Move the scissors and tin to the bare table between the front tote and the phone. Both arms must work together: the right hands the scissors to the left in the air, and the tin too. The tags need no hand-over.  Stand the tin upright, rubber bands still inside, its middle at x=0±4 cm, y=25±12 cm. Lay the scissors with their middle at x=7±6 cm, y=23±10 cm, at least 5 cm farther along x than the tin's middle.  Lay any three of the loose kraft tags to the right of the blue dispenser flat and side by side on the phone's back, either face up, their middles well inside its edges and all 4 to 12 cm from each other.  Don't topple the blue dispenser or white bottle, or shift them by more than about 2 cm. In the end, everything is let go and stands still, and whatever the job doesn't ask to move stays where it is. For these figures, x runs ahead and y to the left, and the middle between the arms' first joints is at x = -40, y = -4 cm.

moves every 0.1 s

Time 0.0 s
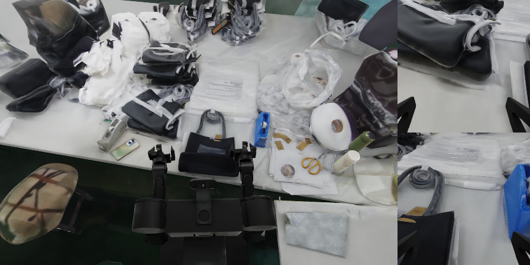C559 R562799405500535594600498501099e576813288 L448801404499535594600499502099e439813287

R512500493
R524499487499500501500
R546500475497500499500
R560499468497500498500
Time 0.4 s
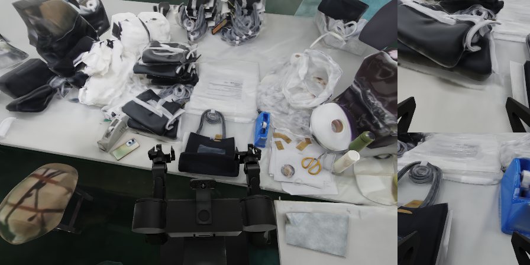C559 R570800399496537593600500505099e583810282 L448801404499535594600499502099e439813287

R568497464497501497500
R568497463496501498500
R567497463496501498500
R567498464496501497500
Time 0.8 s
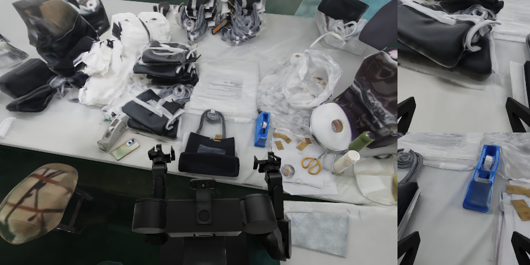C559 R594799385493542590600500507099e601798266 L448801404499535594600499502099e439813287

R567501464496501498500
R570504464495501499500
R573508464493502499500
R575509465493502498500
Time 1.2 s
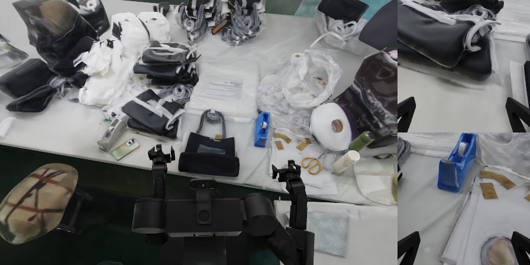C559 R617799371490547588599500511099e613783253 L448801404499535594600499502099e439813287

R568520476494502499500
R563532485494503500500
R544535496495503501500
R531531502496503501500
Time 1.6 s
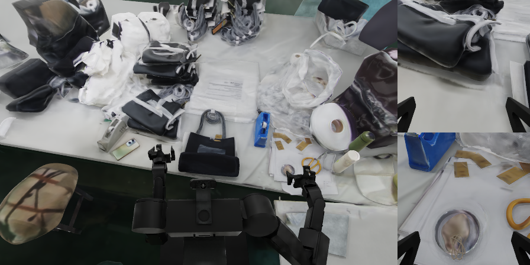C559 R635809366491552585599500511099e620775252 L448801404499535594600499502099e439813287

R513518504
R507506506
R504499504
R503499504
R503499504
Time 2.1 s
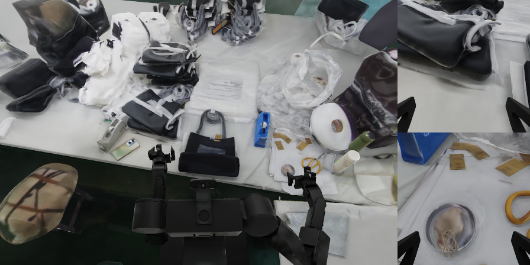C559 R637812366491554584599501510099e621775253 L448801404499535594600499502099e439813287

R503499504
R502499503
R501500502
hold
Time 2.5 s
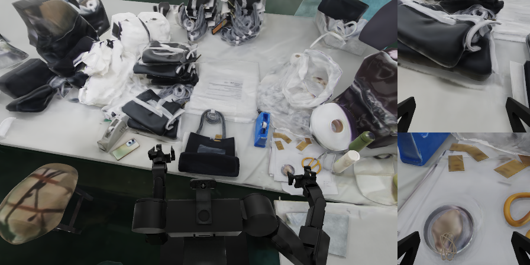C559 R638812367491553584599500510099e621776254 L448801404499535594600499502099e439813287

hold
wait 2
R489500497
R477501495
R474515502
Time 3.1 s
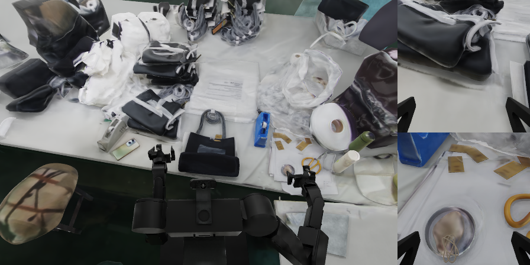C559 R635812368493553584600498510099e620777254 L448801404499535594600499502099e439813287

R478531509
R490534510
R498527509
R499517502
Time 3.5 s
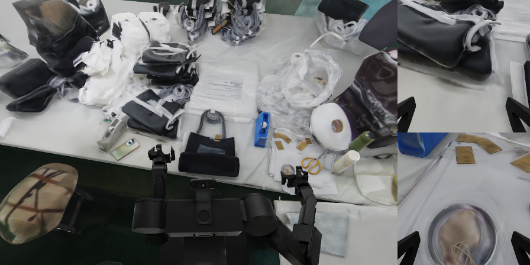C559 R632821371492553585599498511099e618781257 L448801404499535594600499502099e439813287

R498510499
R497504498
R497503498
R497503498
R497503498
R498502499
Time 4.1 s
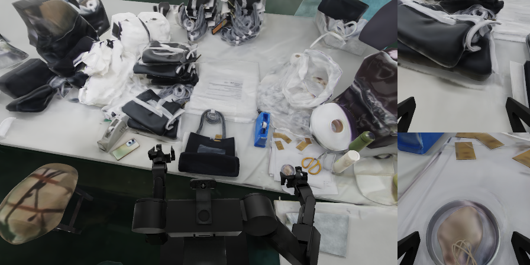C559 R631824371492553584599500510099e617782258 L448801404499535594600499502099e439813287

R499501499
hold
hold
R500501499500500500463
R500501500500500500463
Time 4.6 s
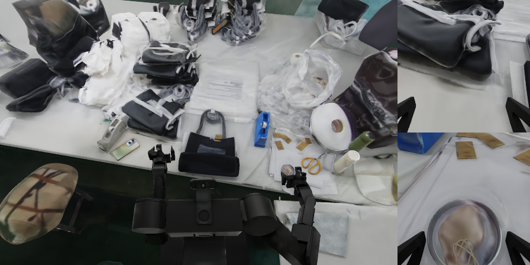C559 R631824371491553584599500510081e617783258 L448801404499535594600499502099e439813287

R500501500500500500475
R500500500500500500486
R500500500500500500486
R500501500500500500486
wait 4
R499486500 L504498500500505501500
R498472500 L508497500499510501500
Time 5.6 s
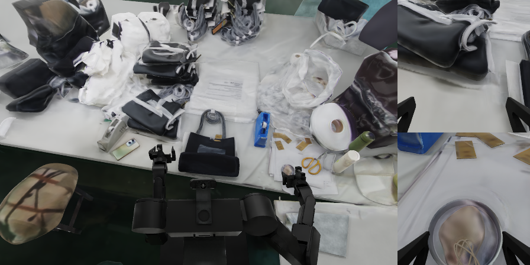C559 R631824371491554584600501510076e617783258 L449801404501535594600498499099e438813287

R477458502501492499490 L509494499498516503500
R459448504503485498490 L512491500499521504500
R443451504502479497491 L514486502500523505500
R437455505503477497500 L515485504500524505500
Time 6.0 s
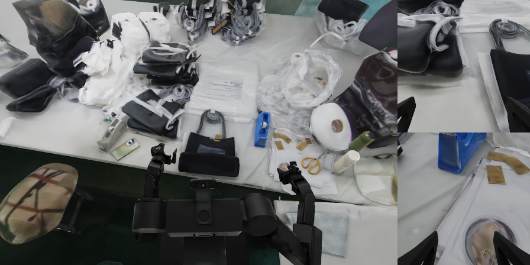C559 R615808372476554581596502527060e619779257 L457799402531538587594500466099e425809290

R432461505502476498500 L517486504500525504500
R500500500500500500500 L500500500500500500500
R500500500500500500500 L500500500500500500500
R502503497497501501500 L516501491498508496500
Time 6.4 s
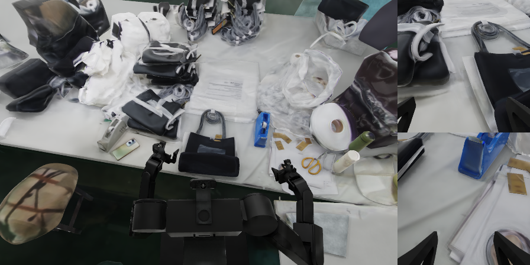C559 R608806372469556577594503535060e622778258 L462797402543538582589499454099e418807293

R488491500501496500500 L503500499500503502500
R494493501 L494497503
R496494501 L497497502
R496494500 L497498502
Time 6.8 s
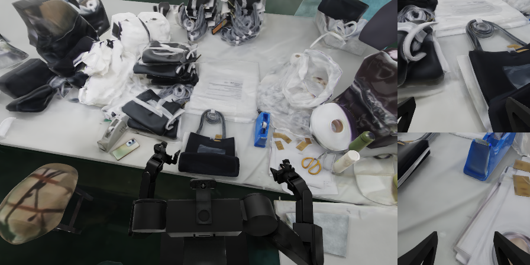C559 R607806372468555577593503537060e622778258 L462797401544539581588499453099e418807293

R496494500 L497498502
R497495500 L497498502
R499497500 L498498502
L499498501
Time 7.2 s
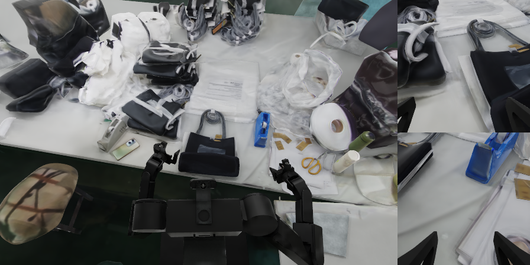C559 R606804372467555577593502538060e622777258 L462797402543539581588500453099e417806294

hold
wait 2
R509501498500503500509
R518503495501506500509
R533507491501512500520
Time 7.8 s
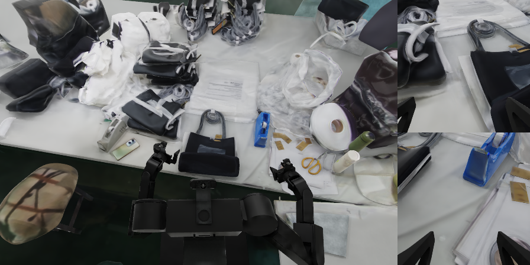C559 R607803373468553579593501537067e622777258 L462797402543539581588500453099e417806294

R544514486499516499516
R545519483498517500521
R542518484498516500513
R533514487499513500513
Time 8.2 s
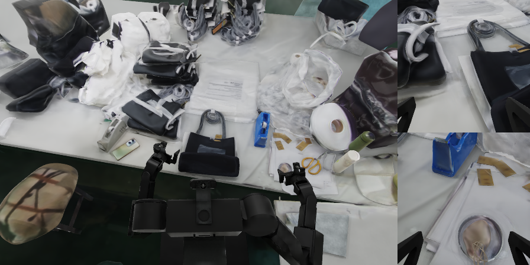C559 R623806369486552584598499517093e618778253 L461797402543539581588501453099e417806294

R525512489499509501507
R515511491498506501505
R511510492498504501500
R507508494
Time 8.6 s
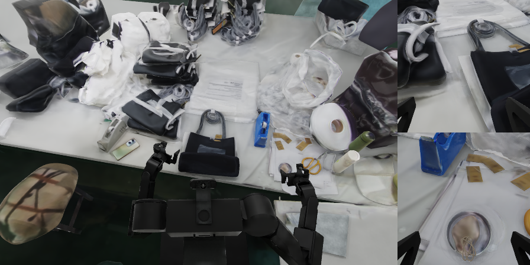C559 R626806368489552585599499513098e617779252 L461797402543539581588501453099e417806294

R507509493498503500500
R506508494498503500500
R505508494
R504506495
R504504497
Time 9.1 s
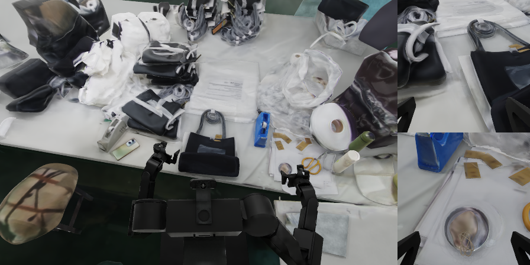C559 R627808367491553585599500511098e616779251 L461797402543539581588501453099e417806294

R502502498
hold
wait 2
R501510504
R501520508
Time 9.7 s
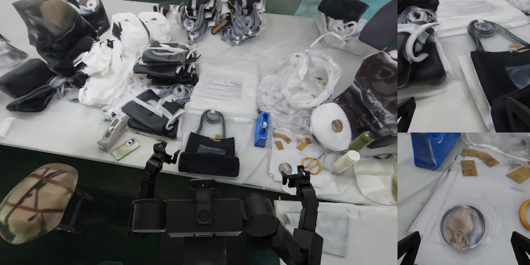C559 R629810367493553584600498510098e616780252 L461797402543539581588501453099e417806294

R499531512
R495535517
R495528517
R497523514
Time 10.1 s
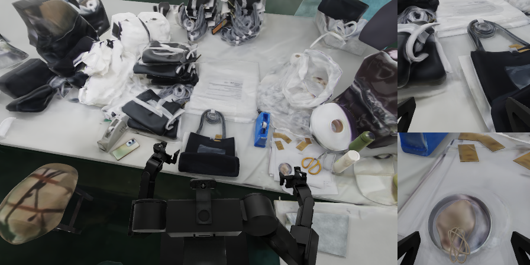C559 R629822370493554584600498509098e615783256 L461797402543539581588501453099e417806294

R496511510
R496504508
R495499507
R495498507
R495498507
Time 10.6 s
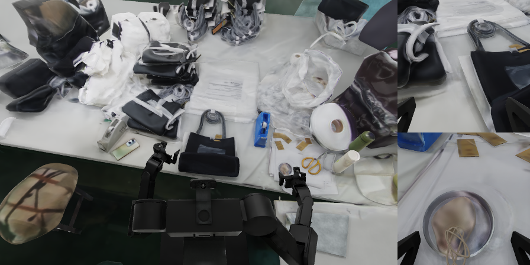C559 R630824371493554584600499509098e615784257 L461797402543539581588501453099e417806294

R495498507
R497498506
R498499503
hold
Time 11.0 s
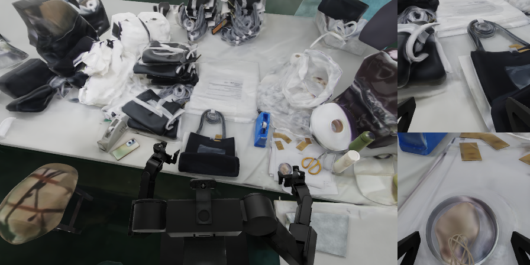C559 R628824372492553584600499510098e615785258 L461797402543539581588501453099e417806294

hold
hold
R500500500500500500463
R500500500500500500463
R500500500500500500476
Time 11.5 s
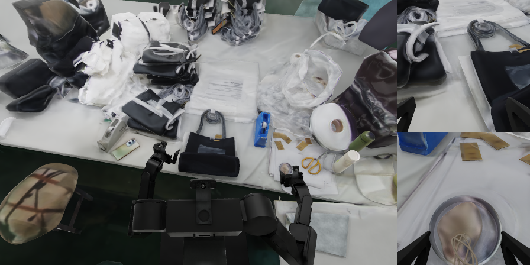C559 R628824372492553584600499510074e615785258 L461797402543539581588501453099e417806294

R500500500500500500489
R501500500500500500489
R500500500500500500489
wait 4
R500486500 L503499500500504500500
R499472500500499500490 L505498500499507501500
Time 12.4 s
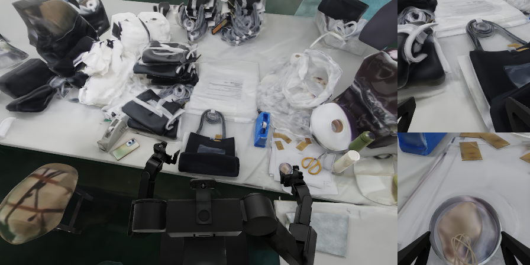C559 R628824372492554584600501509073e615785258 L462797401544539581587501452099e417806294

R479459502501491499490 L508495501499511501500
R463448504503485498490 L511495502499514501500
R447451503503480497490 L513498502498517502500
R439458502502478498490 L513498502498518503500
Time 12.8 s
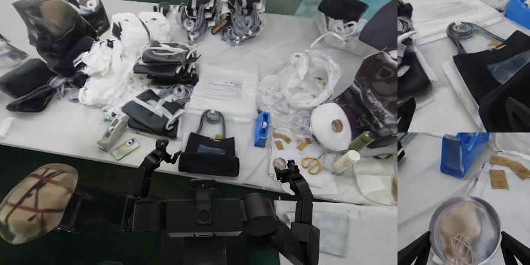C559 R613807374476553581596502528073e619781259 L467793401561540569574503433099e409801301

R435464503501476498490 L513497503498519503500
R432466504501475498490 L514497502497519503500
R431467509503476499490 L513499504497518504500
R430467512504476499490 L514498503498519503500
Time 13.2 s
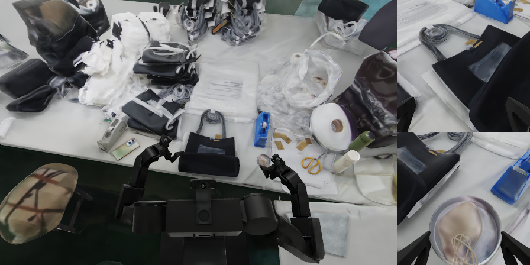C559 R588798376452554569583502556073e625778268 L473790400575544549552504415099e402794313

R428473513502475500490 L514498503497519502500
R429477514502475499490 L512499503496519503500
R431481517503476499490 L512499503497519503500
R431485517502476500490 L512498504497518503500
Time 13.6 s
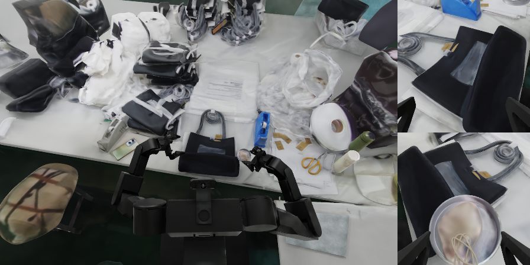C559 R561790382433554551560500580073e627780291 L479788400585548524526504403099e400785327

R432491519501477501490 L512499504497518503500
R433497523500479501490 L513498504497518503500
R434499523499479502490 L518498503497517503500
R435498523499479502490 L525499502497518503500
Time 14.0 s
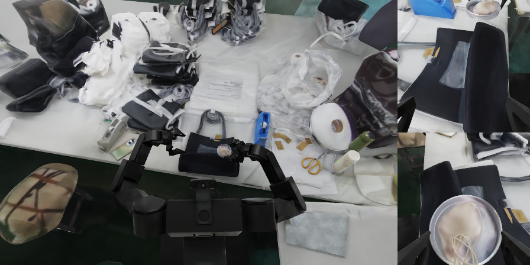C559 R535788389420554528532499595073e618784318 L483786400585552501500502400099e401777340

R441499524499481501490 L533500500497512501500
R444500522499482501490 L539502500498506500500
R458501517498487501490 L533504494499504499500
R470501514498491500490 L527503495
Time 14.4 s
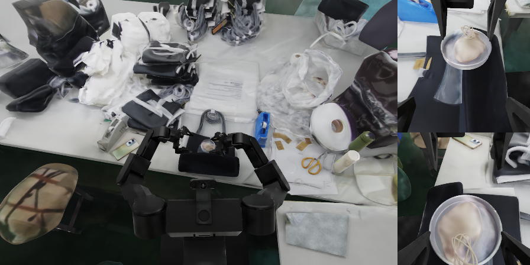C559 R515788396416553509509499600073e605784339 L492786400585553494493501400099e407775348

R487502506499496500490 L518501496
R497502504 L513501495
L510501495
L509502496
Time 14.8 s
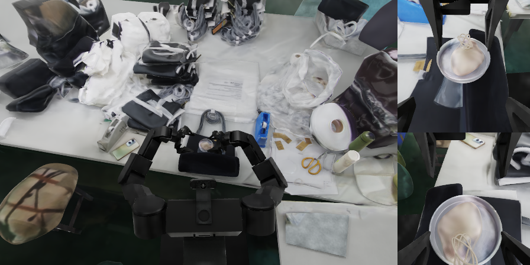C559 R513788398416554507507500600073e602783342 L494786401585553495493500400099e408776348

L509502496
L509502496
L508501496
L504501498
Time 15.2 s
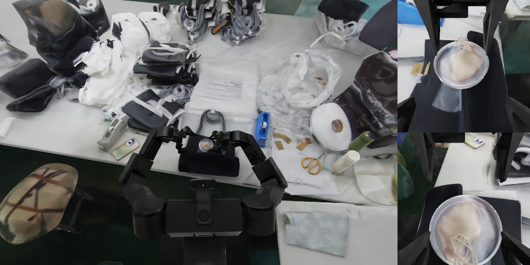C559 R513788398416554507507500600073e602783342 L496786400585552493492500400099e410776349

L501501499
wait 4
L512503499
L524505498
L530504496
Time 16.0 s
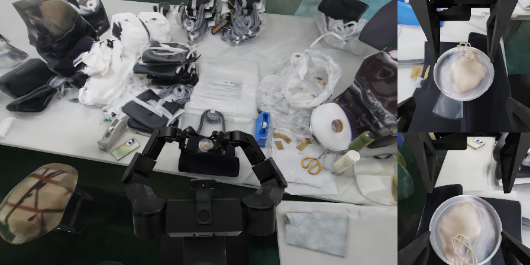C559 R513788398416553506507500600073e602783342 L501787400584553494492501400099e413778350

L525506495
L516507496
L512507497
L507505498
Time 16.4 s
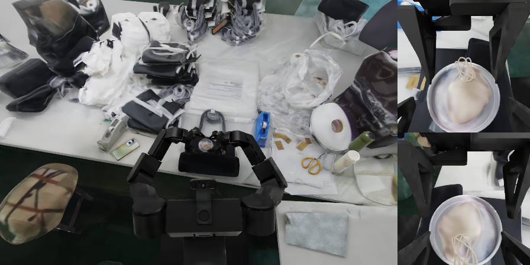C559 R513788398416553506507500600073e602783342 L508788400584553493491501400099e418780351

L502503498
L499503499
L498503499
L498504499
L498503499
L499503499
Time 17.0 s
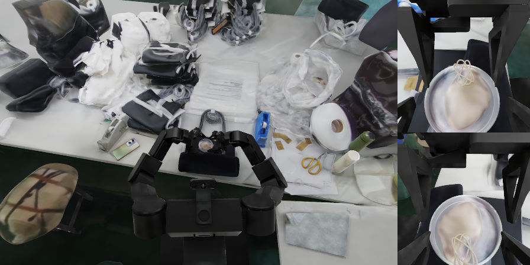C559 R513788398416553506507500600073e602783342 L509789399585553493491500400099e419781351

L499501500
L498501500
hold
hold
L499500500500499500462
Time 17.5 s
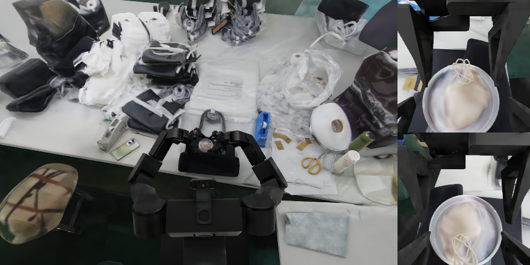C559 R513788398416553506507500600073e602783342 L509789399585553493491500400099e419781351

L499500500500500500462
L500500500500500500476
L499499501500499501486
L500499501500500500486
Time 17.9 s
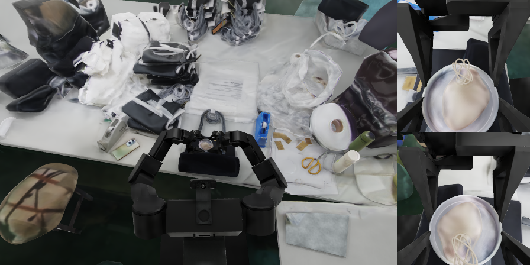C559 R513788398416553506508500600073e602783342 L509789399585553493492500400077e419781351

L500499501500500500486
hold
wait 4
R500499499500500500527
R500499499500500500527
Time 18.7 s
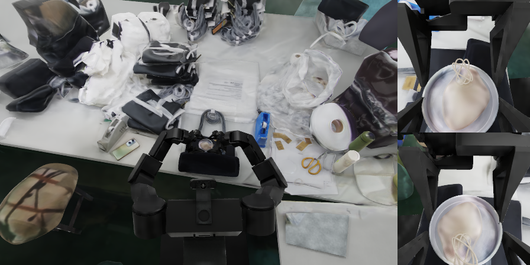C559 R513788398416553506507500600078e602783342 L509789399585553493492500400077e419781351

R500500500500500500520
hold
hold
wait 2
R514498499499506500500 L492500499
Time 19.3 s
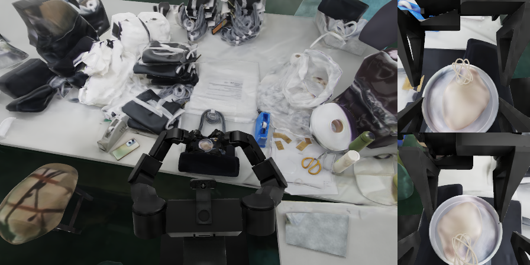C559 R513788398416553506507500600097e602783342 L509789399585553493492500400077e419781351

R528496498499512500500 L484500497500498500490
R550497492499519499495 L472502496500496500490
R565500490499525498495 L466502492500496500490
R570501486499526497488 L460505488499496500490
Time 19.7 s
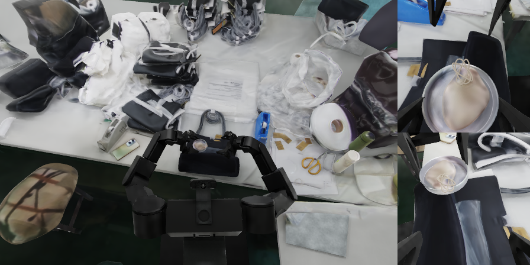C559 R532788397421554529538505592091e613785325 L499789398584554497496500400077e411780346

R567501484499526497491 L457505487500495500490
R567499485500527497486 L454504488500494499490
R568500484500527498491 L454505487499495499490
R568501484499527497487 L455506488499495500490
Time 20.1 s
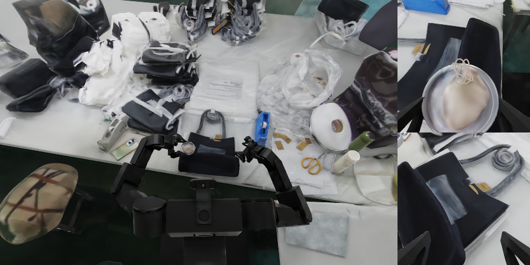C559 R559790393439557556571507570074e624783300 L482791394585553503503500400076e399779335

R568502485498527497492 L454508489500495500490
R567500487499527497490 L455511489500495500490
R568502488499527497494 L455515490499494501490
R568503488499527497493 L456519492499493501490
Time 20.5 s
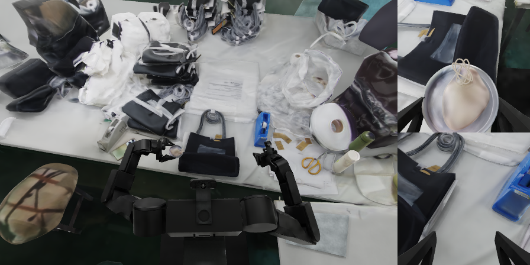C559 R583792389463560571591508541063e626781283 L467793391585552507508501400076e391778326

R568503489498527497500 L456523494498493501490
R566504490498527499495 L457528496498493500490
R566505491499528499500 L457532498498492501490
R568510490498529499500 L459534499497491499490
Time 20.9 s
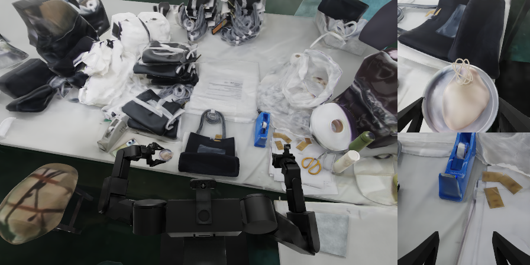C559 R609792385494561579600505503057e623782272 L452801389584553514515503401076e388779316

R570513490497529500500 L463536499497492499490e504512484
R571514491496529500500 L470535501497493498490e509515489
R572513492496529500500 L475533499497494497490
R571511494498529500500 L483530500497494496490
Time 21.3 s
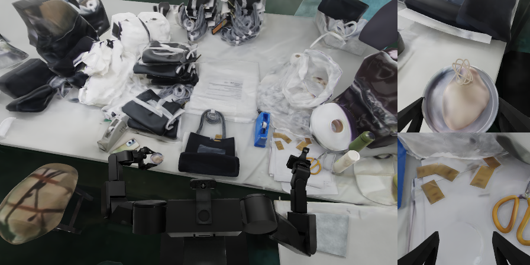C559 R640799381530566569591502459057e621785272 L437814390581555520523503403076e391784312

R572508496499529499500 L488529499497495496490
R563517498498527500500 L492526496498498498490
R556524500498526500500 L495524496
R535527503498520501500 L498520497
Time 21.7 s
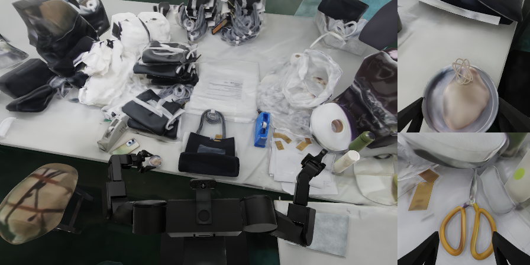C559 R664803379555565552569500428057e620788280 L433823390581554522525502403076e392785311

R517531506498513502500 L502518497e491490500
R506520505498506502500 L504514495e491490499
R502509504499502501500 L497510490496501502490
R502499504 L493503497
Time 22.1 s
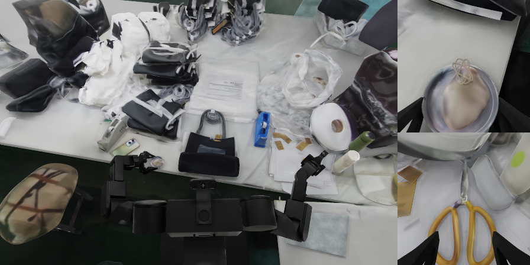C559 R667810379558567547563500422057e618790285 L435826390582553521525501403076e390783312

R501498504 L496502498
R501499504 L496504497
R501498504 L496504497
R501499503 L496503497
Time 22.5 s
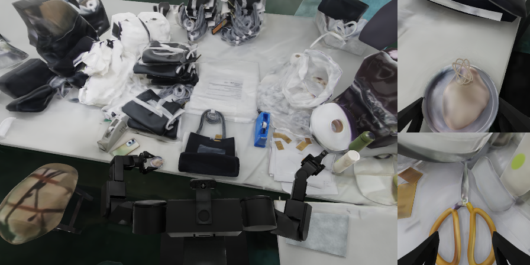C559 R667810380558567547563500422057e618790285 L435826390582553522525500403076e390783312

R500499502 L497503497
L498501498
hold
hold
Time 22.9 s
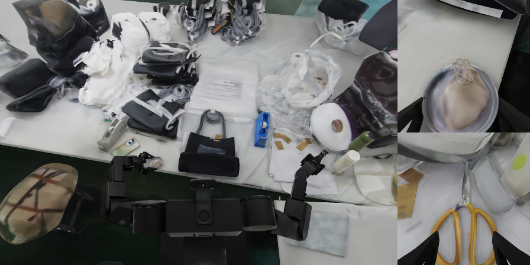C559 R667810380558567547563500422057e618790286 L434827389582553522526500403076e390783311

hold
hold
R501505501 L500500500500500500522
R502510501 L500500500500500500522
R502517501 L500500500500500500517e491488502
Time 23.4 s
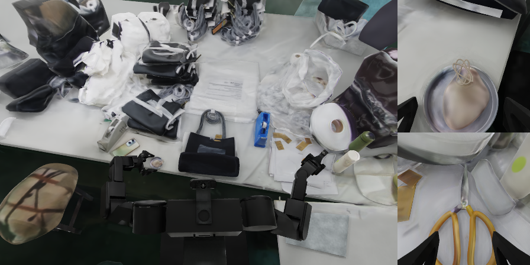C559 R668810380559565547563499422057e618790286 L434827389582553522526500403095e390783311

R500523501 Le488485503
R499527502 L495493495498502503500
R499527502499500503500 L498475502
R499523502499500503500 L496461503e479473499
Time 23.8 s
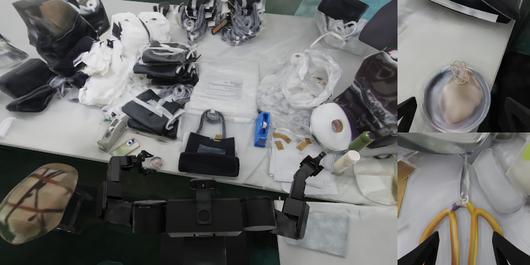C559 R669818381559566547563498422057e616792287 L433824388582553521526497404097e387780311

R500520502 L490454502e470458499
R499517502 L489464497502502504500
R498516501 L498471503502501501500
R497511500 L508483503
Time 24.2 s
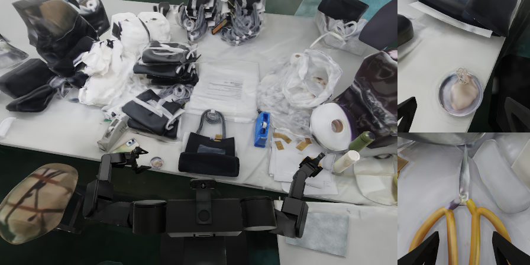C559 R671823382559566546563498422057e615793288 L429810387582553522527498404097e378768309

R497507500 L507492503e495489505
R497503501 L503494503e495490504
R497503501 L502494503
R497503501 L504493504
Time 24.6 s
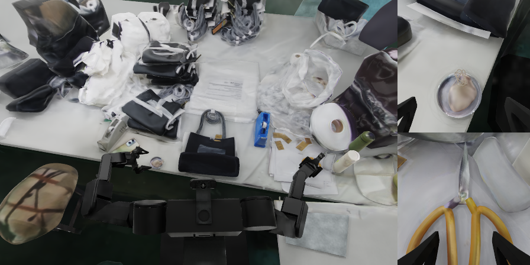C559 R671824382559566546563498422057e615793288 L429810387582554522527498404097e377766309

R497503501 L505494504
R497503500 L503495503
R498502500 L502496501
L501498501
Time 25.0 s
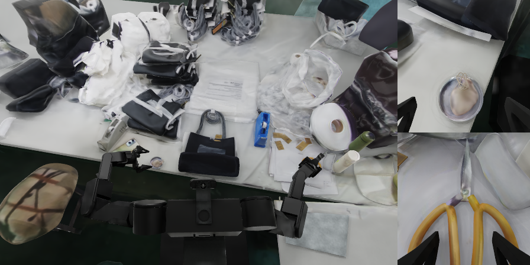C559 R670825382558567546563499422057e614793289 L430809388582553522527499404097e377765310

hold
hold
R500500500500500500462
R500499500500500500462
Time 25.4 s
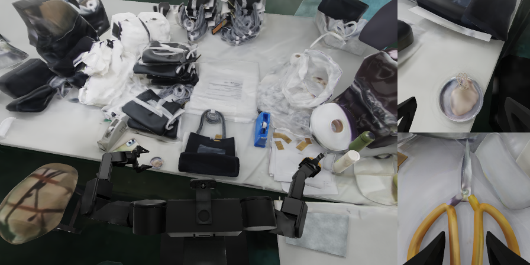C559 R670825382558567546563499422039e614793289 L430809388582553522527499404097e377765310

R500499500500500500476
R500499500501500500485
R500499500501500500485
R500500499500500500485
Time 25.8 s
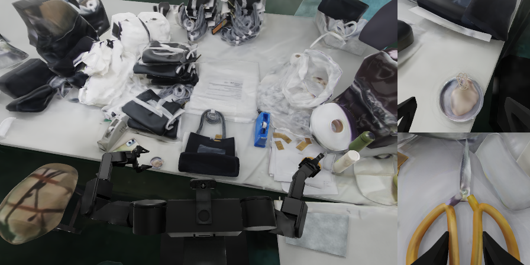C559 R670825382558567547563499422035e614793289 L430809388582553522527499404097e377765310

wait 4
R491494492 L506496501500501501500
R482488485 L511493502500502501500
R465480477501497498490 L517488503501505502494
R456476470501496498490 L520486504501505502494
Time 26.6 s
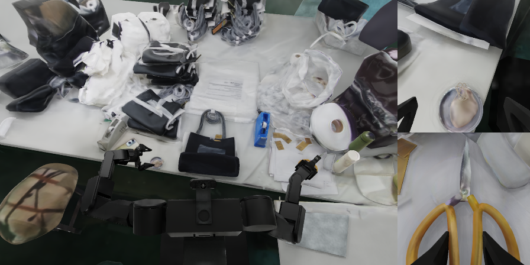C559 R660822376556569546564499423035e612795282 L435806389582554520524499403093e377763313

R445468482502485498490 L526482506501506503490e498484519
R441461498503476498490 L531480505500507504494e500483522
R444455507503472498490 L531479504500508505491
R447453511503470497490 L533479505501507504494
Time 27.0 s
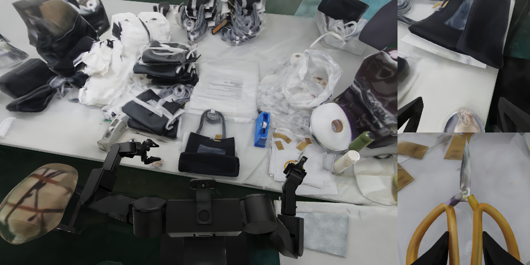C559 R636812374537569562585502447035e611793269 L445797393580558514517499401081e378758322

R449455511503470496490 L536481505500508504491
R448460510502470497490 L541479505501509502494
R445467510501470498490 L544478507501509501490
R445469510501471497490 L543479505500509502494
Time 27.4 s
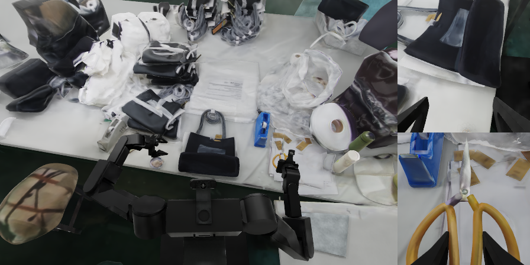C559 R618800378513568573598502481035e618786268 L456790395579561507510499400070e380755331

R441475511501470497490 L541479506501508503491
R439478513501469498490 L541477506501508502494
R440480516502470498490 L542479505500509502490
R441480517503470498490 L542480506500509502494
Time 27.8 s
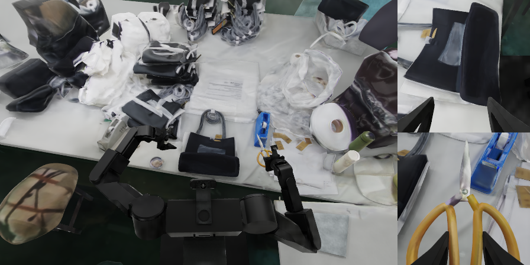C559 R590793382478568570596501528035e625781277 L472780399576565499499500400056e387751344

R438486515502470499490 L541484506500507502492
R440491516501470499490 L539490506500506502500
R441494517500471499490 L533501501500504501500
R446498519500473498490 L528510501
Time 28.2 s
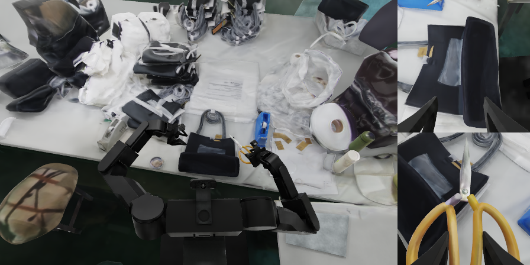C559 R564789387451567556575500567035e627780296 L485776400574567495492501400050e395749353

R444498518500472499490 L518515500
R442499518499472500490 L516514497
R440499519499472501490 L511514496
R440499520499473501490 L507511496
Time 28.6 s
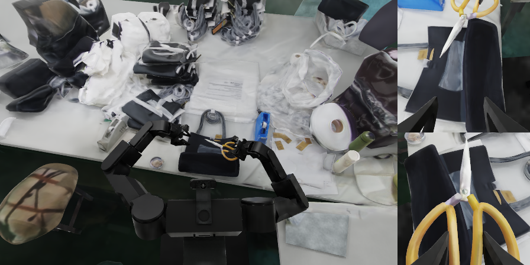C559 R543788391434567534545499590035e621781317 L489778400574567495492501400050e397751355

R445500519499475500490 L504509497
R449500518499476500490 L504508497
R464501515498483499490 L504509497
R475502514498489499490e485484534 L504509498
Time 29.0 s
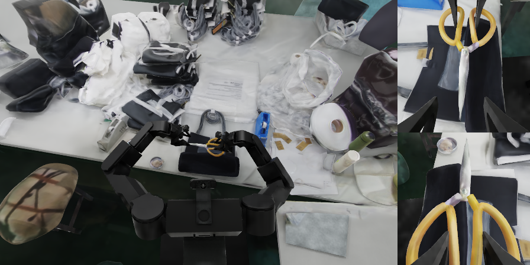C559 R521787396425566508510499600035e608779341 L489779400574567495492501400050e397751354

R490503507499495499490e497487517 L504507498
R500503505 L502502500
R504501502
R504501502
R504501502
R503501502
R503501502
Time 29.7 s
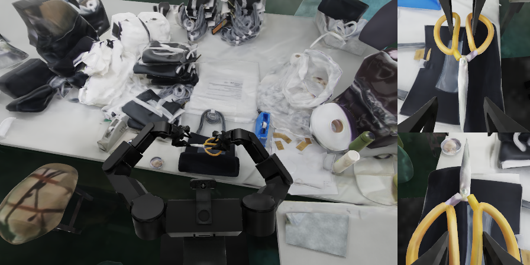C559 R519788396426567505507500600035e607776344 L490780400574567494492500400050e398752355

R503501502
R503500502
R501499502
hold
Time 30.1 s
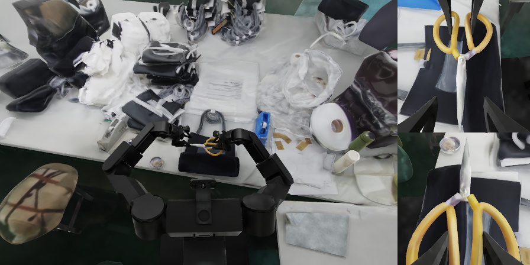C559 R519788397426567505507500600035e607776344 L490780400574567494492500400050e398753355

hold
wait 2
L510509499
L520517498
L527519494
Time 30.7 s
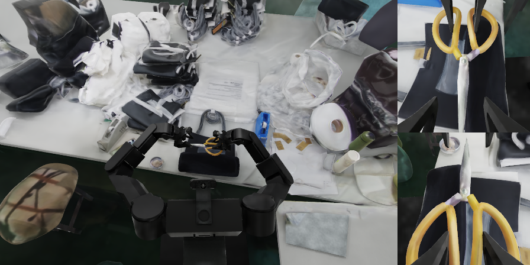C559 R519788397426567505507500600035e607776344 L494784400574567495493500400050e400755355

L525516495
L517511498
L513508499
L508504499
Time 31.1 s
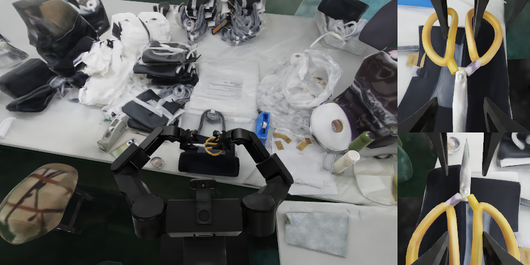C559 R519788397426567505507500600035e607776344 L500789399574567494492500400050e405759357

L504500499
hold
hold
L501499500500499500460
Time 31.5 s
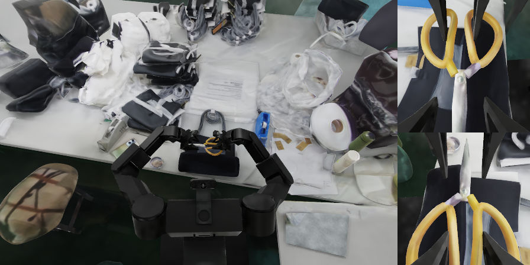C559 R519788397426567505507500600035e607776344 L500789399574567494492500400043e405760357

L501499500500499500460
L501499498500500500463
L501499498500500500484
L501499499500500500485
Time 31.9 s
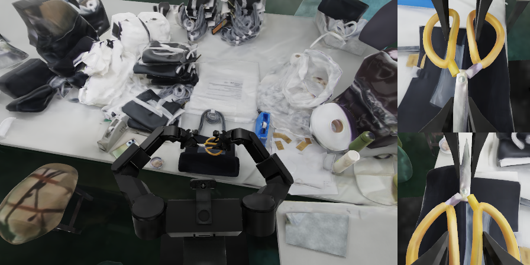C559 R519788397426567505507500600035e607776344 L500789399574567495493500400015e405760357

L500500500500500500485
L500500500500500500485
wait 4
R500500499500500500519
R500500499500500500519
R500500499500500500514 L499500500500500500487
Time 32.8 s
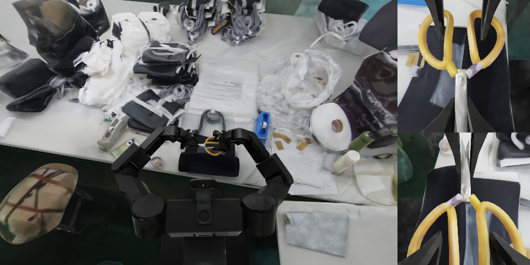C559 R519788397426567505508500600050e607776344 L500789399574567495493500400012e405760357

L500500500500500500489
L500500500500500500489
L500500500500500500489
hold
R509489499500501500500 L492500501
R517478499499502500500 L486501502
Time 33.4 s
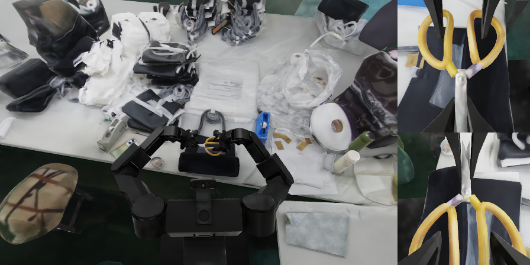C559 R520787397426567504508502600052e608776344 L500789399574567494493500400012e405760357

R537481503498512499505 L475502505
R551489508497522497505 L464502508
R558497505494526497507e541483463 L455503512500495501490
R557506500492526497505e537484461 L452503513499495500490
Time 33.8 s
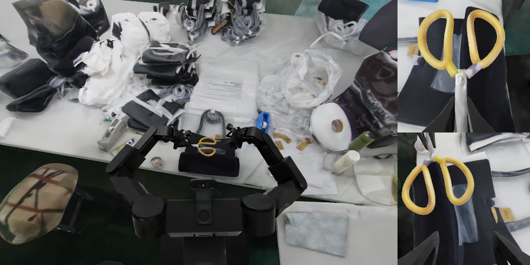C559 R540782401432570523539508592058e621769335 L489790399574567494491501400012e399758353

R556507500492526497508 L450503511499496500490
R553506500493526498506 L449504512499495501490
R553505501493526498507 L449503512500495501490
R556503503493527497505 L449503512500496501490
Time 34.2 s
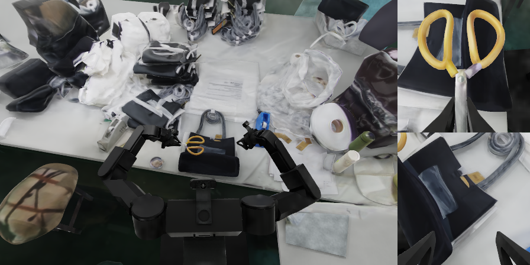C559 R561784404446575538571516569065e630764323 L473790401575566494492500400012e393755348

R556503503493527497507 L449504513499496501490
R556504503493527496506 L448504514499495501490
R556505503492527496507e512485484 L447502515500494502490
R554505504492527497505e511485488 L447500514501494501490
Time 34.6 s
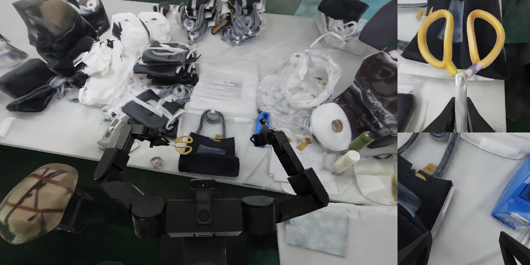C559 R583784407467582547593518533073e635760316 L456793404574567494493499400012e389753345

R555507506492527497506 L448504514501495501490
R555509509492527497505 L450508514500494500490
R556512513492528497505 L458521513499494499490
R556510517492529497500 L461521511499496501490
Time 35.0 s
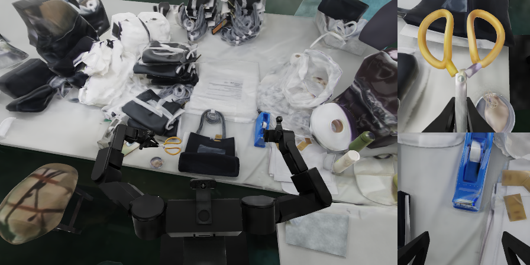C559 R605788410490588546599515493078e636757317 L439802406574567496496498400012e388751344

R552512521492529498500 L474516515502497499490
R547518523492528498500e493493528 L484525514502498500490
R544523524491528499500e489492534 L495531508e510491516
R548522524491528497500 L499533509500500502490e515493520
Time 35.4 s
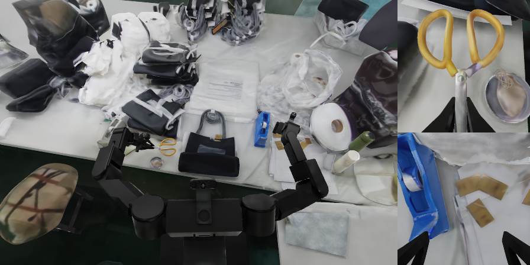C559 R624792419510592538588509454079e633755327 L433815409575566498499499400012e390749347

R549523526491529498500 L497525510
R546528525490529499500 L496521510
R537541518492523499500 L498517510
R527552510494517500500 L500516509
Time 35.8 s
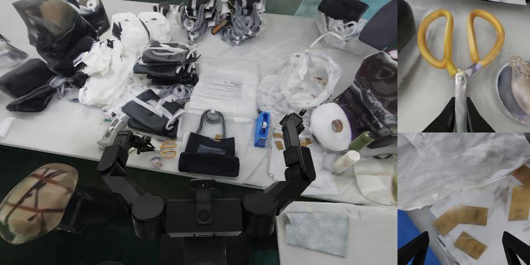C559 R638799429523594527571503429079e625754342 L432824410575566499499499400012e394750352

R514552498494509501500 L500513509
R505543494495505502500 L500511508
R502522495 L499506506
R501514494498502502500 L500501505
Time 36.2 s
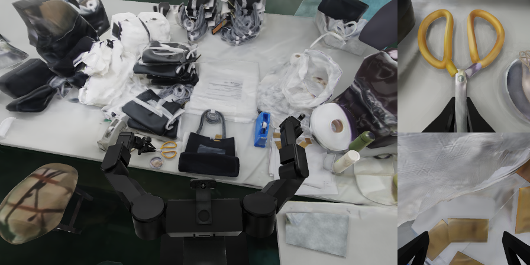C559 R642813430525594521565499424079e619757346 L432828411576565499500498400012e397752354

R500510495 L500501505
R499509495 L500501505
R499509495 L500501505
R499510495 L500501505
R499508496 L500501505
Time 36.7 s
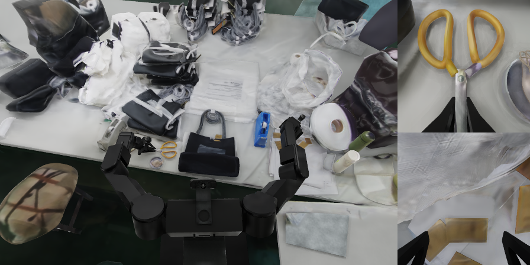C559 R642814429525595520565499424079e619758346 L432828411576565499500498400012e397752354

R499505498 L500501505
L500501505
L500501505
L500501505
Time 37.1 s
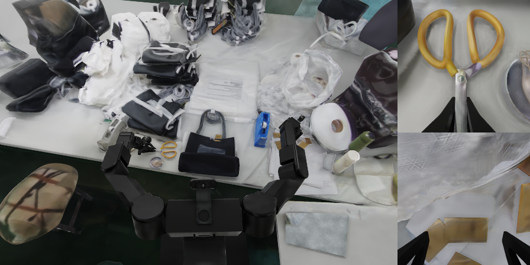C559 R642815429524595520565499424079e619758346 L432828411576565499500498400012e397752354

L500501505
L500501505
R499507498501500501500 L500501505501500502523
R498514497 L500501505501500502523
R497521494501500501500 L500501505501500502519
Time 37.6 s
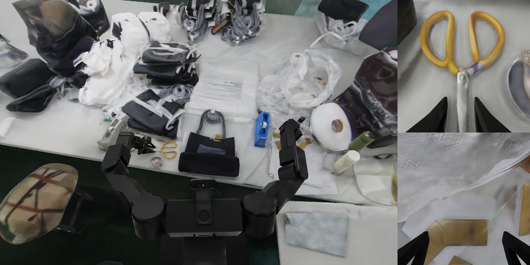C559 R642818428524595521564501423079e619760345 L431828412576566500501499400030e397751355

R495522495502500502500 L502501503
R496516497 L502489502
R499510498 L502477501
R499505501 L501461501
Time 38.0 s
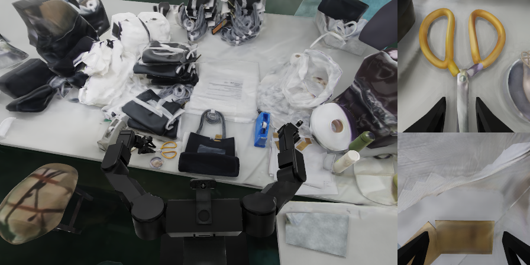C559 R641824427522595523564503423079e618763344 L432826411573568498500496400032e397750354

R500506500 L499446503503500497500
R500507500 L494449507504499498500
R500508499 L495459506504500498500e486477494
R499505499 L498476502502500498500e492484497
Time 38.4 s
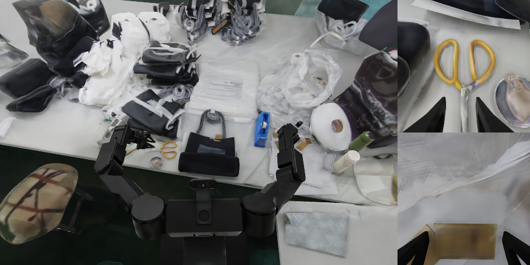C559 R641826428522595523564504424079e617764344 L433812413575566499501498400032e392746352

R499503499 L492488499
R499503499 L492493499
R499503499 L493493499
R499503499 L493494499
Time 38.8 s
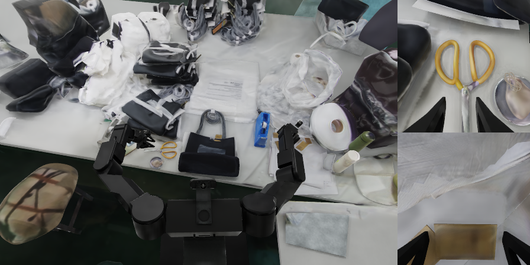C559 R641826428522595523564504423079e617764344 L433811413575567499501498400032e392744352

R499503499 L493494499
R499503499 L495494500
R499503499 L498495501
R499503499 L501496501
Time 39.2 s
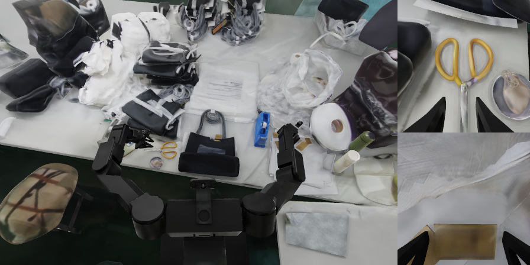C559 R641826428522595523564504424079e617764344 L431810413574567500501498400032e391743351

R499503499 L500498501
R499503499
R499503499
R499503499
R499503499500500501474
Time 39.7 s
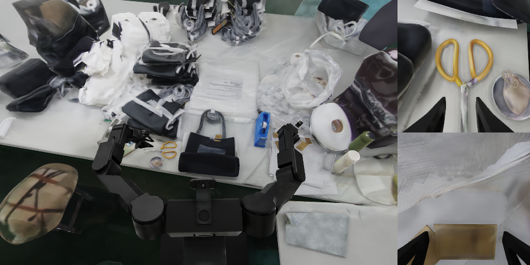C559 R641826428522595523564504423074e617764344 L431810413575567500501499400032e391743351

R499503499500500501474
R498503499499500500484
R497503499499499500491
R497502500500499500491
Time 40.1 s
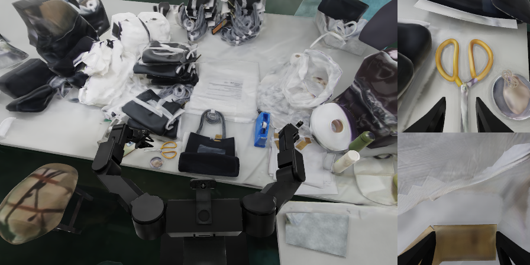C559 R642826428522595524564504423063e618764344 L431810413574567500501499400032e391743351

R497502499500499501491
R497503499
R497503499
R497503499
R497503499
R497503499
R497503499
R497503499
R497503499
R497503499
R497503499
R497503499
R497503499
R497503499
R500499500 L505496498500499498500
R502494502 L510492497499498495500
R502480502 L520487493497496490500
R502465502 L523493488495496490500
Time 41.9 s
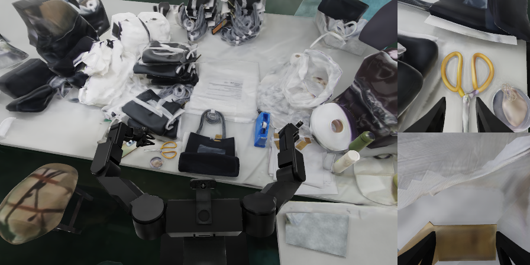C559 R641826427519596521564504423063e618763344 L434804414578563503505498400032e389744349

R489447498502497504490 L526494485495495488500e492507488
R479435492504495509490 L528489485494494486500e490499488
R468434487507493513490 L524496479493496492500
R457446479506492517490 L532488483494494487500
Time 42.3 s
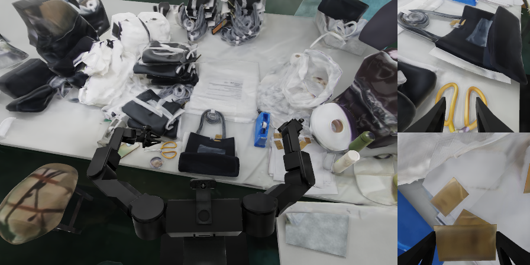C559 R628807420498598520564517425063e626759337 L446795412589544512517491402032e386745344

R449453478506490519490 L536496476493497488507
R448451481506491519490e517488478 L538500474492497486507
R446454483506492519490e513489485 L539500475492497486509
R448459484506492517490 L540497476492496486506
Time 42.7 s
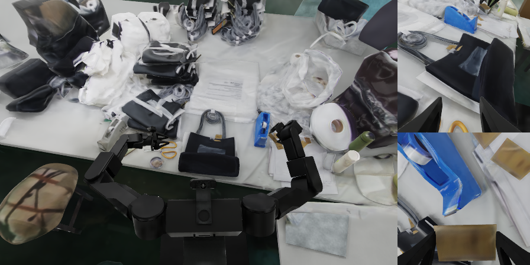C559 R606793412465591522562540432063e630759330 L459790408594527518524480405042e383748340

R437470486505491520490 L540498476493496486510
R433477490505491521490 L541498474493497485507
R427482494505491522490e485522506 L542498476492496485512
R428484496505492522490e482524508 L543496478493495484508
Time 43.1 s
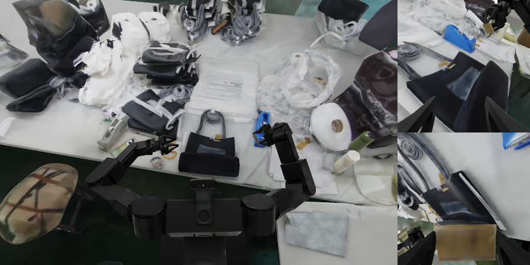C559 R578787407435574518551561439063e625767330 L471788404595512528530469410055e383753337

R436487496504493519490 L546493477494496483512
R432487497504493521490 L550494476493497483508
R429490497504493522490 L554492478493498483512e518538497
R430489497504493522490 L553491479494498483508e521541497
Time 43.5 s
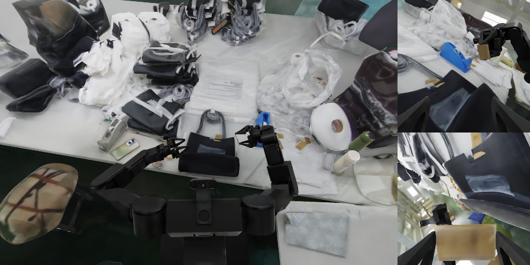C559 R554785406416553513538573444063e614780333 L484786401593498536532460414067e386761336

R432489497504493522490e462529508 L548492485495498485508
R433489498504493522490e461525507 L545493488495499488500
R444495499502495517490 L537493496497500492500
R444497498500495518490 L533495497497502495500
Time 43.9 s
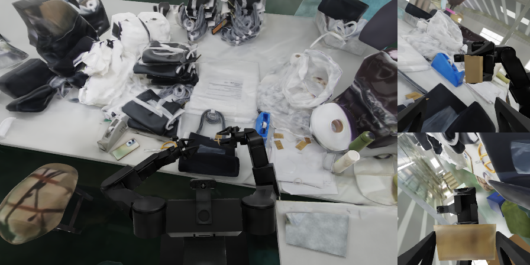C559 R524782404402521504516585450063e595792336 L499783400591487540530453417074e394771338

R458496499501497514490 L525498500498502497500
R473497502501498509490 L521497500498501497500
R492497503501500504490 L514498500
R502498504 L510496498
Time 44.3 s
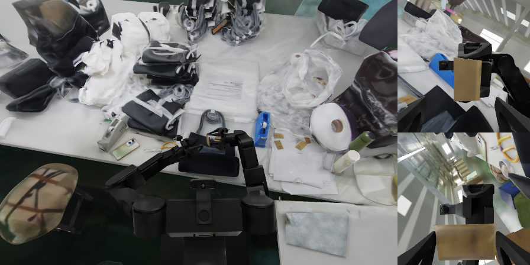C559 R513781404400509501507586450063e585797336 L504783400590487541530451418074e397773340

R504497503 L508497498
R503498502 L508497498
R503498502 L508497498
R503498502 L506498498
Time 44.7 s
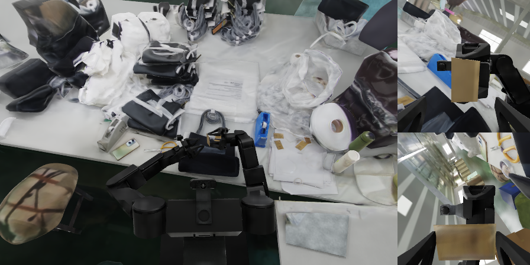C559 R513781404400508501507586450063e585797336 L505782400590486540529451418074e398773340

R503498502 L503499499
R502498501
R501498501
R501498501
R501498501
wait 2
L508498504501497502500
L517496507502494503500
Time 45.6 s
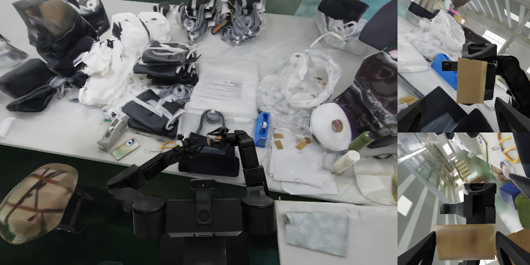C559 R513781404400508502506586450063e585797336 L506784402589489545534450420074e399774341

L523490503504496502500
L523486500504498500500
L516489502503499500500
L512492502
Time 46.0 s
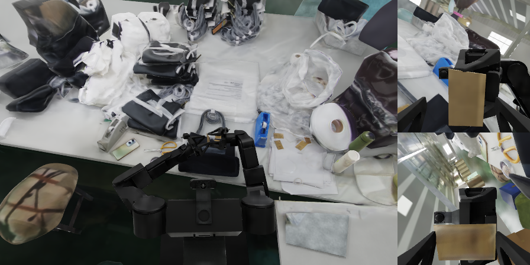C559 R513781404400508502506586450063e585797336 L513781404587488548537452420074e404777343

L506494501
L502496501
hold
hold
hold
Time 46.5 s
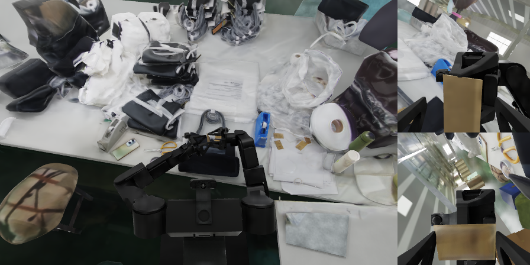C559 R514781404400508502506586450063e585797336 L515780404587488547537453420074e405777344

L499499500501500501460
L499499500501500501460
L499499500501500501468
L499499500501500500488
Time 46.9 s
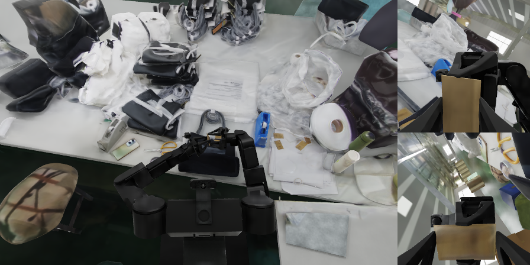C559 R514781404400509502506586450063e585797336 L515780404587488547537453420037e405777344

L499499500500500500492
L499500500500500501492
L499499500500500500492
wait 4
R499500500500500500519
R499500500500500500519
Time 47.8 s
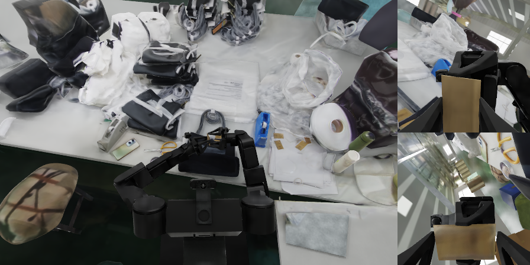C559 R514781404400508502506586450072e585797336 L515780404587488547537454419038e405777345

R499500499500500500515
hold
L499502500
L499502500
L499502500
R511498500501499496500 L487504495496497503490
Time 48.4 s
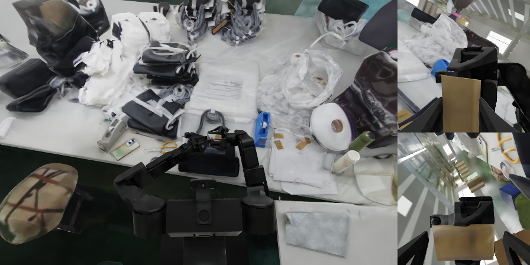C559 R514781404400509502507586450080e586797336 L515779404587489548538454420038e404776344

R523497500503499492500 L475506489493494505490
R542497502506500485500 L453506486488490506490
R551496502507499481500 L441511487483487508490
R556499502507498479500e561455502 L435509489484487509490
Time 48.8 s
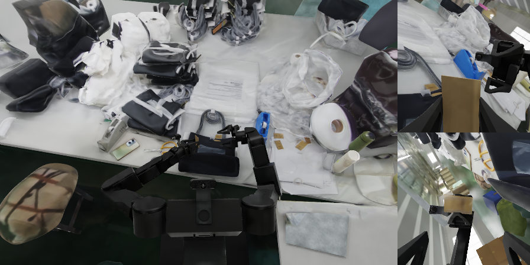C559 R528781404403524502521587455080e598790336 L499782403580505560553446434037e394772336

R558502503508498479500e561450499 L435505492484487508490e462481461
R561505502507498478500 L434506495484486509490e467480462
R560506503505498478500 L435507495484485508490
R558507504505499479500 L434506496484486510490
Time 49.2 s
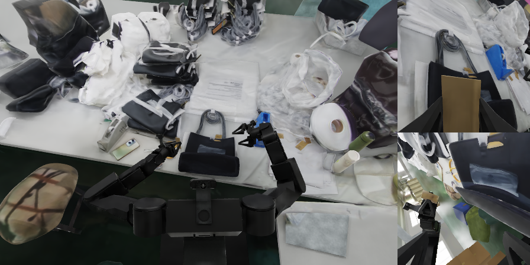C559 R554782405416554504550580467080e621770333 L469785402562534571573441464037e379761322

R561507506506500479500e536452490 L432506497484486510490
R564508505505500479500e533451488 L432506498484485510490
R567507504504500479500 L432506499484485511490e484474477
R565508508505501479500 L433504500484486510490e487476481
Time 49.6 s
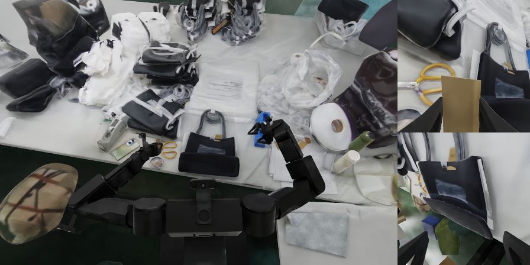C559 R578784407435576509573565477080e632754329 L443788400541559570585448494037e371748314

R562511508505500479500 L433503502485485509490
R562512513505500479500e512467496 L427509501483484511490
R563512517505501479500e509469500 L424505506484482511490
R564515523505502478500 L423505508485482511490
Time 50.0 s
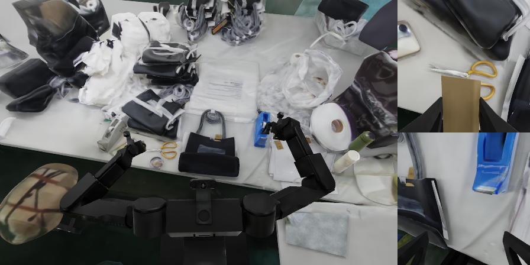C559 R598787411457589515588545485080e636744328 L421790399522577560590460519037e368740310

R558519527505502479500 L425510507484483511490
R550524533505502480500 L423512509483482512490
R541525540505501481500 L423512511483481511490e504499516
R533530542504501483500e480500536 L428519517484482510490e509506525
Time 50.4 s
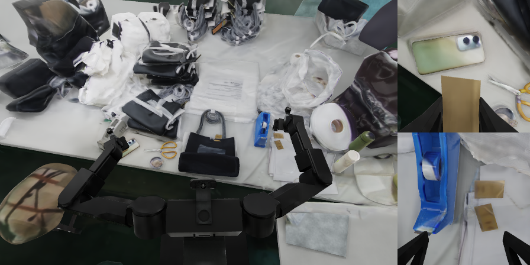C559 R619794424487596526598516489080e634742333 L392793400496591542588483545037e368736313

R533534541504501484500e477501537 L438529522484483508490
R528541524501502488500 L461544519488488506490
R518547510499504495500 L475553511493491503490
R510542500498502497500 L489550501495496501490
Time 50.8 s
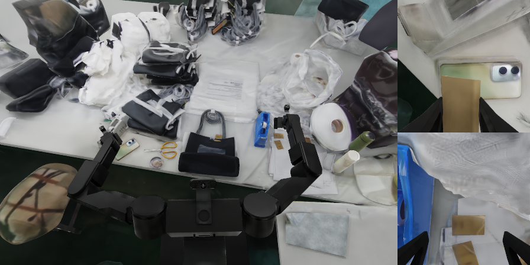C559 R628807437502594534599501490080e626744344 L374806408482594527580498560037e373741324

R505539494496502499500 L495546494495498500490
R503527493496501499500 L500529493496499500490
R501516495497501500500 L502517495497498499490
R501509497 L502511497
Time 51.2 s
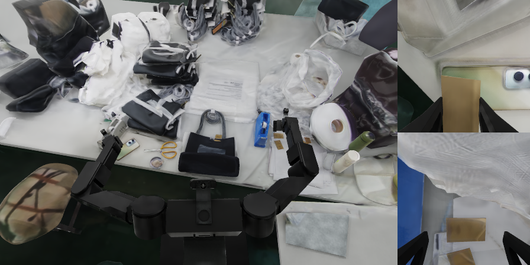C559 R629813437503595532599500489080e625746346 L373813407481595525579500561037e374744325

R500508497 L503511497
R500508497 L503511497
R500508497 L504511497
R499508497 L503509497
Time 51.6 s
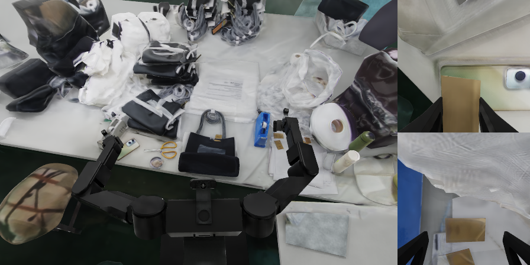C559 R629814436503595532599500489080e624747346 L374815407481595524579500561037e374745326

R500507497 L501505498
R500504499 L499502499
R500501500
hold
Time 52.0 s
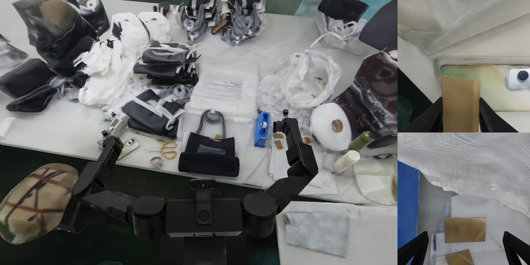C559 R629815436503595531599500489080e624747346 L374815407481595523579500562037e375745326

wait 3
R499509498 L499507499
R499519495500499500500 L498513498
R499526492 L497519497500498500490
R500527491 L497518498
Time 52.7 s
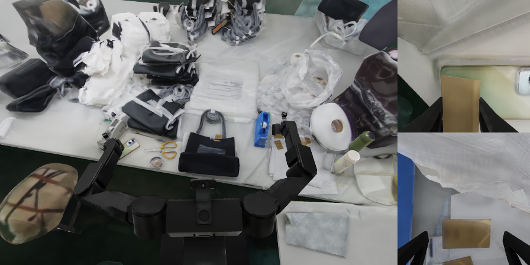C559 R628822435503595531599500490080e623749346 L373821406481595523578500562037e375748326

R501518495 L499514500
R501511498 L499511500
R502509499 L499505501
R501509499
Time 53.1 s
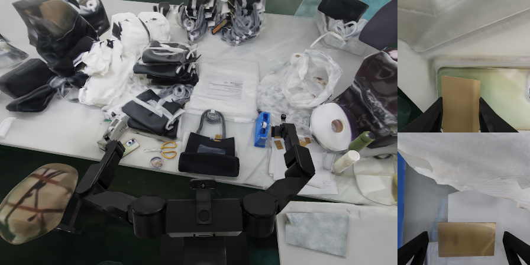C559 R628826434503595531599500490080e622751346 L373825405481595523578501563037e376750326

R501507498 L498498501
R501504498 L499498502
R501504498 L499498501
R501504498
R501504498
R501504498
R501504499
R501504498
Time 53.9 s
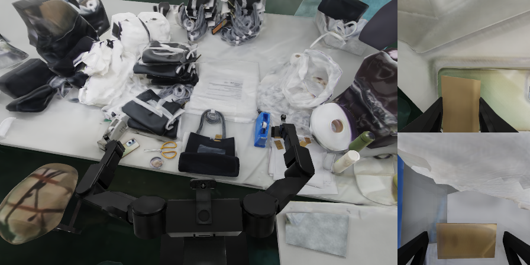C559 R629826434503595531599500490080e622751346 L373825406481595523578500563038e376750326

R501504498
R501504498
R501504498
R501504498
R501504498
R501504498499500499473 L499499501500500500514
R501504498499500499473 L500499501500500500510
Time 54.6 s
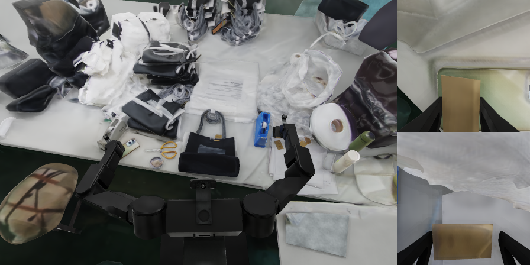C559 R630826434504595532599500488066e622751346 L373825406481595523578500563043e376750326

R497503499499499500483 L499500500500500500507
R493503500499498501492
R493503500499498500492
R494503500499498500492
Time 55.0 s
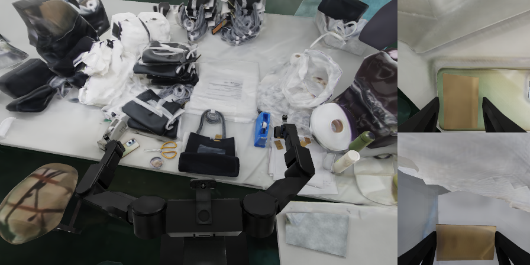C559 R631826434504595532599500489062e622751346 L373825406481595523578500563047e376749326

R493503500
R493503500
R493503500
R493503500
R493503500
R493503500
R493503500
R494503500
R493503500
R494503500
R493503500
R493503500
R493503500
R496500501 L501487500
R499496502 L501474500
R500484502 L510454500506505498500
R501473503 L521442497512510495500
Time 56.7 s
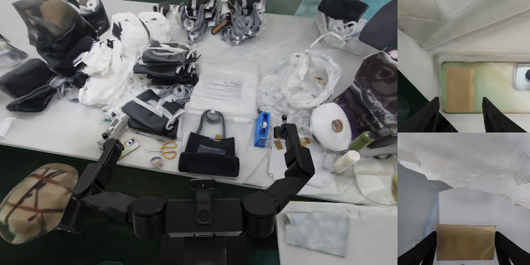C559 R629826433503596528600500490062e623750346 L375816405485595526578495562047e374746323

R494453497501500504490 L536444490516515491500
R489437490501501509490 L547453485518518490500
R483430481501501515490 L557469480517519490500
R472433475500502519490 L561473483518519490500e492495466
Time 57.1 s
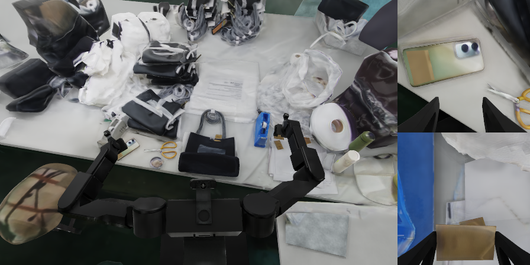C559 R622810424487597520598516486062e630746338 L392798403507585552587469539047e367738309

R460440473499500520490 L564479485517520489505e495501474
R455449468498499521490 L567486486516519488505
R451457472497500521490 L566491488517518490507
R448460476496501522490 L567492489517518489500
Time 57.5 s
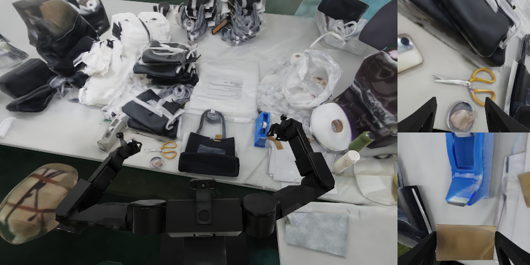C559 R603794412457589512587545479062e636744329 L416791401534565568586449506054e367741302

R441466484497501522490 L570497488516518488506
R439473487497501522490 L574499490516519487505
R434480491496500522490 L577500490516519487507
R430484496496500521490e488520512 L574500491516518487505e520553509
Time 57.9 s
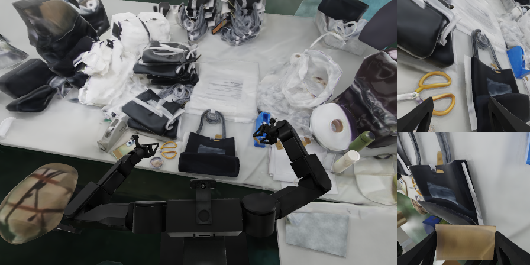C559 R582788407434575507570565471062e635748329 L439787400556542571576440475060e369750304

R429485498497500521490e483528514 L574502489515518487506e525557510
R434486498497500521490 L571502491515517486500
R433487498496501523490 L565500495516516487507
R434488498495502521490e461555510 L563503497515515488505
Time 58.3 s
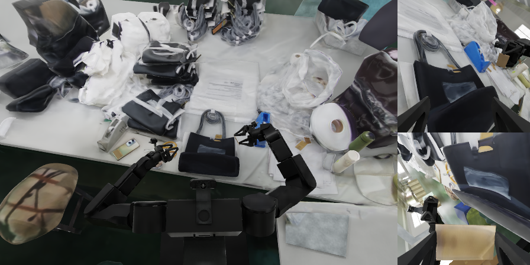C559 R551786405413549502545580461062e623764335 L471785395582510557551440438068e382772310

R434486498496502522490e452561508 L565497501516515488506
R430484499497502525490 L566495502516515488500
R439486498496501521490 L561496508512511491505e549536532
R450486501496502518490e443544500 L557497512507508494500e549530530
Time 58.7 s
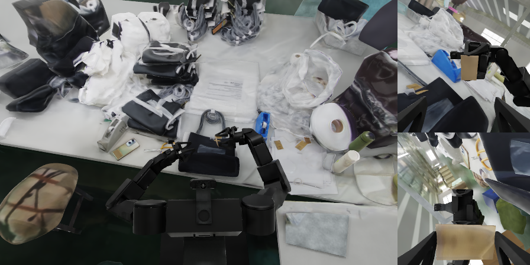C559 R523784404403522500520586453061e604785337 L495783396591487540529448419074e397786321

R465488502497503514490e448538497 L543494513504504496500
R472488502498503513490 L530494514
R493493503500502505490 L515498507
R509493507502503501490e498502499 L508499502
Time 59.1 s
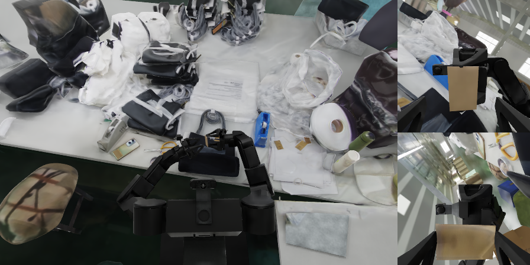C559 R511782402400509499508586450061e590795337 L504782400591484539526450418075e406791327

R511494506501503500490e500500499 L505500499
R509495506501503500490 L504499499
R506495504 L504499499
R506495504 L504499499
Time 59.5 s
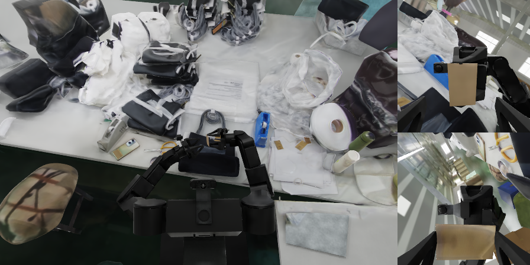C559 R513782403400509501508586450061e589795336 L505782400591484538526450418075e407791327

R505495503 L504498500
R504496502 L504498500
R503497502 L502499500
R501497501
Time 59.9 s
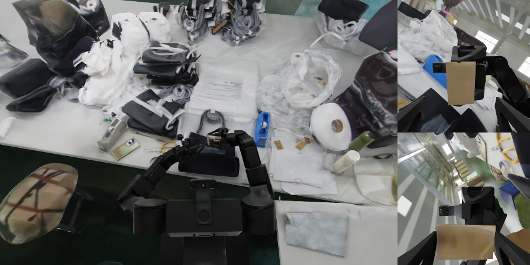C559 R513782404400509501507586450061e590795336 L506781400591484538526450417075e408791328

R501498501
hold
L508499503499499501500
L516498507498498501500
L522492506
L522491505500500499500
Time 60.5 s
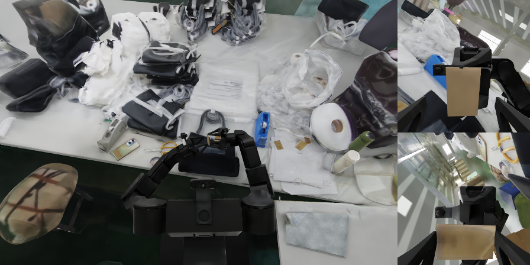C559 R513782404400509501507586450061e590795336 L511781402590486540528449419075e411792331

L515495505
L511498503
L506500502
L502500502
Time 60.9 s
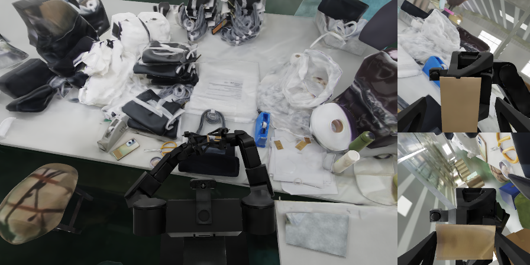C559 R513782404400509501507586450061e590795336 L515780403590486540528449419075e414793333

hold
hold
hold
L500500501500500500460
L500500500500500500460
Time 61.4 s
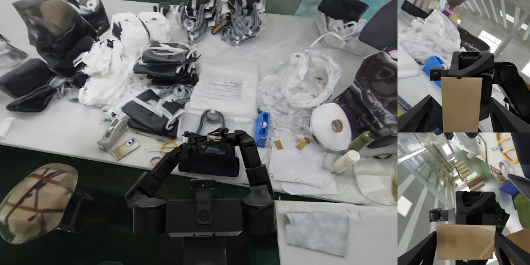C559 R514782404400509501507586450061e590795336 L515780404590486541528449419052e414793333

L500500500500500500467
L500499500500500500488
L500499500500500500491
L500500500500500500491
L500500500500500500491
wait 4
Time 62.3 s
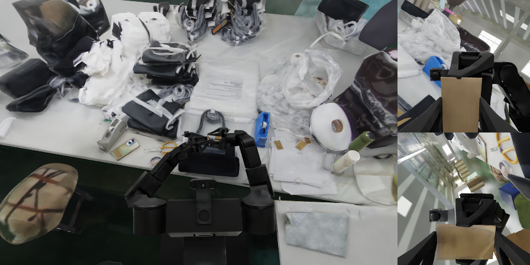C559 R514782404400509502507586450061e590795336 L515780404590486540528449419038e415793333

R500500500500500500521
R500499500500500500521
R500500500500500500516
hold
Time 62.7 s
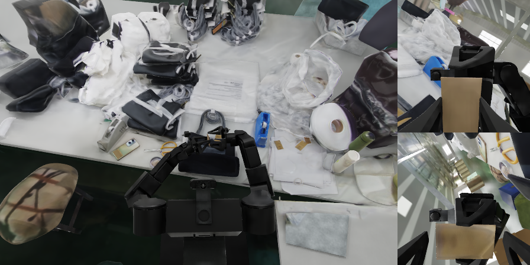C559 R514782404400509502507586450080e590795336 L515780404590486541529449419038e414793333

hold
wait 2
R512498499502499495500 L487502495496496502490
R524497499505498491500 L474504490492492505490
R542497502509497484500e537475504 L451503485488489507490
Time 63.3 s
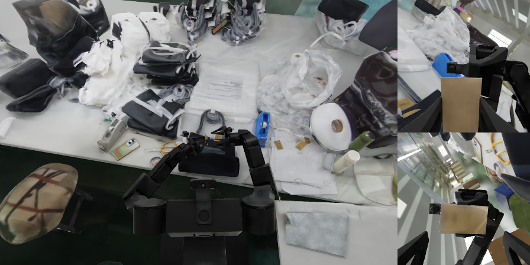C559 R519781403401513501511587451080e594793336 L512782405588492547536445424038e413793331

R550498502511496480500e544466505 L434507488484487510490
R554499502512495479495 L427505494484485512490
R559504503512494477495 L429501496484484512490e462482467
R560506504510495477492 L431501495484485511490e467482471
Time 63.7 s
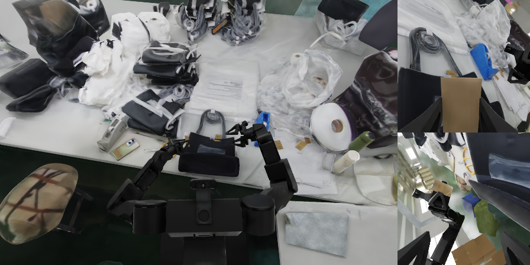C559 R544781404410543498542586471075e615776336 L482786405572524565562436455038e395786318

R560508505510496477495e543448494 L431502495484485511490
R562510505509496477493e540448491 L428504498484484513490
R567510504508497476500 L428502499484484513490
R565509507509497477494 L430502500484485512490
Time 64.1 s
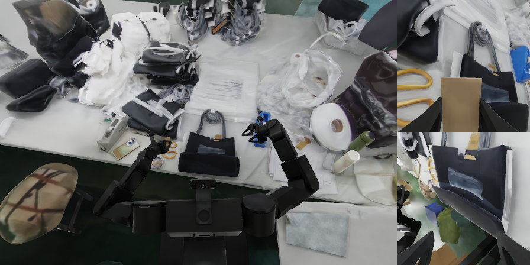C559 R568783405428569502568572489067e629758332 L454791405550554568579440489038e385776313

R562510505509496479500 L430498503484485513490e479471497
R564511507509497478494e519463488 L427495506485484514490e481470502
R566512507509498478500e518462488 L427496508486483513490
R569513509509498476494 L422503508483482514490
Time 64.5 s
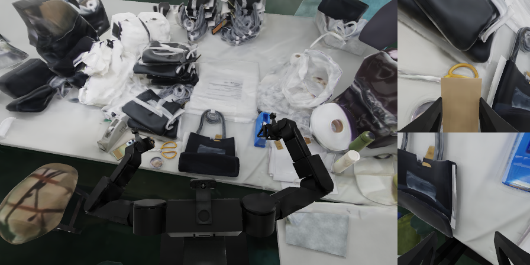C559 R589785407447585509585553504061e636747327 L433791405530573562586452515038e379767314

R566517511509498477500 L420507509482482515490
R560523516509497478500 L422509511482482515490
R558527519509497478500 L421511511482481515490
R555533522508499480500e497494510 L423517514481481514490
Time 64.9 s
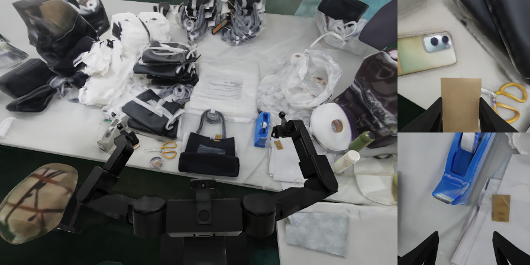C559 R614794415479595524597517519058e637742326 L403795410499591541586480547038e376754322

R550538522507499481500e494498514 L424522517481481514490
R535546514503500487500 L443537513487485510490
R517551508500501495500 L469552508492490505490
R502548502498499497500 L491555498493496501490
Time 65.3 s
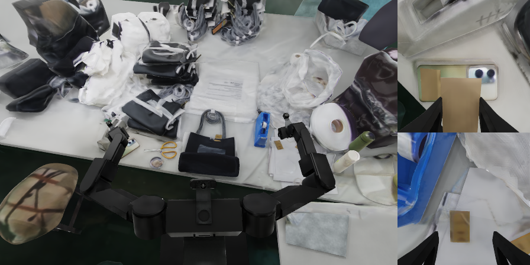C559 R627804422493594534598500520058e636743329 L384803416482594528579497562038e379750331

R499544495496500499500 L498549492494498500490
R502528493496501499500 L496528490496498500490
R503516495497501499500 L497514492
R500511497 L499508495
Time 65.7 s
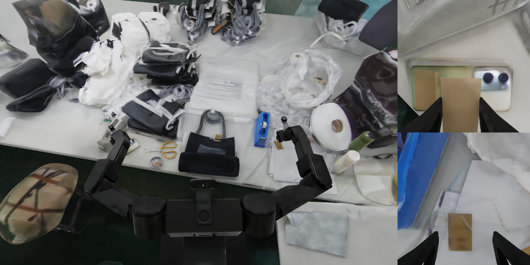C559 R627812422493594532598501520058e634746331 L383813415480595524578500563038e381755332

R500511497 L500508495
R500510497 L500508495
R500510497 L501508495
R499509497 L501507495
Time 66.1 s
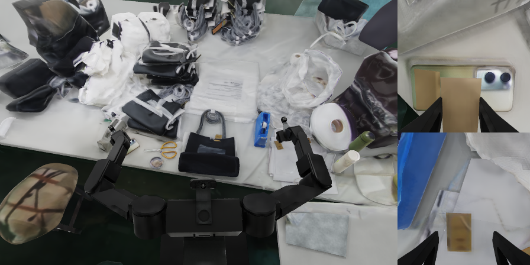C559 R627814421493595531598500520058e634746331 L383814414480595523577500563038e381755332

R499507498 L500505497
R500504498
hold
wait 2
R498510500 L501507500
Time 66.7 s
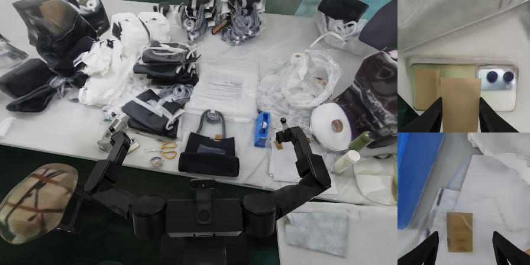C559 R627815421493595531598500520058e634747332 L383815414481595523577500563038e381756332

R495520499500499500500 L501514501
R493527497 L502521500
R493526497498499501500 L501523500
R498517499 L499518500
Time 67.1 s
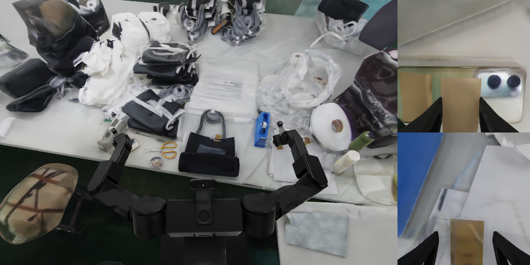C559 R624824420492595530598501522058e632750333 L384823415481595523578500563038e383759332

R502510501 L498514500
R502507500 L497506500
R501508500 L498502499
R499506500
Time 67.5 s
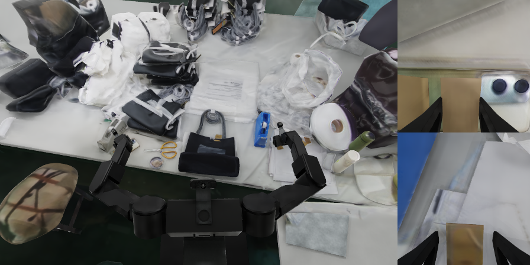C559 R625826421492595530598501522058e631751334 L383825415481596523577500563038e384761333

R499505500
R499505499
R499505499
R499505499
R499505499
R499504499
R499505499
R499505499
R499505499
R499505499
R499505499
R499504499
R499505499499500500471 L500500500500500500514
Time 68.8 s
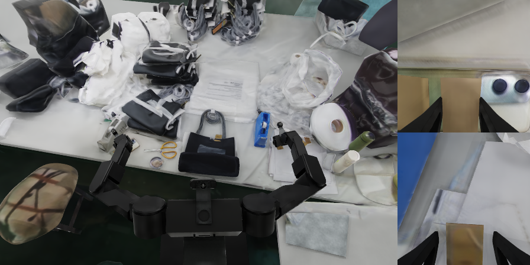C559 R625826421493595531598501521052e631751334 L383826415481596523577500563039e384761333

R499505499499500500471 L500500500500500500509
R496505499499500501482 L500500500500500500506
R496504499499500501490
R496504498499500501490
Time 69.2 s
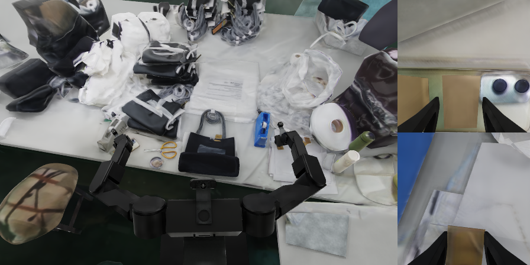C559 R626826421493595531598500521039e631751334 L383826415481596523577500563047e384761333

R497504499499500501490
R496504499
R497504499
R497504499
R497504499
R497504499
R497504499
R497504499
R497504499
R497504499
R497504499
R497504499
R497504499
R497504499
R499500500 L500486500
R501496501 L500473500
R501485502 L509453500508505498500
R501474503 L518438501515509495500
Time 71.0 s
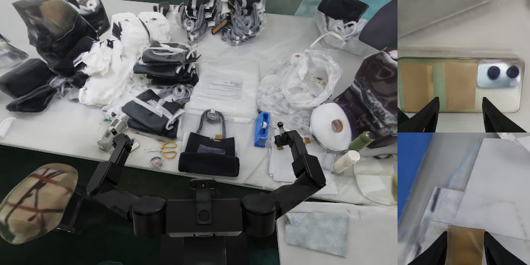C559 R625826420492596527598502521039e631750333 L386817413486595526578495562047e381758329

R495454501504497504490 L532438495520514490500
R487436498507495508490 L541453487520517489500
R482426492510492513490 L549465483520518489500
R473426489512489519490 L552466486521517488500e495516462
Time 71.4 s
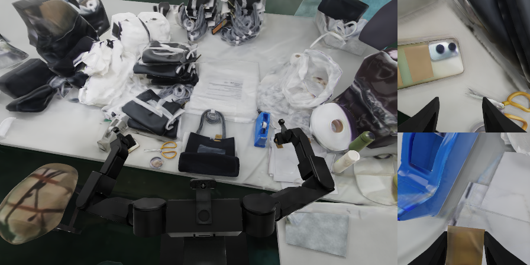C559 R617808416474592530594517529039e636745327 L402800410509585552586466539047e375758314

R462435487512487521490 L553472487521517488505e501522466
R457446483510487520490 L556479488521516487505
R449455485509487521490e505503483 L563487488520517487507
R445458489511487522490e501510490 L567491488519517486500
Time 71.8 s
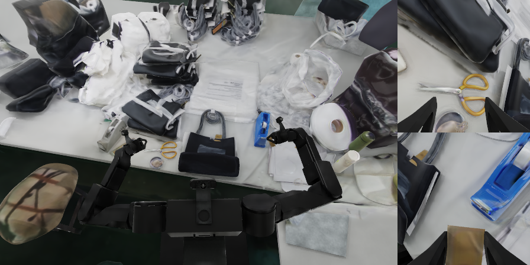C559 R599791410442575532578540547038e639743320 L423792406536562569584446506053e376767303

R441465493511487522490 L566494488518517485506
R433472495510486522490 L564494489519516486500
R430475498510486523490 L562495490518515486507e528540493
R432478498509487522490 L563496489518516486505e531540497
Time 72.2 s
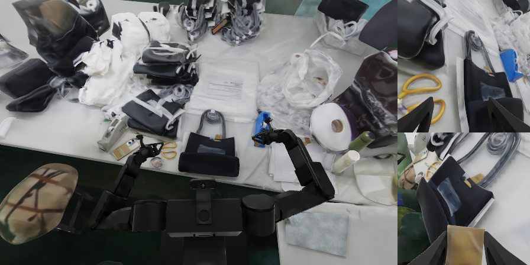C559 R574784407417550525553556564038e636752323 L449788402563532571568434468060e384780299

R435480499509488522490 L561497491518515485507
R434478499509488522490e473539521 L556503493517514488505
R436479500508488522490e467541523 L557507493516514488506
R437479501509488524490 L560504494516515487500
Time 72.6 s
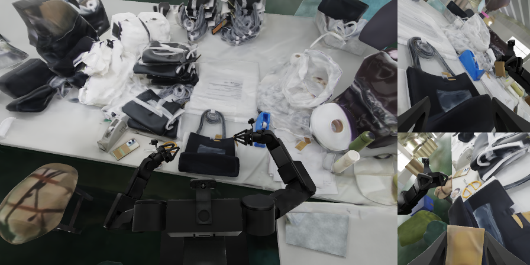C559 R546779405403520511521560577038e624767332 L473786396581499558545437437068e397792301

R442482503508490522490 L561500497517515487507
R444483506507491522490 L560495501518514487505e549526533
R448483505507491521490 L559494507513511490505e550522535
R451484507505492519490 L558493513509508493500
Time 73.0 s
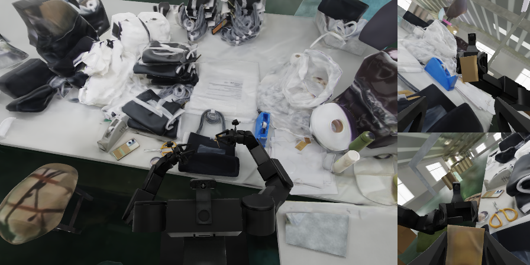C559 R522776403401489496490555583038e606780341 L496784394588474540522448418074e413802310

R466485508504495513490 L545489514506505497500
R477486509504497509490 L532489516
R494487508504499504490 L516493510
R503490509 L509496505
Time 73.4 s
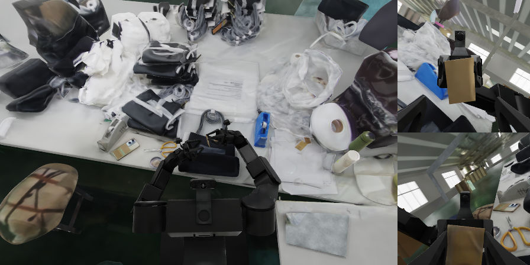C559 R512775403403478490480552583038e595784346 L505782397588471537519449416075e421804317

R507489508e501497502 L505496504
R506488507e501497502 L505496504
R507486508502503502490 L505496504
R505489505 L505496504
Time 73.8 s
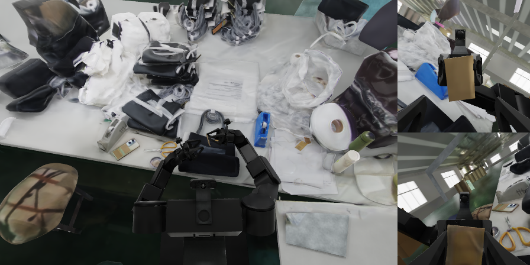C559 R513774404403478490480551584038e595784347 L505782398588471537519449416075e421803318

R504493503 L504496503
R501495501 L503498501
R501497500 L502500500
R501498499
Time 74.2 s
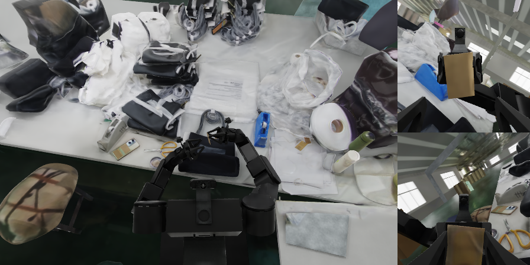C559 R513772405403478491481551584038e595784347 L506781398589471536518450415075e421803319

hold
hold
hold
hold
L509498503497500500500
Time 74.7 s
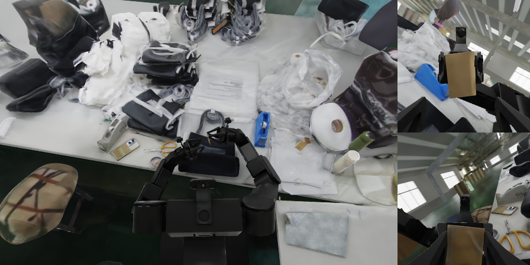C559 R513772405403478491480550584038e595784347 L506781398589471536518450415075e422803319

L517496506495500499500
L522490504496501498500
L520489505496501498500
L513490503
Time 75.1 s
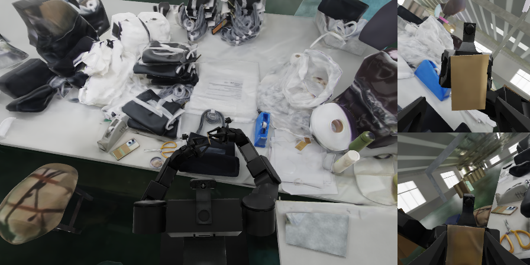C559 R513772405403478491481550584038e595784347 L514781402589475539520444420075e427804322

L510491502
L506494500
L502496499
L500497499
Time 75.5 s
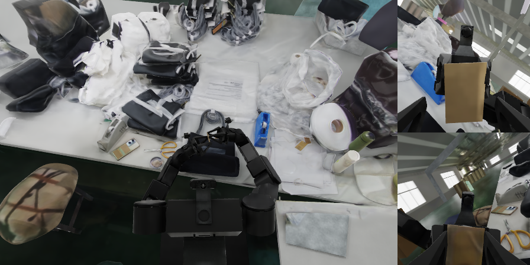C559 R513772405403478491481550584038e595784347 L516779402588474539519443420075e429804323

L499497499
L499497499
L499497499
L499498499
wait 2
L499500500500500500460
L499500500500500500460
L499500500500500500467
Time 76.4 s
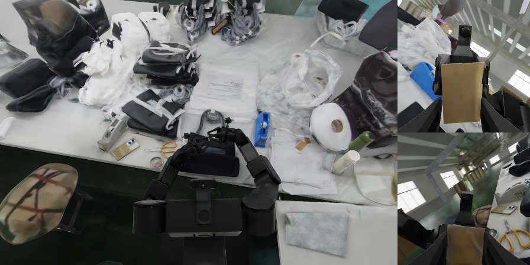C559 R513772405403478491481550584038e595784347 L516779402589474538518444419039e429804323

L499500500500500500488
L499501501500499500492
L499501501500499500492
L499501501500500500492
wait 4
R500500500500500500519
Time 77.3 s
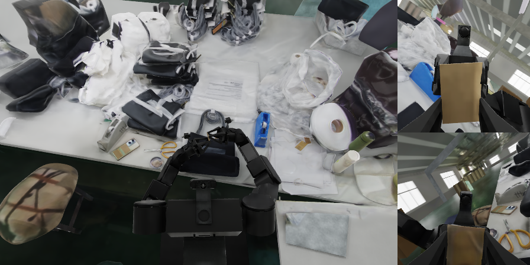C559 R513772405403478491481550584040e595784347 L516779402589473538518444419038e429804323

R499500500500500500519
R499500501499500500515
hold
hold
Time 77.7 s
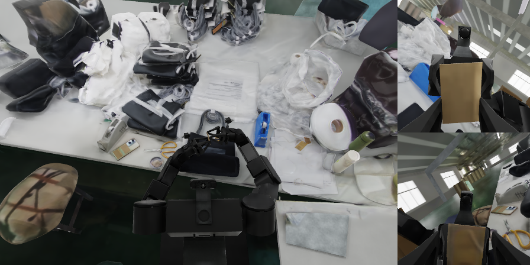C559 R513772405403478491481550585055e595784347 L516779402589473538518444419038e429804323

hold
hold
R506500500 L488504496495496503490
R513499501 L477508492491493506490
R524498501501501500500 L455508489487489509490
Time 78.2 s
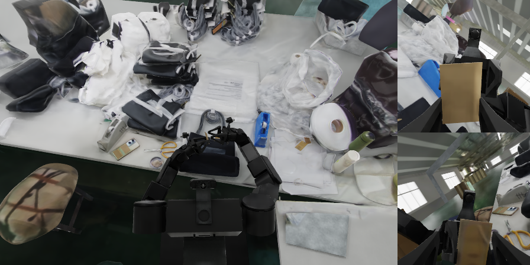C559 R516771405403477491480550584056e597783346 L511781403587483547528437427038e426804320

R530501503500502497500 L440515492483487513490
R535506501500507494500 L436505495484486513490
R536510497501510492500 L437498499484486513490
R539513490502512491500 L438498500484486513490
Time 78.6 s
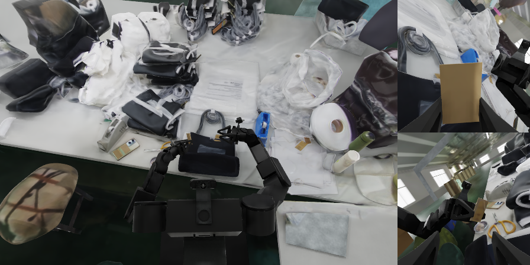C559 R529773406401486500493549587056e607780340 L486786406574516565554429455038e412801311

R538520488501513489500 L437501501484485513490e475488489
R537518487501513490500 L438503502483486514490e477486496
R536515488502514490500 L438501504484485514490
R533513489502513491500 L437498508485485515490
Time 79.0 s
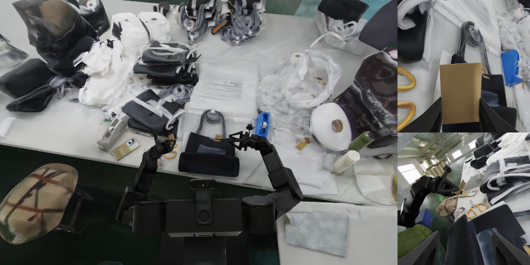C559 R544780403402501520518547586056e618781325 L461791407553549569573433491038e403795311

R531513488501511492500 L436493511485485516490
R525512491501509493500 L437496510484486516490
R522510492501508494500 L438501510483486516490
R516508494500506495500 L436508511482485516490
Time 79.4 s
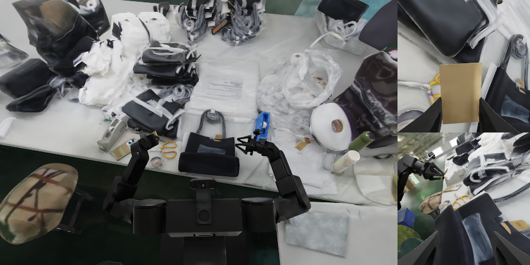C559 R552784401406509532532544584056e623780316 L439790410530571564584448518038e392783319

R512506494500504496500 L434511512481485516490e477459522
R506504496501502498500e500503491 L433514513480484516490
R503503497e498504494 L433516515480483515490
R501503499 L434522517479483516490
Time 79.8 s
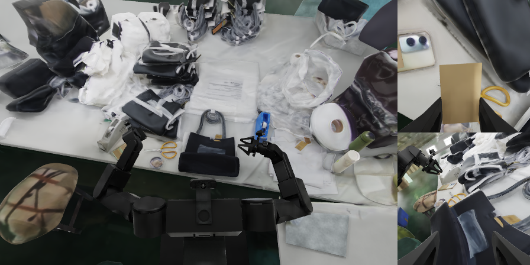C559 R556785400407512536537541583056e624779312 L416793415503589546585474545038e386767329

R499503499 L433527517479482516490e498458534
R498503499 L451541511484487511490e504478524
R499503499 L463551504490491508490
R498503499 L483553496493495503490
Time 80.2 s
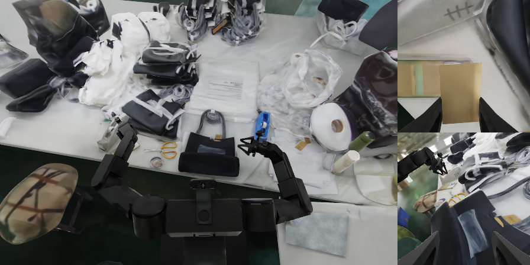C559 R556785400407512536537541583056e624780312 L395803422481594528578497563038e386758338

R499503499 L502551492494499500490
L508533493496500498490
L505517493497499498490
L502509495
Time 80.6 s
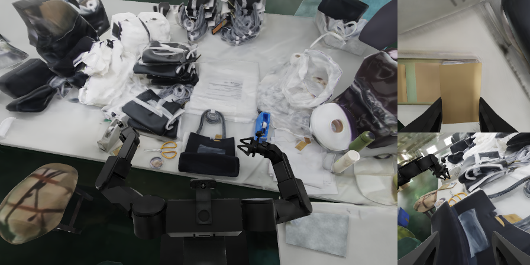C559 R556786399407512536537542583056e624780312 L395814421480595524577500564038e389762339

L503508496
L503508496
L503508496
L503508496
L503507497
L503505498
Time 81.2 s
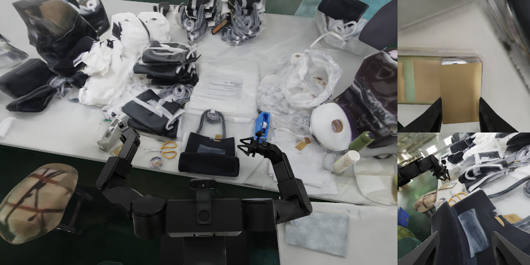C559 R556786399407512536537542583056e624780312 L395815420480595523577500564038e389763338

L501502499
hold
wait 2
L500511499
L501522499
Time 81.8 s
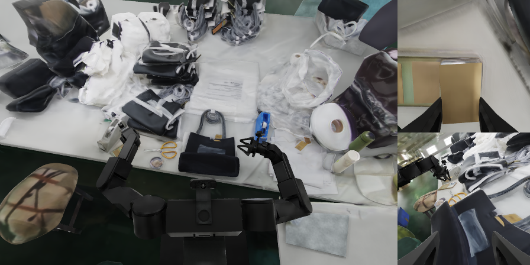C559 R556786399407512536537542583056e624780312 L395817421480595524577500564038e390764338

L503528497
L503526497
L500512499
L498503500
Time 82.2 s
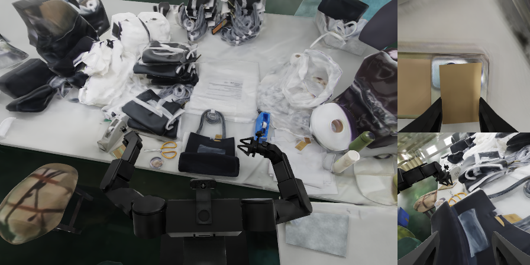C559 R556786399407512536537542583056e624780312 L396826420481595523577501564038e392768338

L498499501
L499499501
L499498501
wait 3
L499498501
hold
L499498501
L499498501
hold
L499499500500501500514
L499500500500501500510
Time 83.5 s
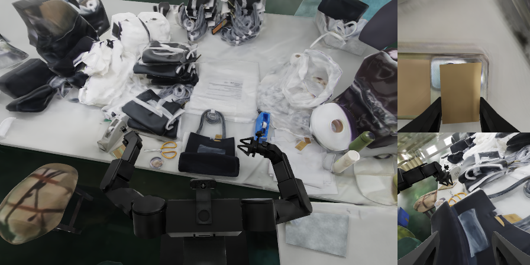C559 R556786399407512536537542583056e624780312 L396826420481596523577500563043e392768338

L499500500500500500507
hold
hold
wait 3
L500487500
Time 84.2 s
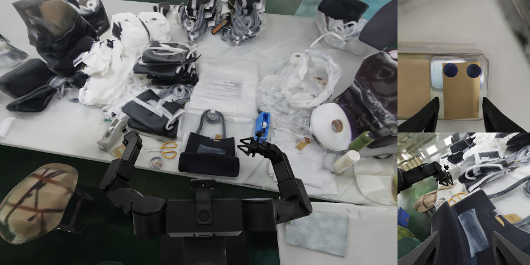C559 R556786399407512536537542583056e624780312 L397826419482596522577500564047e391768338

L500474500
L504454496502501502500
L511440492504502503500
L522444486505504502500
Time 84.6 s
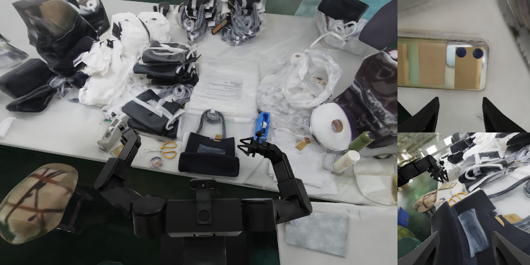C559 R556786399407512536537542583056e624780312 L398812415482596519574501567047e387761337

L529453482504504502500
L526466483502504502500e487469503
L519472490503505502500e489468505
L505480496503504503500
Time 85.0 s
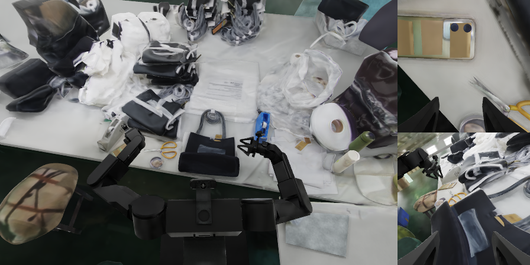C559 R556786399407512536537542583056e624780312 L407802409482596521576500565047e384753338

L501490498502502502500
L501498498
L501497499
L501496500
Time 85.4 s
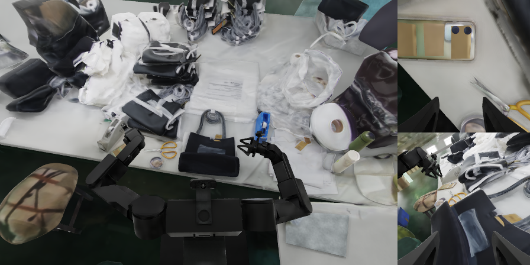C559 R556786399407512536537542583056e624780312 L407801409481596522576500565047e383752338

L501496500
L500496500
L499497500
L499498500
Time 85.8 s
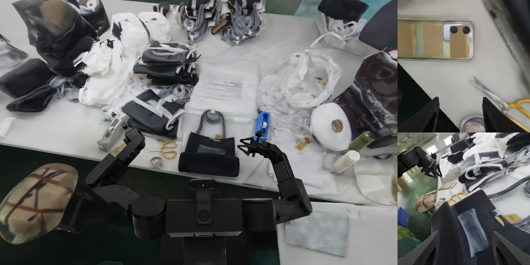C559 R556786399407512536537542583056e624780312 L407800409481595523577500564047e383751338

hold
hold
hold
hold
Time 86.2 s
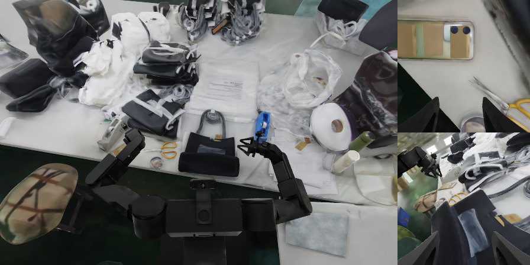C559 R556786399407512536537542583056e624780312 L407800409481595523577500564047e383751338

hold
hold
hold
hold
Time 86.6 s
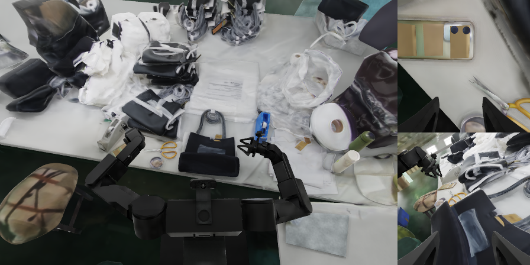C559 R556786399407512536537542583056e624780312 L407800409481595523577500564047e383751338

hold
hold
hold
hold
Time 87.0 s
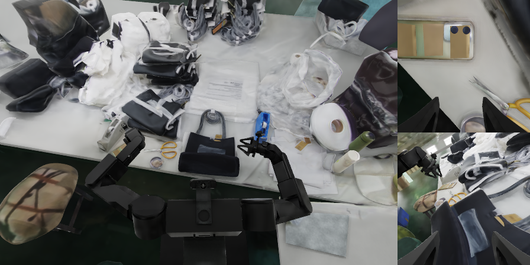C559 R556786399407512536537542583056e624780312 L407800409481595523577500564047e383751338

done
